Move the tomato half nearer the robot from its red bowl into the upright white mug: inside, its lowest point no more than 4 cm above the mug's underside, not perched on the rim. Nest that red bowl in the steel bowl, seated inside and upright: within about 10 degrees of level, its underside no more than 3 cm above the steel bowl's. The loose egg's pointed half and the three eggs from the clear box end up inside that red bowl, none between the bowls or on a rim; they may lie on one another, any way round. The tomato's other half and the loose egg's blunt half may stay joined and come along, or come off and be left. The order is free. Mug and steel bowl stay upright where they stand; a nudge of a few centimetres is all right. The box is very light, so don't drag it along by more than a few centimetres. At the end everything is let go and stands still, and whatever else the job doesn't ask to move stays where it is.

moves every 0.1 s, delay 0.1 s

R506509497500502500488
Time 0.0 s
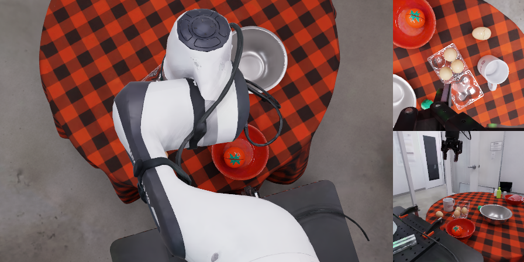C581 R494718294487599489403485480087e529605194

R511518495500504499488
R524537489501512498491
R535553486501519497500
R544566481502527496500
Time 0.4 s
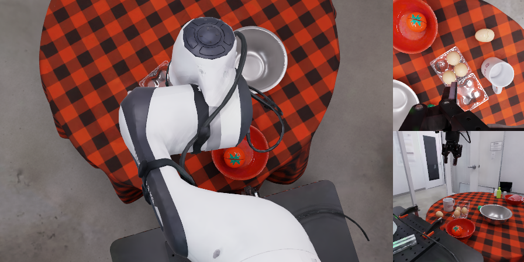C581 R498726292488599490402486488075e529605195

R549573478502532494500
R550575477502537493500
R549575476502539493500
R547577478501540492500
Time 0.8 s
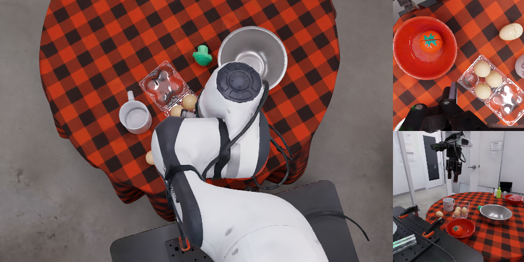C581 R513748285490599495403491523075e528605202

R546578480501540492500
R541581483501538493500
R537584486501535493500
R527580490500529495500
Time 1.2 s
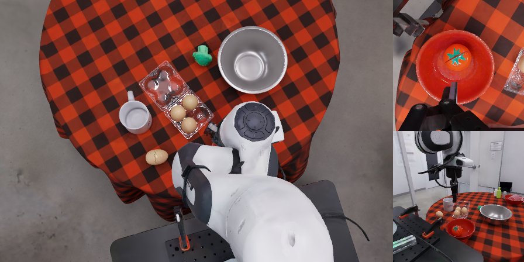C581 R524768280495600500416496554075e527608216

R519574494499524496500
R509559499499517497500
R504544505500512499500
R500527508501507500500
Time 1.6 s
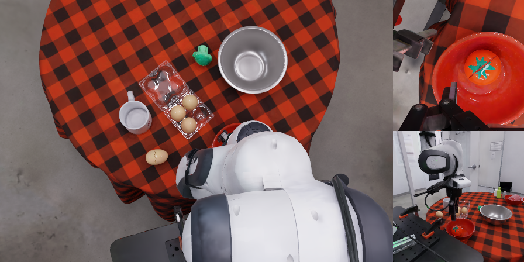C581 R531789275500600499430501572075e527619241

R499514508501505500500
R500505507501504500500
R500501506502503500500
R499499505502503500500
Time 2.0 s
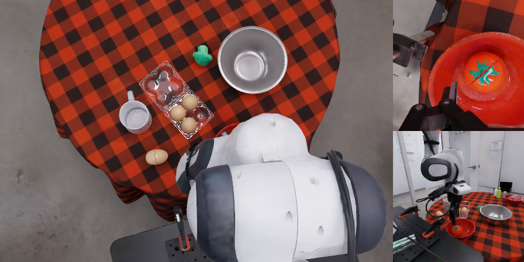C581 R531792276500600499432501573075e528624247

R499499504
R500500503
hold
hold
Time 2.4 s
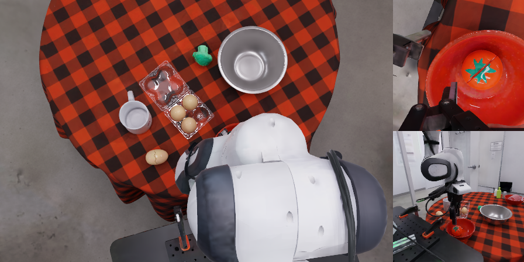C581 R531792277500600500434500575075e528624247

hold
hold
hold
hold
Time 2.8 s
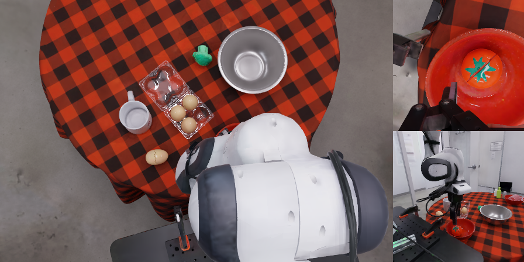C581 R531792277500600500434500575075e529625248

R500510500500503500500
R501521499500507500500
R501531499500508500500
R502539499499506500500
R501538500499504500500
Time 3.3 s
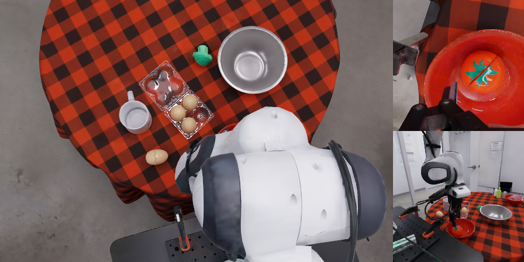C581 R531797277500600501438499579075e530628251

R501534501
R500526502
R500519502
R500512502
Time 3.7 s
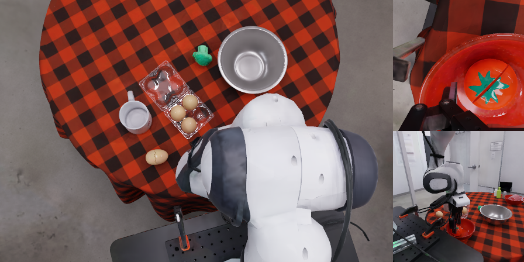C581 R531807277500600500441500580075e532638260

R500508502
R500505501
R500504501
R500502501
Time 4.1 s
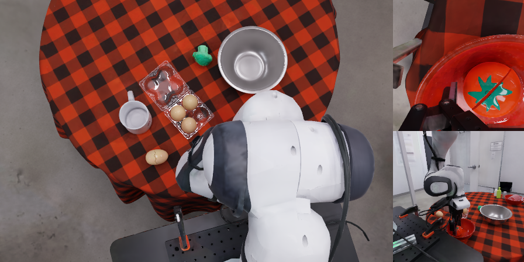C581 R531809277500600500441500581075e533641262

hold
hold
hold
hold
R500500500500499500460
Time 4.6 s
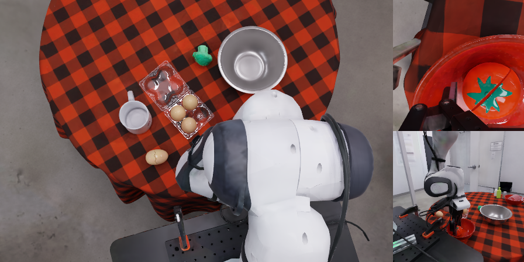C581 R531809277500600500441500581075e533641262

R500500500500499500460
R500500500500499500460
R500500500500499500460
R500494499500499500460
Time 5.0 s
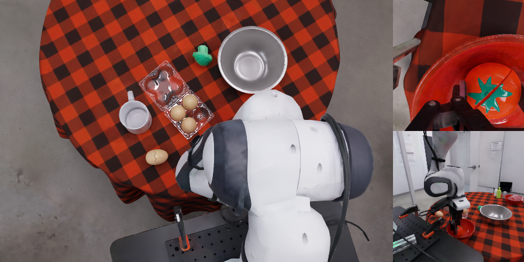C581 R531809277500600500441500581057e533641262

R500488500500499500460
R499471500500499500460
R498454500
R488430502
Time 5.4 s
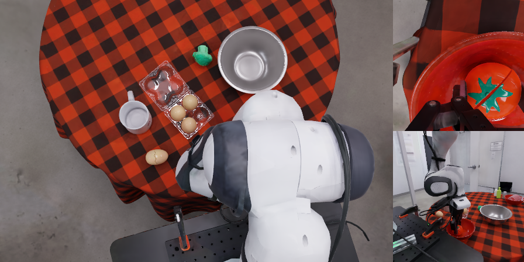C581 R531807279500600502441499581057e530637258

R479412503
R459408510
R439411514
R420431518
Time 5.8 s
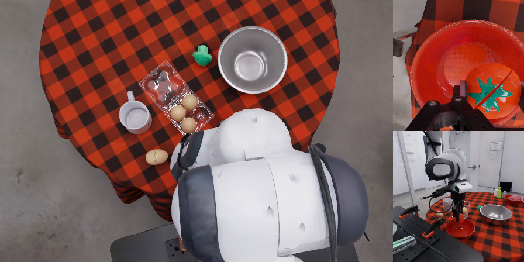C581 R525786285502600502440500580057e521622243

R411451519498501503490
R411473522498501502490
R417487529497501501490
R422497534497501499490
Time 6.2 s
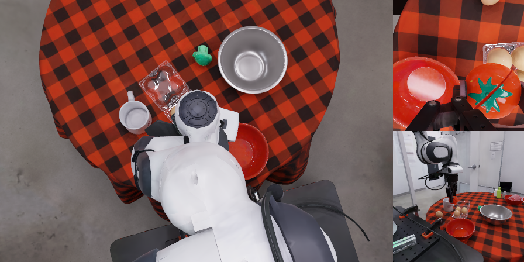C581 R497774293499600503440497580057e509615229

R424503537497501498490
R431508535497500498490
R438512531497500498490
R455514523497500498490
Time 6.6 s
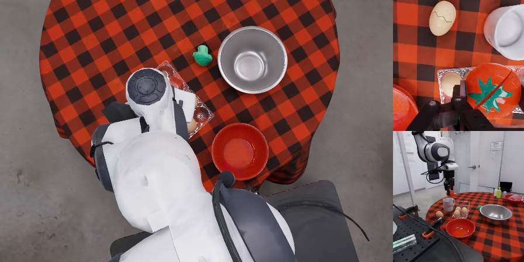C581 R475773303498600503440496580057e501619232

R468514516497500498490
R483510508497501498490
R491506503497501498490
R494501499497500499490
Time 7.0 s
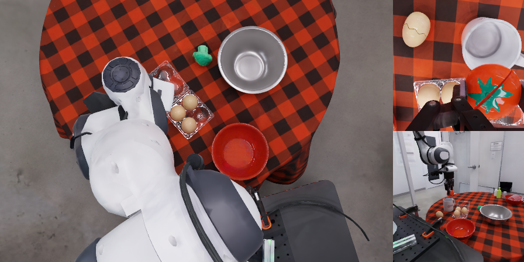C581 R468777307499600503440497580057e495624235

R495498497497500499490
R495497496497500499490
R496497496497500499490
R496497497
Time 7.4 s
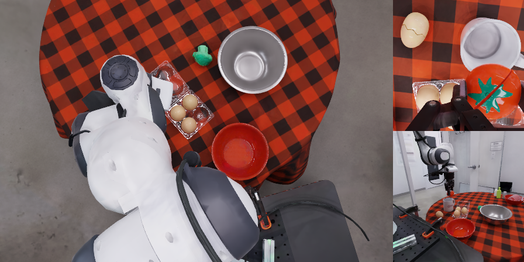C581 R467777307500600501440499580057e494625236

R498498498
R500498499
R502499499
R502499500
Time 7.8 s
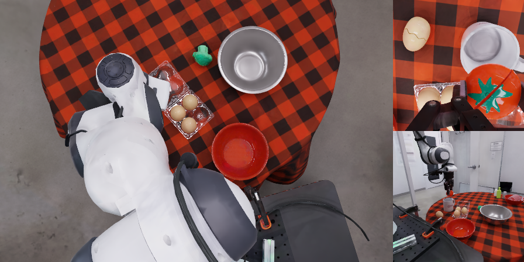C581 R466777307500600500440500580057e494625235

hold
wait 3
R491503496
R483506493
R478518492
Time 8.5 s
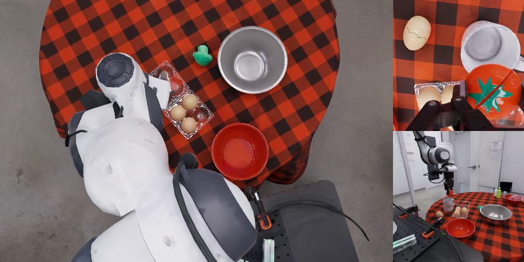C581 R465777306500600500440500580057e493625235

R476530492
R483534497
R490535503
R494529506
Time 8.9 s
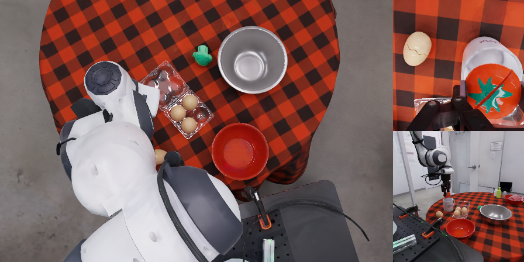C581 R461783302502600498439503579057e489628236

R495523507502502502490
R495516507502502503490
R494511507502502503490
R495508506502502504490
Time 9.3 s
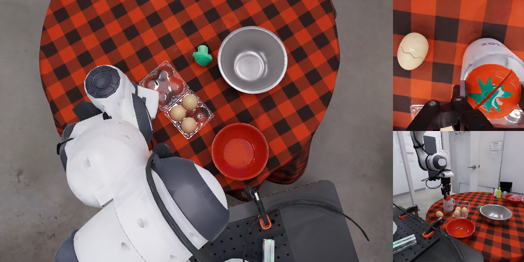C581 R461788303503600499439503579057e487631239

R495507506502501504490
R495506505502501503490
R496506505502501503490
R497506504
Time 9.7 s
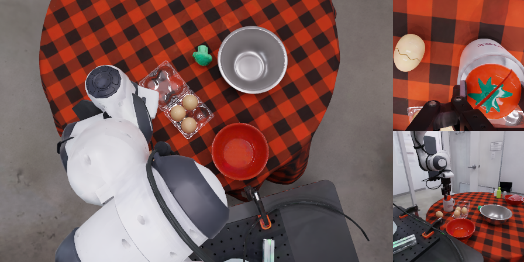C581 R460788303502600500441501580057e487632239

R498505503
R500503502
hold
hold
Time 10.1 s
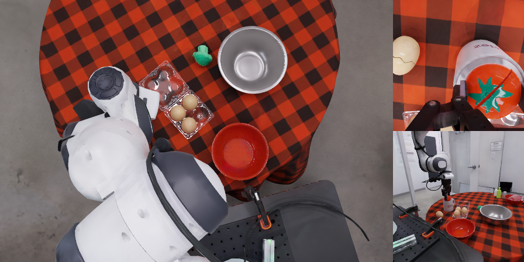C581 R460790304500600501441500581057e487633241

R499498500
R499498499
R500498499
R500499498
R501499498
R501499498
R501499498
R501498498499500500514
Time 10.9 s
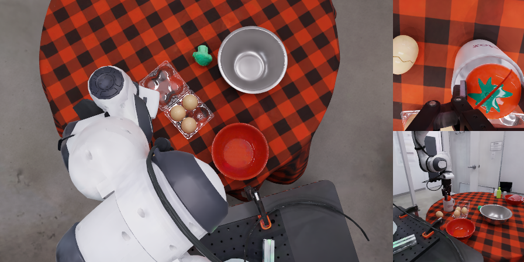C581 R459790304500600501440499580057e487633241

R501498498499500500512
R502491498499500500512
R504485498499500500506
R517475495
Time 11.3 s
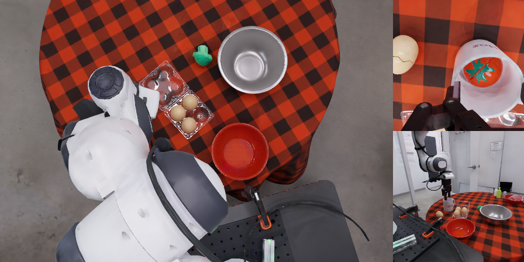C581 R459789305500600501440499580069e488632240

R532467492499498500500
R558466485499491501462
R577468480500484503462
R592475477501477506465
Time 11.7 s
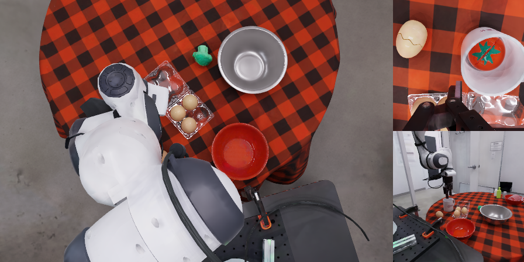C581 R471783304499600501435498576055e496626239

R596481476502472508475
R592486476503469509486
R565489481503476507495
R559491483504475507500
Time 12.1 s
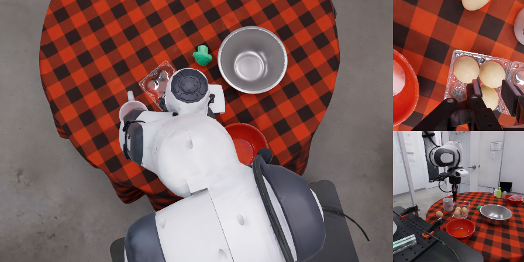C581 R500780299490599500417492555031e514620239

R537493488504480505500
R545494487504476506500
R536495490503481504500
R553495488504476506500
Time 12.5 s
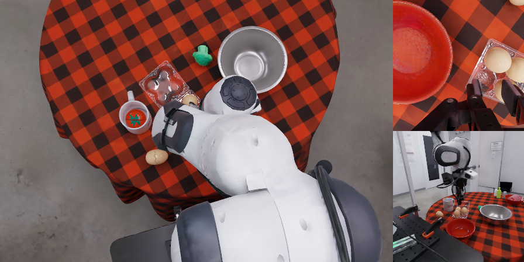C581 R513779296484599500407485535030e527618238

R566495485503470508500
R580496481503465510500
R588500480503465510500
R588504482503467510500
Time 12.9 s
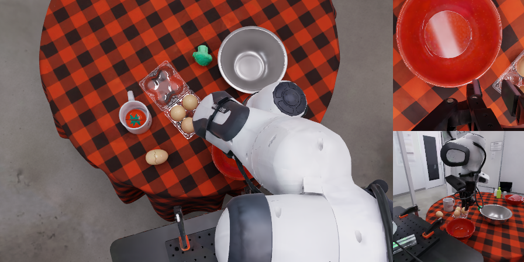C581 R536779292477597498403477504030e539618237

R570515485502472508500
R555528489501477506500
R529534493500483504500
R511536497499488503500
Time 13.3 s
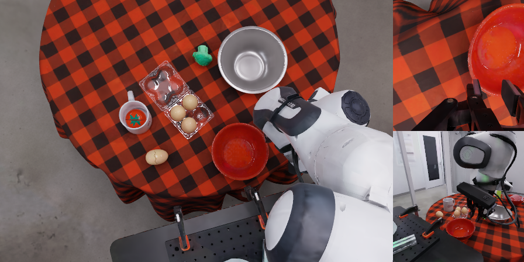C581 R556783287471596495406471480030e550620236

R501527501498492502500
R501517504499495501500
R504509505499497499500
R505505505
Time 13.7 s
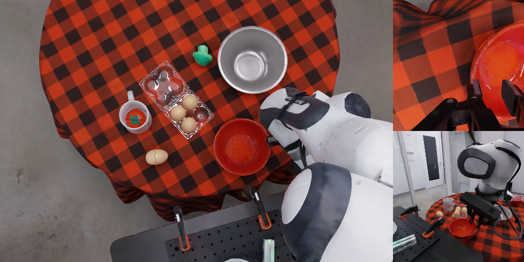C581 R555789286469595492409468475030e554624240

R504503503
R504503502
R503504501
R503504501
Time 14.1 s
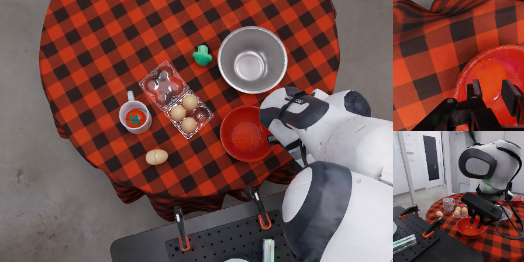C581 R555789287470595492409468473030e555625241

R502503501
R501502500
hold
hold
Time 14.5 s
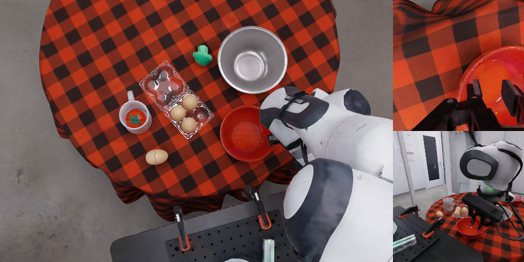C581 R556790287470595491409469474030e555625242

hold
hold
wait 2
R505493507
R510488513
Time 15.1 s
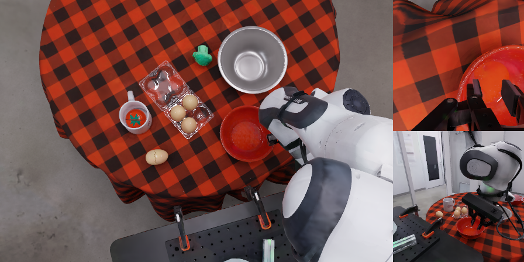C581 R556790287470595491408469474030e555626242

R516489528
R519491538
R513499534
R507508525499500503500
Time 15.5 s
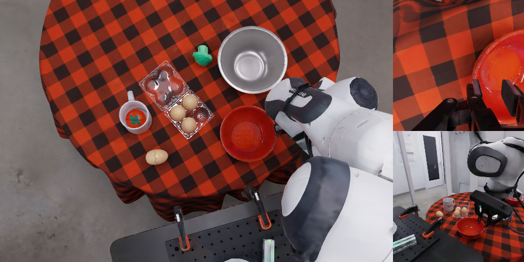C581 R562787297473596493408472474030e555626243

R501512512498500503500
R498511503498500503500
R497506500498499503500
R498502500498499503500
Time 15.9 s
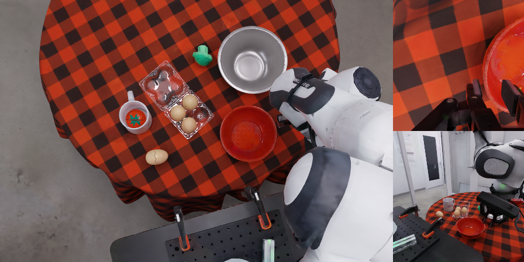C581 R563789300472596493408471474030e556629245

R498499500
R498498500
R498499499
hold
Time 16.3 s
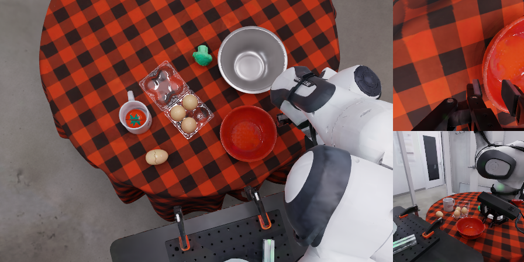C581 R562790300470595492408469474030e556630246

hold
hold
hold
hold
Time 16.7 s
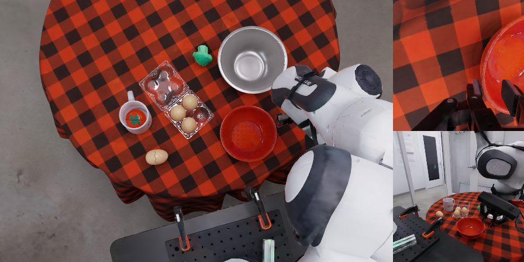C581 R562790300470595491409468474030e556630246

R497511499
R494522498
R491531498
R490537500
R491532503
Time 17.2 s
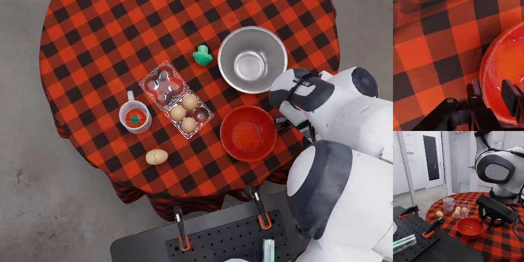C581 R560796298469594489409467475030e558633249

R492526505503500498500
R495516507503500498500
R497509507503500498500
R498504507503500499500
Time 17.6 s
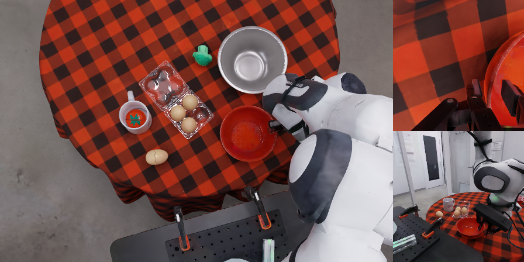C581 R558802297469594488409467474030e559638252

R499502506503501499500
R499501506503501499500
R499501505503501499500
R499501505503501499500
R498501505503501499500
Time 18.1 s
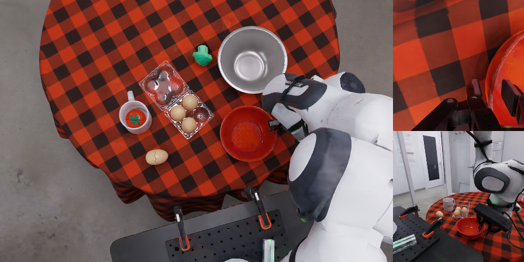C581 R559802298469594489409467474030e559638252

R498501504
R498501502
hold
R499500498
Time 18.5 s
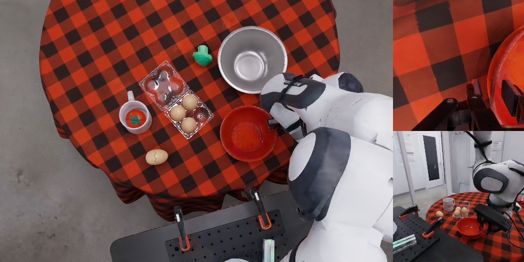C581 R558803299470595491409468474030e559639253

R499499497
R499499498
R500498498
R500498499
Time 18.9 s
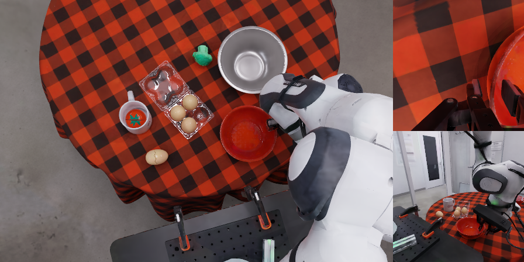C581 R558803299470595491409468474030e560639253

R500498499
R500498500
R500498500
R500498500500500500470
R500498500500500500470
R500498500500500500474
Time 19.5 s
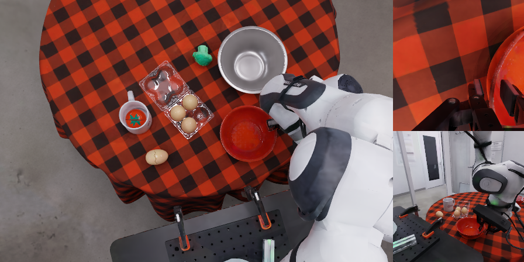C581 R558803299470595491409468474016e560639253

R500498500500500500484
R501492500500500500492
R500485500500500500492
R500467502500500500492
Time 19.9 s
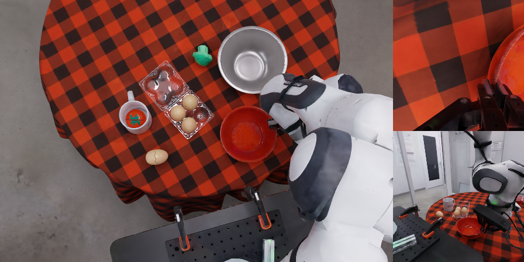C581 R558802299470595492409469474008e559637252

R500451504
R499433518
R499420531
R500429553
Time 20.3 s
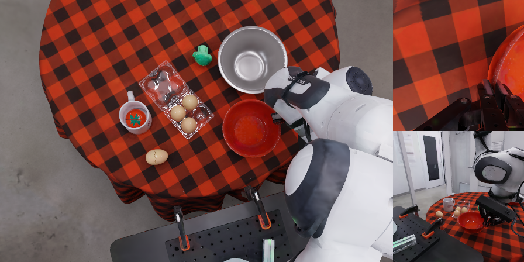C581 R559791303470595494409469473008e556632248

R502444571497500499492
R505470584496500499492
R508493590495500499492
R511511584494501499492
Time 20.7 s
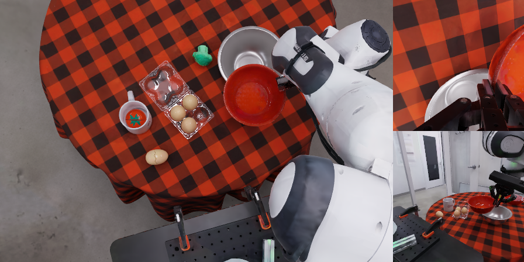C581 R558770327469595496409469471008e551628246

R513523577494501499492
R512529558493501498492
R511530542493501498492
R509524525494501498492
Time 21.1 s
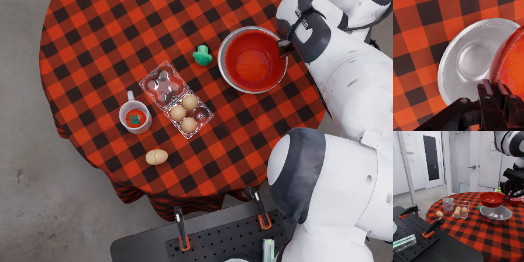C581 R559773346468595496410468472008e553638255

R508517514494501497492
R507511506494501497492
R506507502494501497492
R505506501495500497492
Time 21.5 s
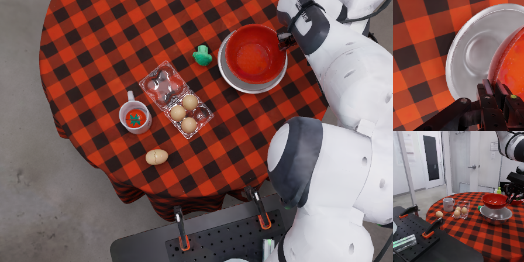C581 R560775349467594496410467472008e554643259

R505507500495500497492
R504507501496500497492
R502506501497501498492
R501504501
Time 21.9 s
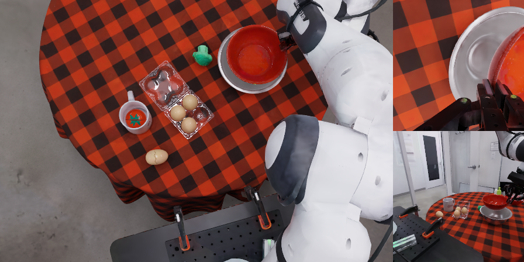C581 R561777349470595492409469474008e553644260

hold
hold
R501498499
R500498499
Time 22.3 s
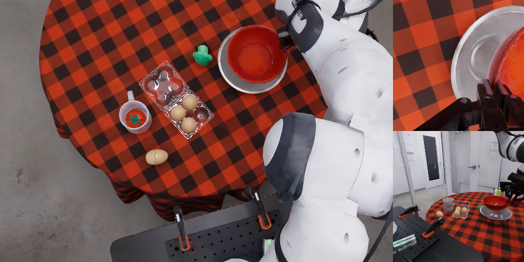C581 R561778349470595491408469474008e553646261

R500498499
R499498498
R499498498
R499498498
R499498498
R499498498
R499507503499500502492
R499516508498500504492
R499531510498500505492
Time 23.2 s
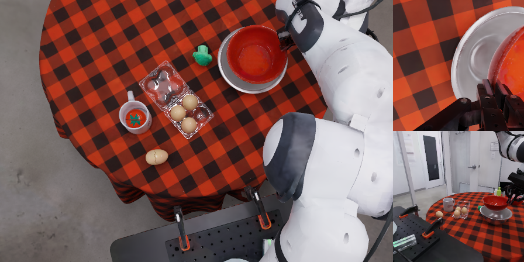C581 R561778349470595490409468475008e553647261

R500545513498500506492
R500547512499500505492
R500543511500500504492
R499532511501500503492
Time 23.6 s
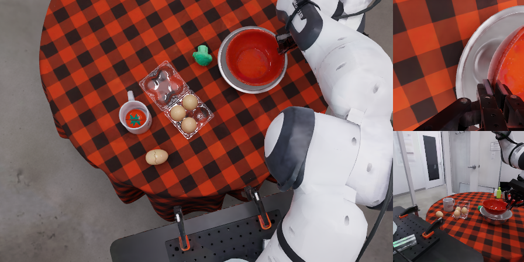C581 R561789349467593487409465476008e555654265

R500521511502499503492
R500513511503499502492
R499509510503499502492
R499506509503499502492
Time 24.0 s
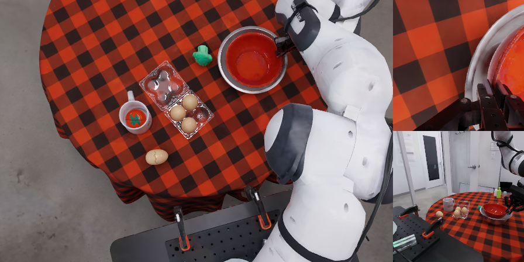C581 R561793350467593486410464477008e555659266

R499506508503499502492
R499506508503499502492
R498506507503499502492
R499506506502499502492
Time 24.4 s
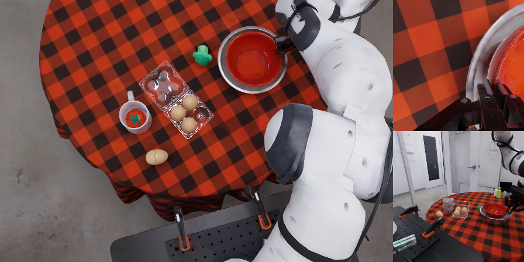C581 R561793351466593487410464476008e556660266

R499505505
R500503504
R499501503
R499499502
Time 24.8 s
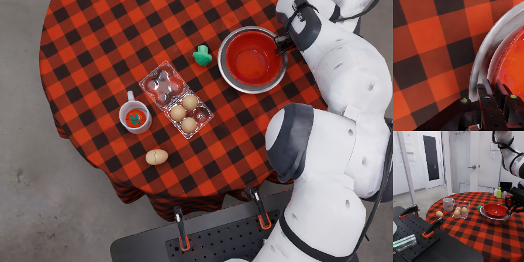C581 R561795352465593488410463475008e556662267

R499498501
hold
hold
hold
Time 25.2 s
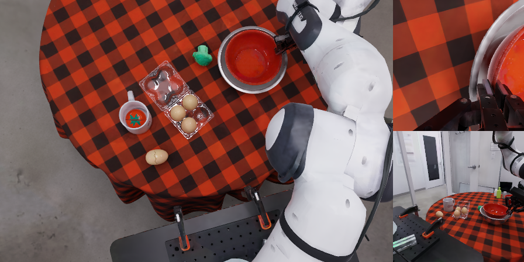C581 R561795352465593488411463475008e556662267

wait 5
R500499499500500500514
R500498499500500500512
R501492498500500500512
R502486498
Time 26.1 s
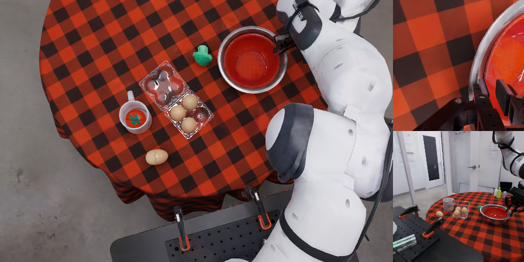C581 R561795353465593488411463475021e556661267

R494475488
R484467477500498500500
R463467458501491499540
R445470444503484497540
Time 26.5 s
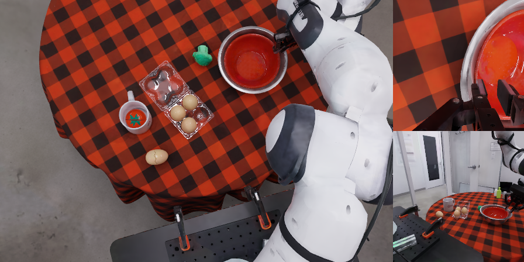C581 R558788351464593489411463473023e554654264

R432479432506476495540
R427486425507470493533
R427491421508464492523
R431492421509461491514
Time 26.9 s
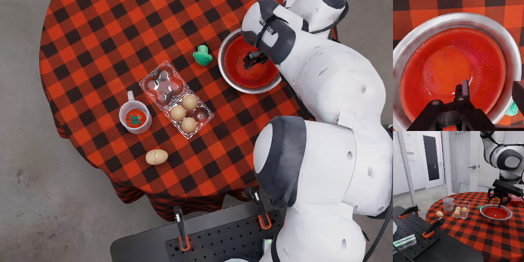C581 R535785334470594486421467448062e547640258

R434492423510458491500
R436492426511457491500
R437491428512456491500
R436491431512455491500
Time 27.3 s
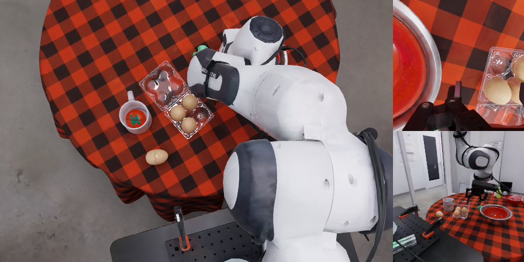C581 R513785313482597486448478417066e535629252

R436491433512456492500
R435491435512458493500
R435495438511461494500
R437498440511464494500
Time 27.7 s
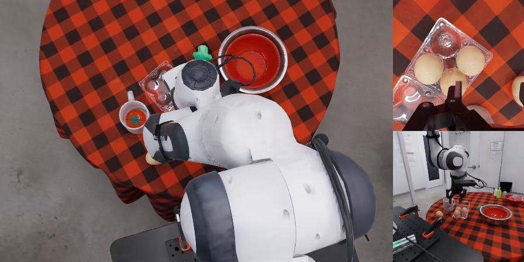C581 R491785293493599491489490401066e522624246

R446506450509472495500
R453512458508479496500
R470515474506486497500
R483519487504492498500
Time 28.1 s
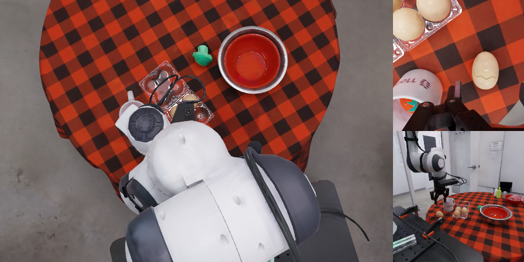C581 R475788277499600497516498401066e509623242

R494516497502496499500
R500512503
R500508506
R498505507
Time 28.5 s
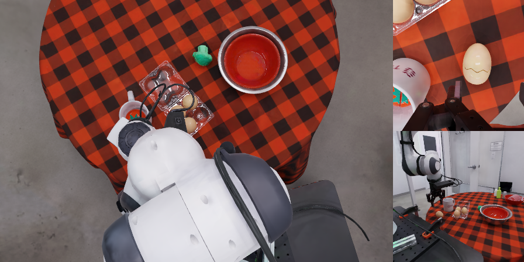C581 R474791275500600498519498402066e503624242

R497504506
R496504506
R497504504
R497504503
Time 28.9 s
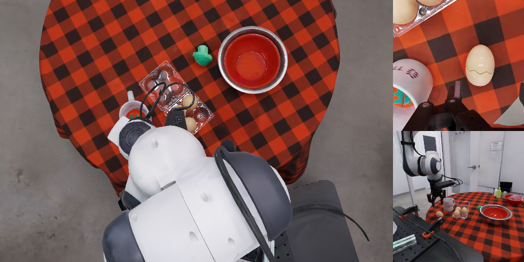C581 R474791276500600499520499402066e503625242

R498503501
hold
hold
hold
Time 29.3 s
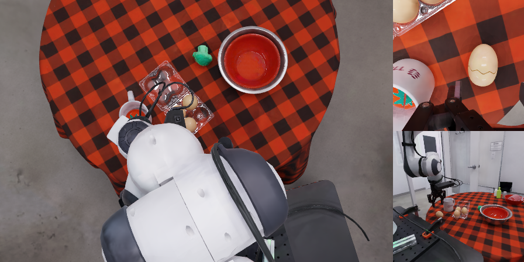C581 R473792277500600499519499402066e502626243

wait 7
R501508500
R501518499500501500500
R501533499500502500500
R501545498
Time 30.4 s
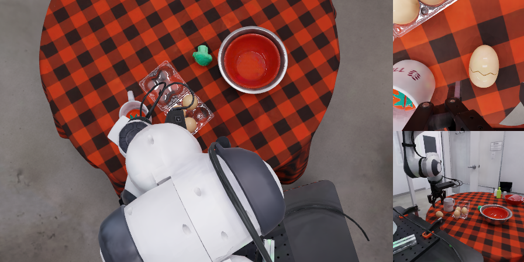C581 R474794277500600500519500402066e500629245

R500546499
R499542501
R499532502
R498523504
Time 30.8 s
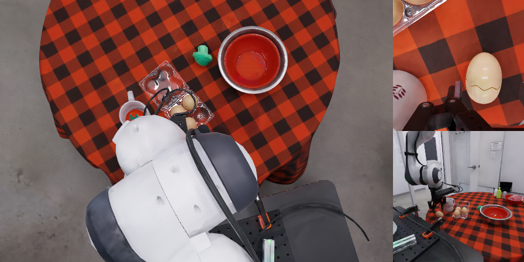C581 R474805276500600499518499402066e495636250

R498515503
R499511503
R499507502
R499506501
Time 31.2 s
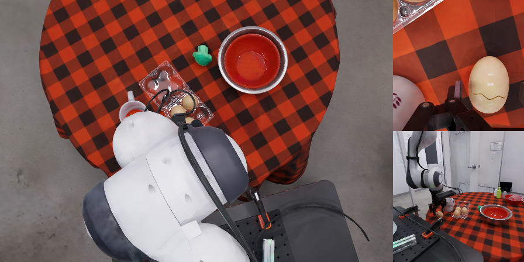C581 R474808276500600499518499402066e493640252

R499505501
R499504500
R500504500
R500504500
R500504500
R500503500
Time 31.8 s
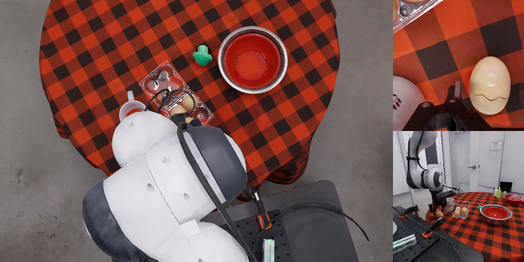C581 R474809276500600499518499402066e493640252

R500502500
hold
hold
hold
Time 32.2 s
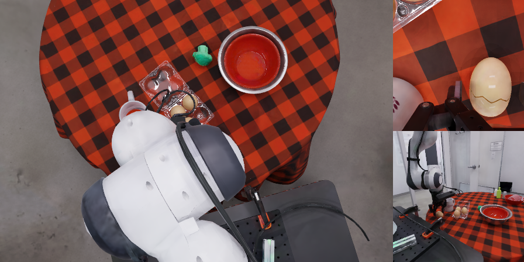C581 R474809276500600499518499402066e492641252

hold
R500499500500501500460
R500500500500501500460
R500500500500500500460
R500500500500500500460
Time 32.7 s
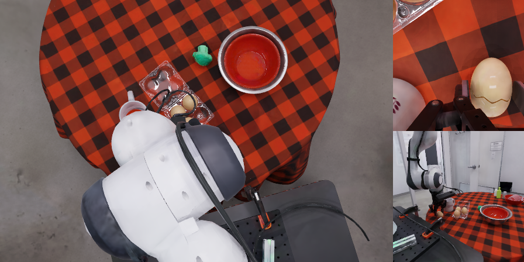C581 R474809277500600499517499401044e492641252

R500494500500500500460
R500488500500500500460
R500474500500500500460
R500461499
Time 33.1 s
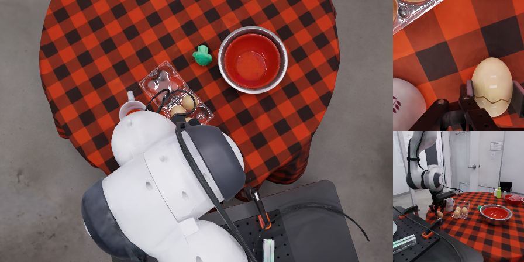C581 R473809277500600500517500401044e493639251

R503440498
R507423497
R523425509
R540433523
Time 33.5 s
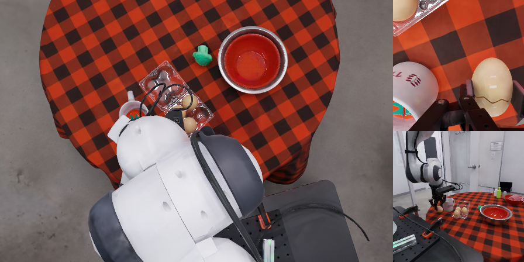C581 R471794280498600500516501401044e501630246

R560455540
R571474550499498498490
R574488556498497499490
R571496561497497499490
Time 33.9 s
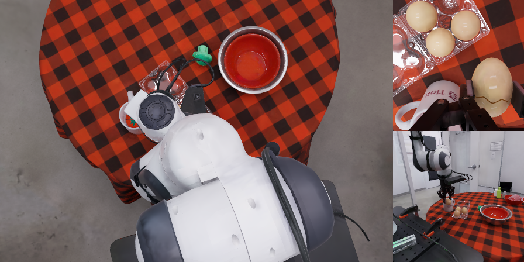C581 R489783295499600502514502401044e516622243

R567498565497497499490
R564501567497496500490
R562503568497496500490
R561505568497496501490
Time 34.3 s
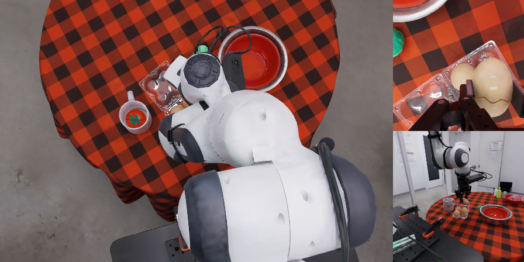C581 R508782313501600502514502401044e527624247

R562505569497497501490
R562506570497497501490
R556514564497497501490
R549523558497497502490
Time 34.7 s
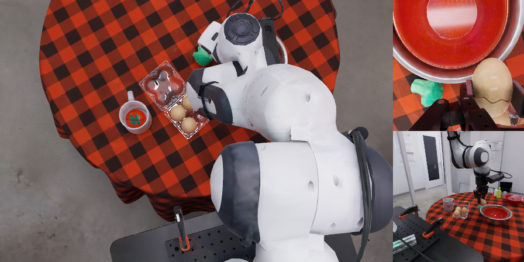C581 R530782336502600502515502401044e536633255

R531542540497497502490
R518557525497497502490
R508557512497497502490
R504551508498497501490
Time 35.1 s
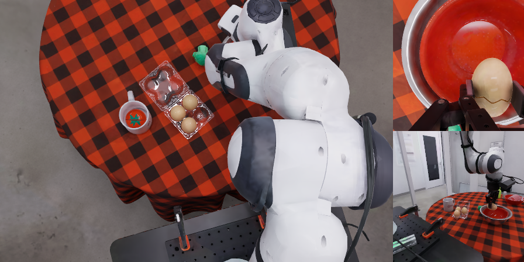C581 R537792344500600500515500401044e541643262

R505535508500497500490
R507521509501497499490
R508510508501497499490
R508505507501496499490
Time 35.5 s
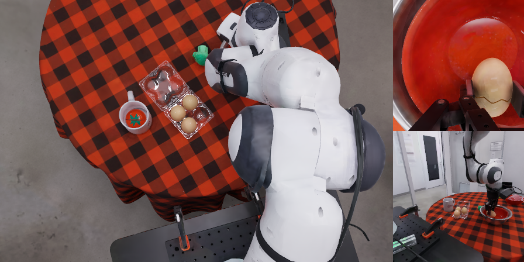C581 R536805344499600499514499401044e542652267

R508501506501496499490
R508500505500496499490
R508500504500497499490
R508500503500497499490
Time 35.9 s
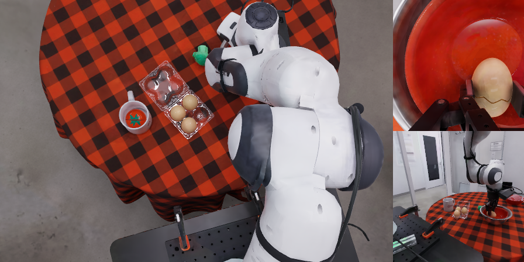C581 R536805345499600499514500401044e542653268

R507500502500497499490
R507500502500497499490
R507500501500497499490
R505500501
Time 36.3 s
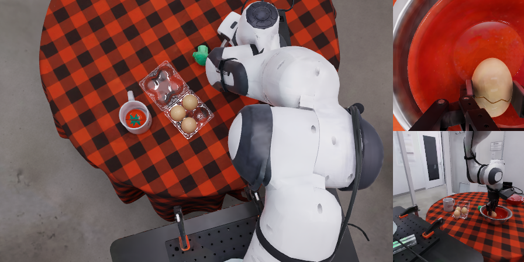C581 R537805346499600500516500401044e542654268

R503500500
hold
hold
hold
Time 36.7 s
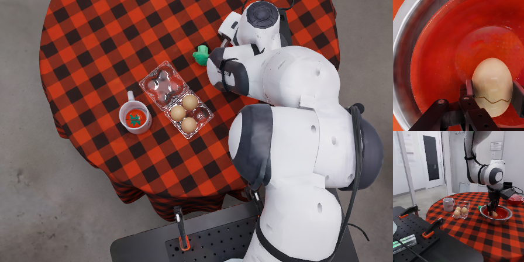C581 R538805346500600500517500402044e542654268

hold
R500499499499500500514
R499499499499500500513
R498492499499500500513
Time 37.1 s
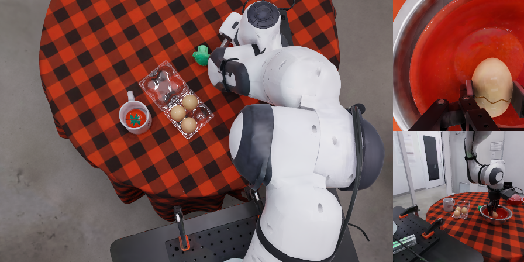C581 R538805346500600500517500402050e542654268

R498486499500500500507
R494471494500501500500
R491457489
R477448470499513500506
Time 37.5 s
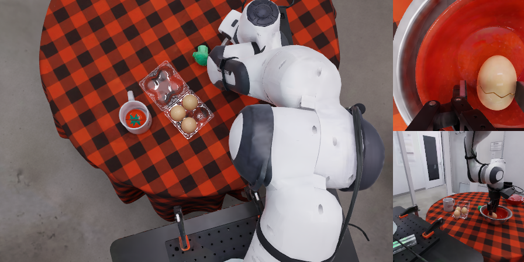C581 R538803347500600500518500402057e542652267

R464444451499525500506
R452456434499537501500
R444468425499545500500
R444479425500549500500
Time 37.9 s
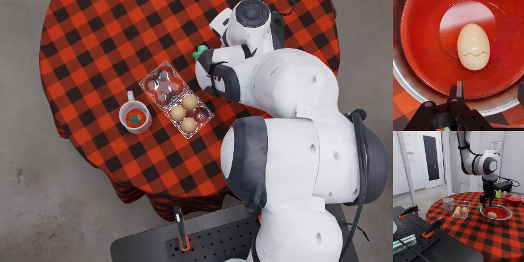C581 R525791336499600498491498400063e535640260

R448486427501551499500
R451489429502552499500
R453489430502552499500
R458490437503545499500
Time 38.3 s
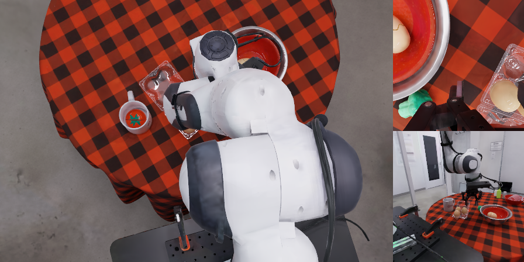C581 R510790319499600497451497413063e524632255

R463491443503538499500
R476494458503528499500
R487497470503521499500
R498496484503514499500
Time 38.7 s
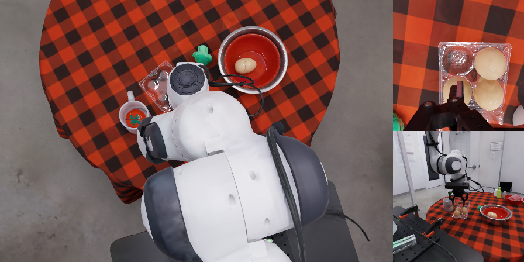C581 R496791302499600497424497435063e513628250

R504494492503510499500
R506493497503507499500
R505493498503506500500
R504493497503506500500
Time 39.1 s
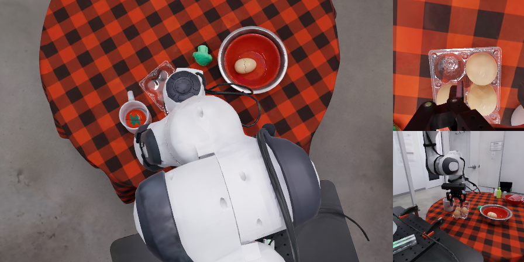C581 R497792301500600497422498438063e512628249

R503493497503505500500
R502493496502504500500
R501493497
R500495498
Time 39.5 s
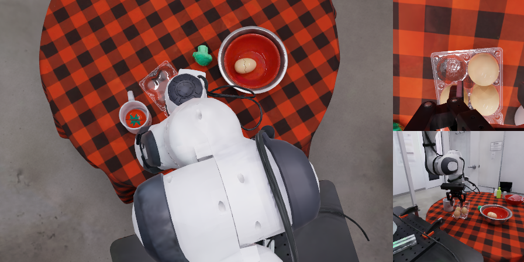C581 R497791300500600499419499441063e511627248

R500497499
hold
hold
R500502501
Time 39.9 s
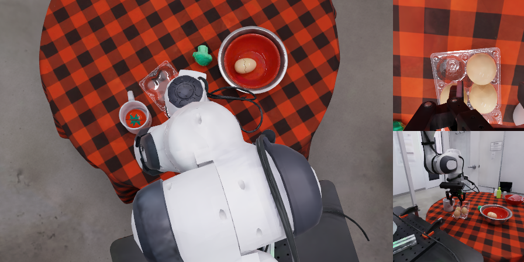C581 R497789300500600500419500442063e511627247

R500502501
R500502501
R500502501
R500502501
R500502501
R500502501
R500511501
R500520501
R501532502
R500541503
R500540504
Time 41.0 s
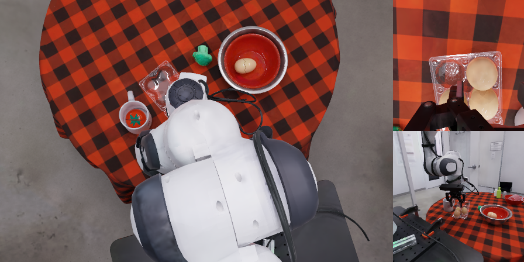C581 R498795299500600500419500442063e510630250

R499536505
R498527506
R498519507
R498513507
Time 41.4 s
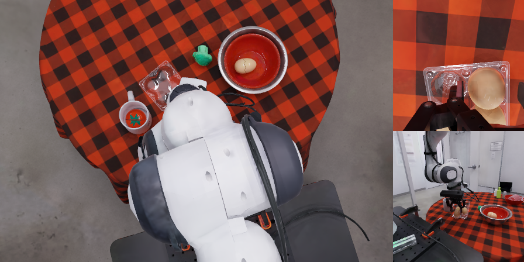C581 R498803299501600500419500441063e509636256

R498509506
R498507505
R498505504
R498504503
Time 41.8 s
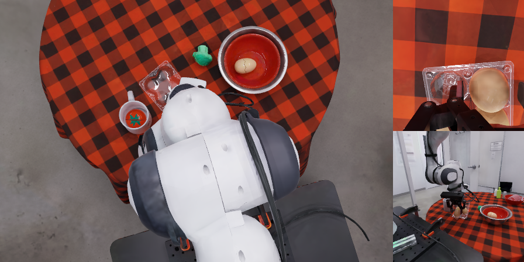C581 R498804299501600500419500441063e508638257

R498504503
R498504503
R498504503
R498503502
R499502501
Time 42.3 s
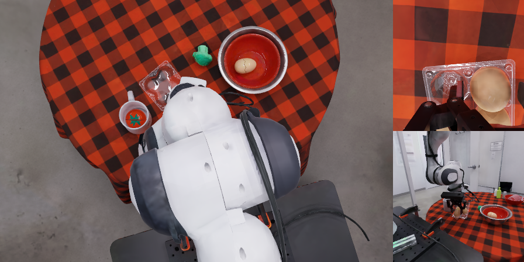C581 R498805300500600500419500442063e509638258

hold
hold
hold
hold
R501499500500499500460
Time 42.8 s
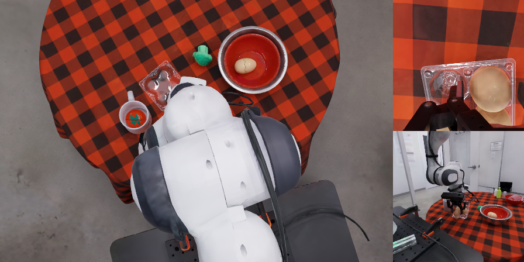C581 R498805300499600500419499442063e509639258

R501499500500500500460
R500500500500500500460
R500500500500500500460
R500494500500500500460
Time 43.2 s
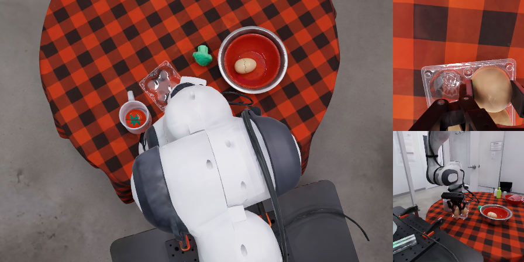C581 R498805300499600500419499441044e509639258

R500488500500500500460
R500475500500500500460
R500463499
R503444498
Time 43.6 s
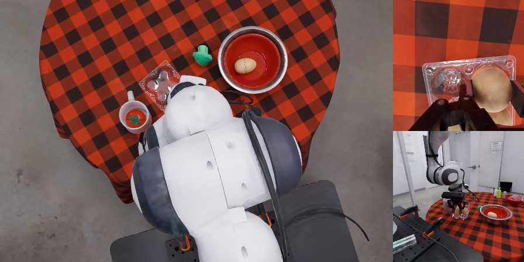C581 R497803302499600501419500441044e510636256

R507428495
R524432505
R541441514
R562461526
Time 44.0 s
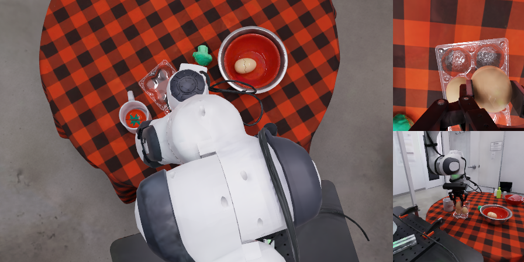C581 R500786307498600502419500441044e515627249

R574479534497500498490
R579492542497500498490
R577498548497500499490
R574502552497499499490
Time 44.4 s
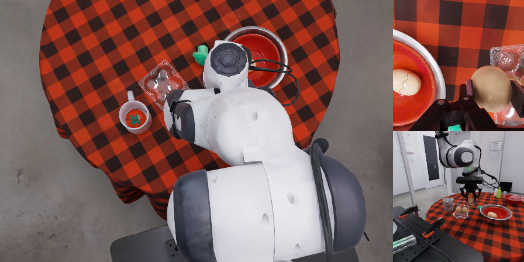C581 R523780319499600502418501442044e525625248

R572505555497499499490
R565513552497499499490
R559519548497499499490
R540536534497499499490
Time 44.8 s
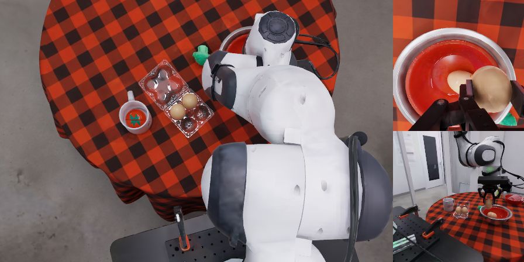C581 R545781335499600503419501442044e533631254

R525550523496499500490
R510552512496499500490
R501547508497499500490
R498533507
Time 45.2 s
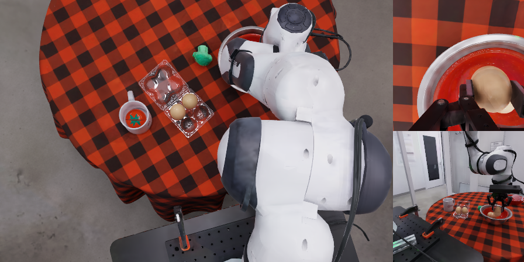C581 R551794339499600500419499442044e537641262

R498521507
R500511506
R500506506
R500503505
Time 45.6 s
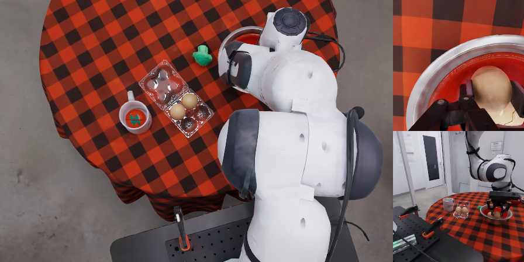C581 R551800340499600499419499441044e538646265

R500501504
R500501503
R500501502
hold
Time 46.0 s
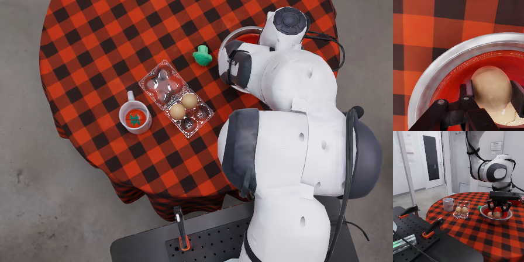C581 R551800341499600500419499441044e538647265

hold
hold
hold
hold
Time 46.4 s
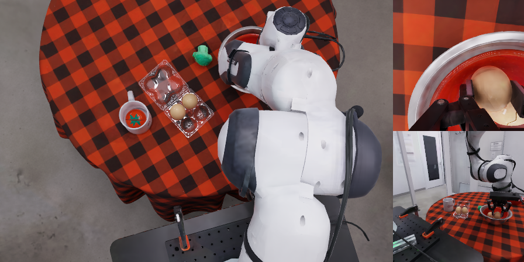C581 R551800341499600500419499441044e538647265

R500499500500500500514
R500499500500500500513
R499492499500500500513
R498486498500500500506
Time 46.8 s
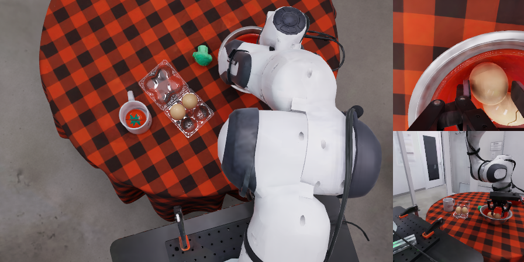C581 R551800341499600500419499441057e538647265

R486474493500502500500
R474463486500504500500
R450461473499517500506
R430462460498530500506
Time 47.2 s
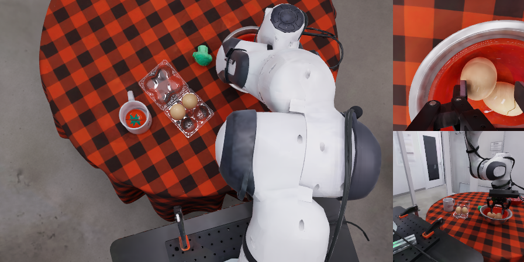C581 R546795342499600501417500444058e534643263

R422470452498541500500
R423478450498548499500
R429485451499551499500
R434490452499552498500
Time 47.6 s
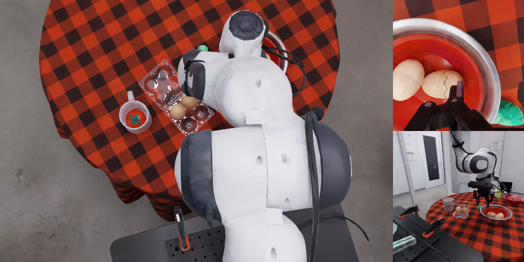C581 R520790331498600500401498483063e520636258

R442494456500546498500
R447496460500541499500
R463498469500530499500
R478499477500521499500
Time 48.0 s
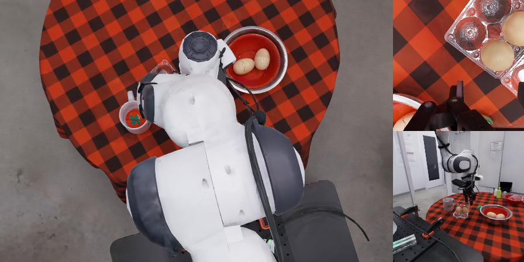C581 R500791320499600500403499523063e507634253

R494497485500513499500
R504496490500509499500
R507495493500506499500
R507495493500505499500
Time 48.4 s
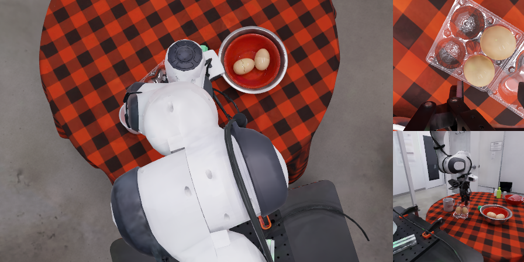C581 R497791319500600500405500531063e504633252

R504495493500504500500
R503495492500503500500
R502495493
R501495494
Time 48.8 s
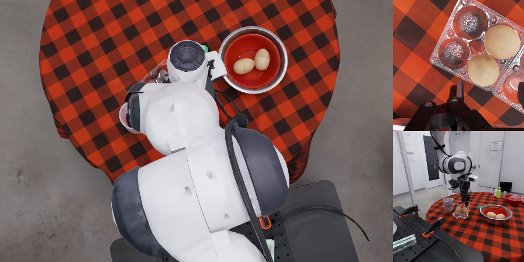C581 R499791318500600500406500533063e504633251

R500495497
R499496498
R500498500
hold
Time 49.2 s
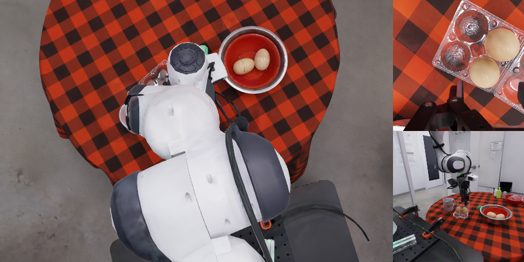C581 R498790317500600500406500534063e504632250

hold
R500502501
R500502501
R500502501
R500502501
R500502501
R500502501
R500502501
R500511503
R499521505
R499530506
R498537508
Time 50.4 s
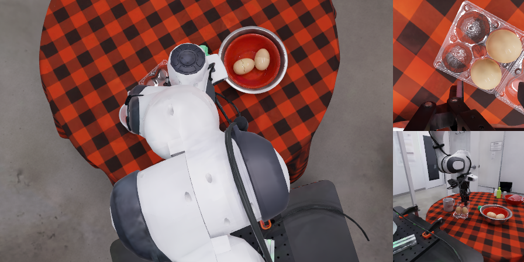C581 R499792316500600499406500535063e503634252

R498536508
R498532508
R498525508
R498519508
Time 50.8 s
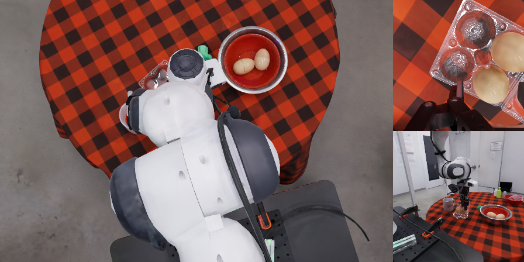C581 R499801316501600499406501535063e502639256

R497514508
R497511508
R497509507
R497508506
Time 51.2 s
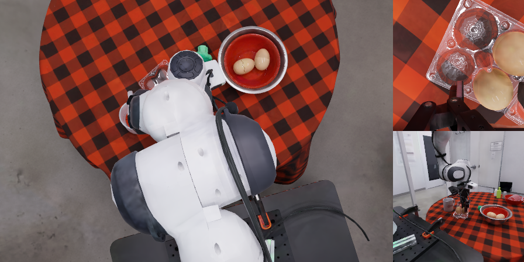C581 R499804317501600499407501535063e502642258

R498506506
R498505505
R498505505
R498505505
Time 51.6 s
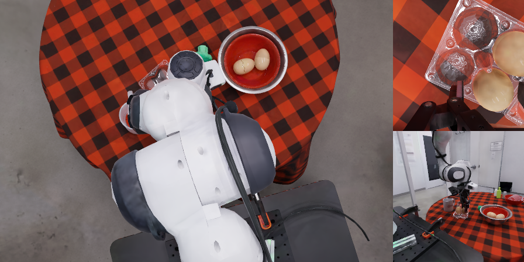C581 R499804317501600499406501535063e502643258

R498504505
R499503503
R499502502
hold
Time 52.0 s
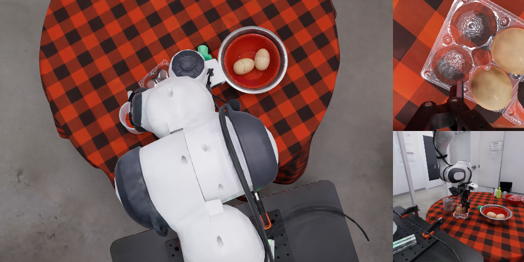C581 R498805318500600500406500534063e503644259

hold
hold
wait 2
R501499499500501500460
R501499499500500500460
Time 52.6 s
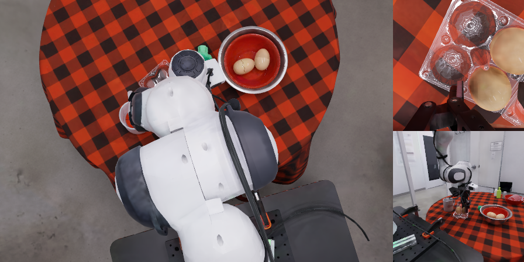C581 R498806318499600500406500534060e503644260

R501499499500500500460
R501500499500500500460
R501494499500500500460
R501488499500500500460
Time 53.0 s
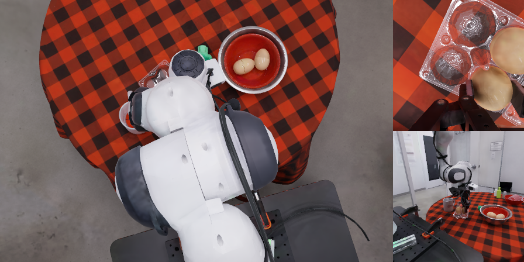C581 R498806318499600500406500534044e503644259

R501475499500500500460
R501463499
R503444497500496499490
R506429494498491499490
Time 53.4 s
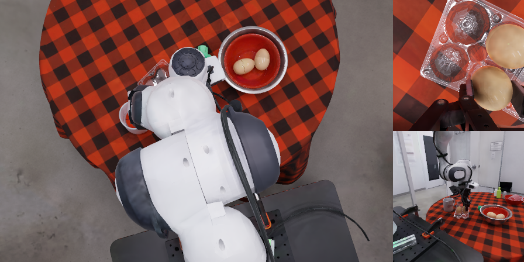C581 R498800321499600502406498534044e504640257

R522432496497485499490
R539440499497480499490
R564460506497474499490
R581478511497469498490
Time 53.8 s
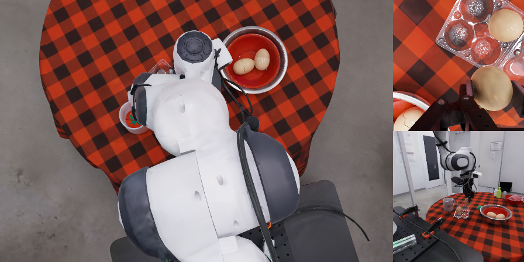C581 R505783325499600503401498517044e510631251

R590490516496467498490
R589496521496466499490
R576505523497469499490
R565514525497473500490
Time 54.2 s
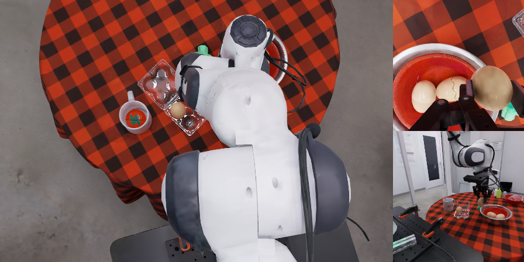C581 R534780332499600503401500485044e523630253

R541534518497480499490
R522549512497485499490
R507551507497490499490
R500546507498494499490
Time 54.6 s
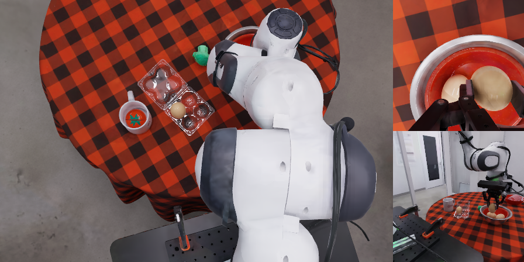C581 R545788335499600501405499470044e530636258

R499532507499496499490
R501521508
R502511507
R503506506
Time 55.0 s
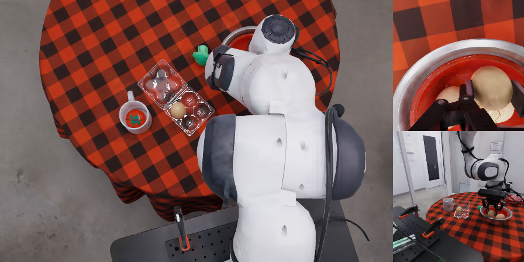C581 R544799335499600500406499467044e531643264

R503503505
R503502504
R503502503
R503502502
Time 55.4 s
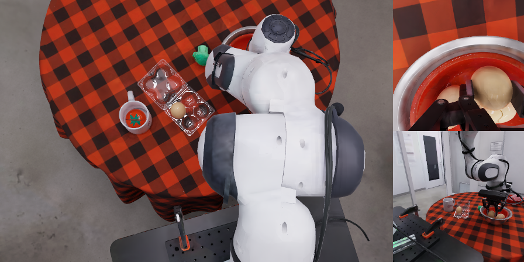C581 R544799336499600500406499467044e531644264

R503502502
R502501502
R501501502
hold
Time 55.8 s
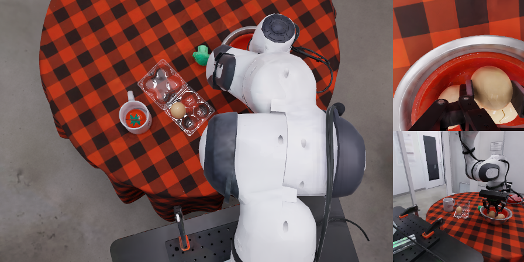C581 R545799336499600500406499465044e531645265

hold
hold
hold
R500499499500502500514
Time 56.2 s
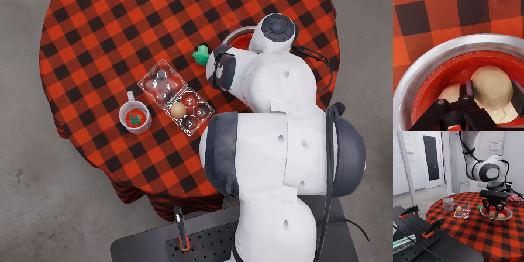C581 R545800337499600500406499465044e532645265

R500499499500502500512
R500493499500501500512
R500487499500500500506
R496474497
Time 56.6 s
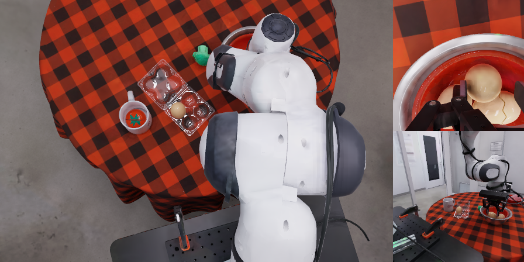C581 R545799337500600500406500466056e531644264

R491462494
R472460483499497500506
R453463469498493500506
R434473457497487500505
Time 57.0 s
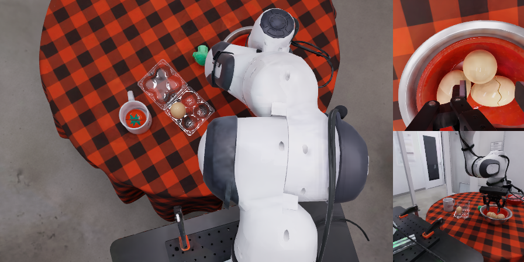C581 R540792338500600502407501463063e529640261

R423481449497483500500
R420487447498479500500
R422489448499477499500
R427490450500477499500
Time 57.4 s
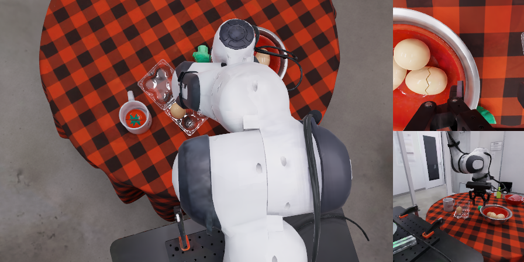C581 R515790326499600500416499445063e521634256

R431490453500478499500
R442492458500482499500
R451494464500486499500
R470498473500491499500
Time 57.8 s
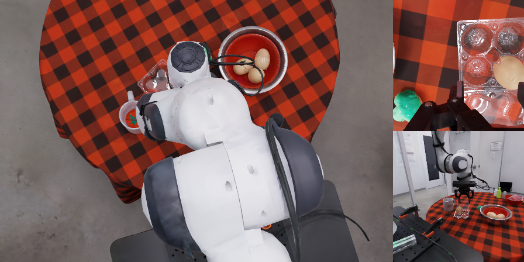C581 R496790316499600499428499430063e513631253

R483501481500495499500
R496500487
R502499492
R504498494
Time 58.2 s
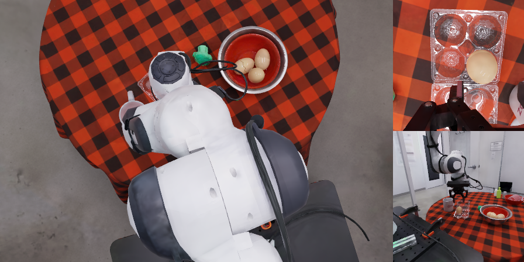C581 R488791311499600499433499426063e509631251

R504498494
R504498494
R504498494
R504498495
R503497497
R502496498
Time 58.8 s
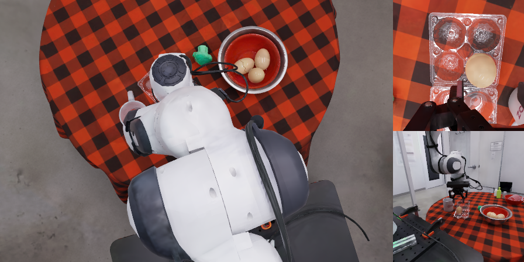C581 R489791310500600499433499426063e509631251

R501496499
R500496499
R500497499
hold
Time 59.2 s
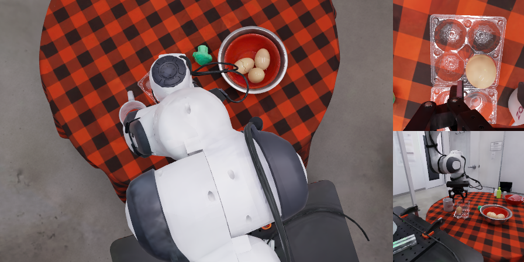C581 R489790310500600500433500426063e509630251

hold
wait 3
R500510501
R500519502
R500531503
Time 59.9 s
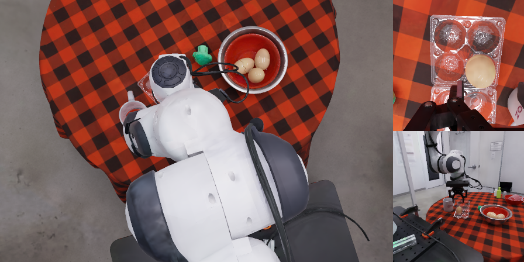C581 R490790310500600499433500426063e509631251

R500542505
R500543507
R499540509
R498531511
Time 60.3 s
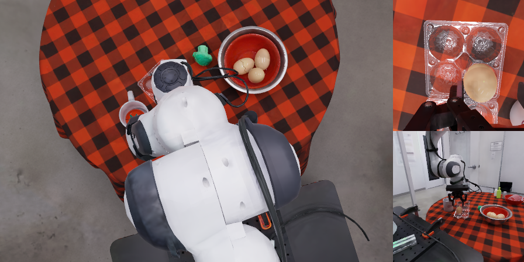C581 R490799308500600499433499426063e507635255

R498524511
R497518511
R498514510
R498512509
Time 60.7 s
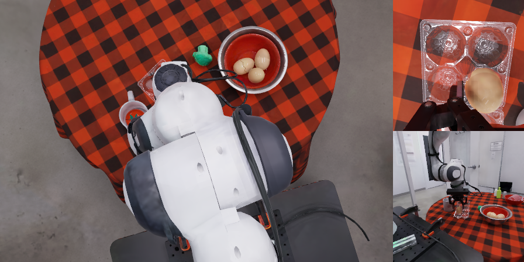C581 R490803309501600499433499426063e507639257

R498510508
R498510507
R499510507
R499510507
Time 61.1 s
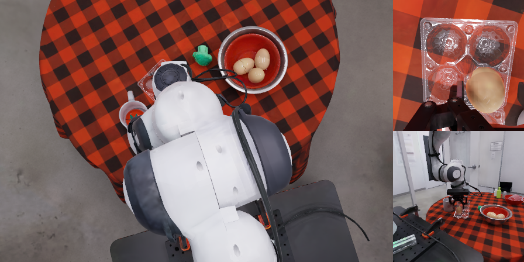C581 R490803309500600499433500426063e506640258

R499509506
R499507504
R500504503
hold
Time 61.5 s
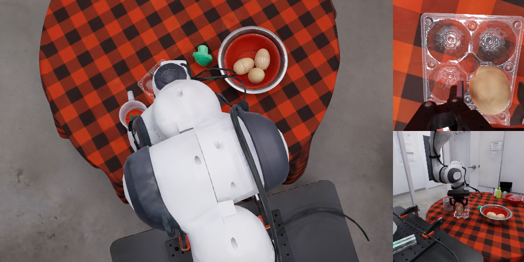C581 R490806311500600499433500426063e506642259

hold
R499497499
R498497498
R498498498
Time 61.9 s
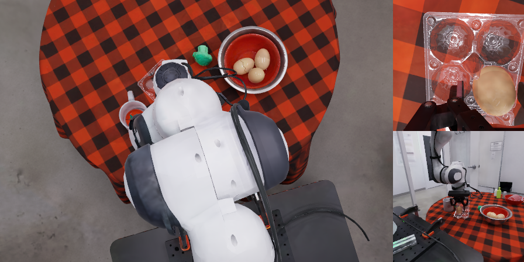C581 R490806311500600500432500426063e506642260

R499498498
R500498498
R500498498
R501497498
R501498498
R501498499500499500460
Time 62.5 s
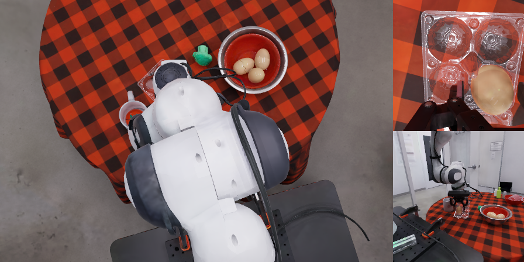C581 R490806311500600500433500426063e506642260

R500498498500499500460
R500498498500499500460
R500498498500499500460
R501492499500499500460
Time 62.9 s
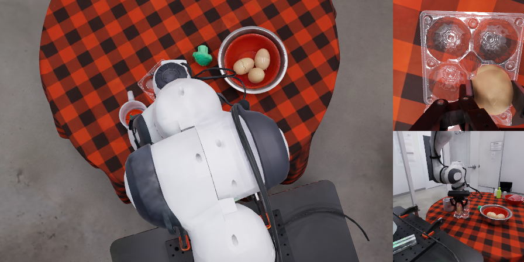C581 R489806311500600499433500426045e506642259

R501487499500499500460
R502474500500500500460
R502464500
R511447506499504500490
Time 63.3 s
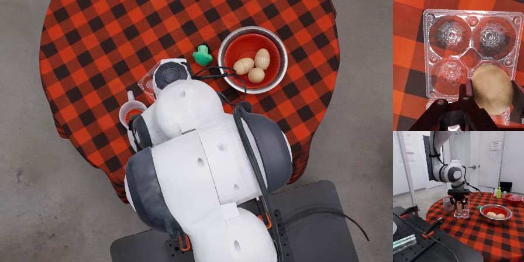C581 R489801312499600501433500426045e508638257

R520434511498509499490
R540439526498516499490
R555449538498523500490
R566470547498528500490
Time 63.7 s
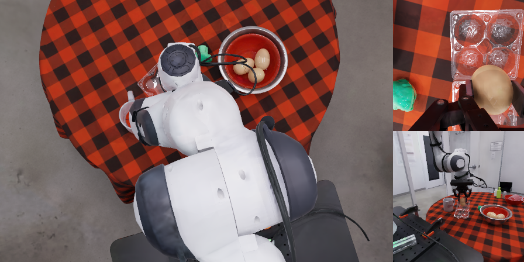C581 R498784320500600502425501433045e514630251

R570488555497531500490
R568501560497532501490
R564508565497533501490
R561519567497531501490
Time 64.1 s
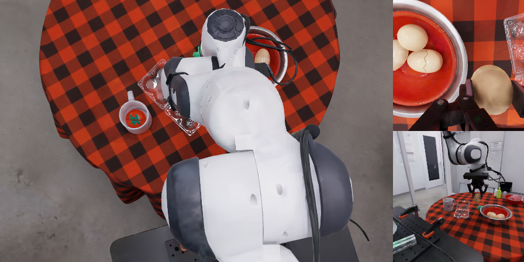C581 R522777335500600502409501458045e522630252

R559528568497529501490
R546545559497522501490
R534558549498517501490
R517560535498511501490
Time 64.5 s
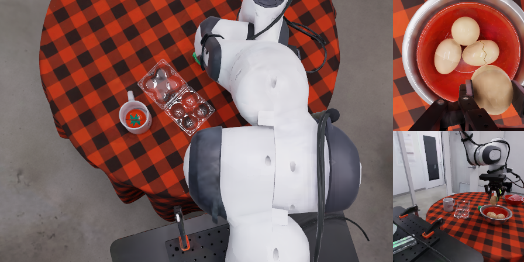C581 R540783351500600502402500480045e527640261

R505556524498507501490
R496543518498505501490
R493530516499504501490
R492520514500503501490
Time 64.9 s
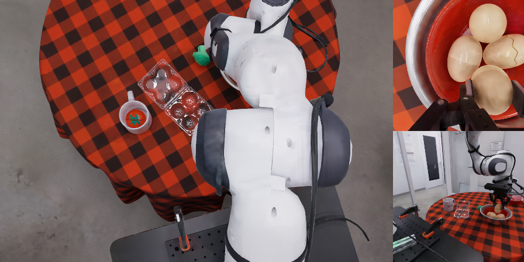C581 R543796354501600500401501483045e529650268

R493515511500503501490
R493511509500503501490
R493510508500503501490
R493510508500503501490
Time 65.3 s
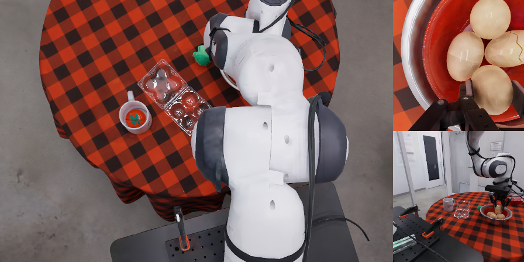C581 R543797355501600500401501483045e529653269

R493510507500503501490
R493510507500503501490
R494509506
R496507504
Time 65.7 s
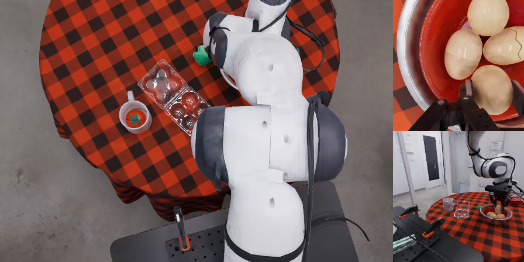C581 R542798356500600500401500485045e528654269

R497504502
hold
R501498499
R502497498
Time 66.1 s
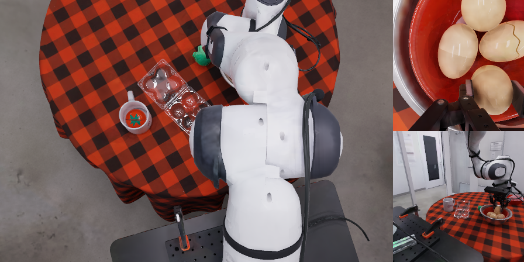C581 R541800357499600501401499486045e528656270

R503497498
R502497497
R501498497
R499498498
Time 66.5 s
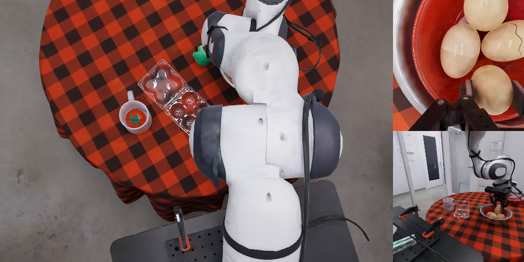C581 R542800357500600500401500486045e528656270

R499498498
R499498498
R500498499
R500498499
R500497499500500500514
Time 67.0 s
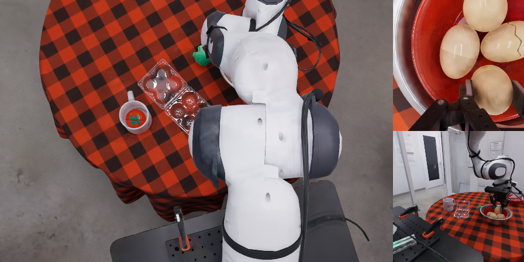C581 R542800357500600500401500486045e528656270

R500497499500500500512
R500491498500500500512
R500486498500500500506
R498472495
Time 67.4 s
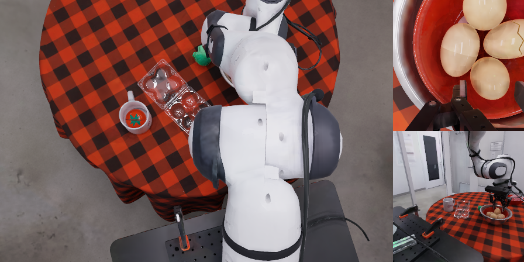C581 R542798358500600500401500486057e527654269

R497461493
R492443485499500500531
R489430478499500500531
R486431471499500500528
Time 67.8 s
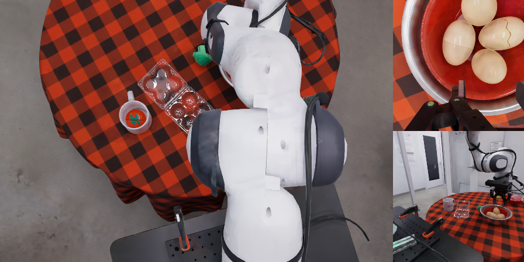C581 R540785358499600500401499486069e526646265

R484437467500500500518
R488454468500500499508
R492469472
R498485480
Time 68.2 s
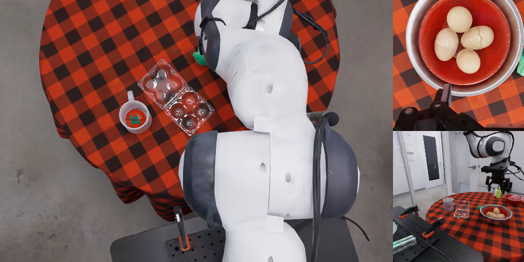C581 R536769352498600501401498487087e525634257

R502496487
R504501492
R505503496499499497500
R504502498500499497500
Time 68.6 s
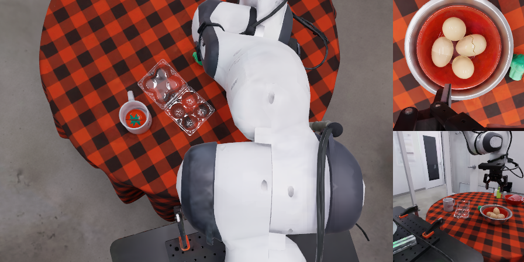C581 R535766348497600500401497487087e524630253

R504501499500499497500
R503501500
R502500501
hold
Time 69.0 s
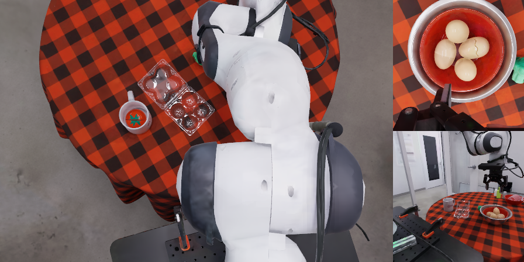C581 R535766348500600499401499486087e524630253

hold
hold
hold
hold
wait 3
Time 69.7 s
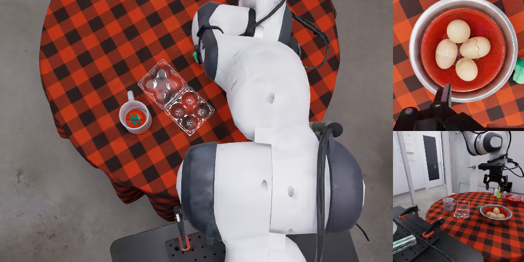C581 R536766348500600499401500486087e524630253

hold
hold
hold
hold
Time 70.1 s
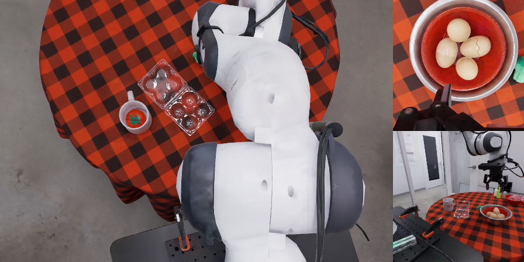C581 R536766348500600500401500486087e524630253

hold
hold
hold
hold
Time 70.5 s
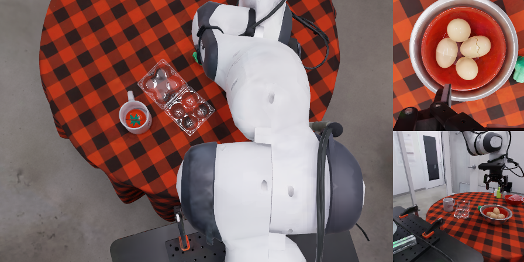C581 R536766348500600500401500486087e524630253

done
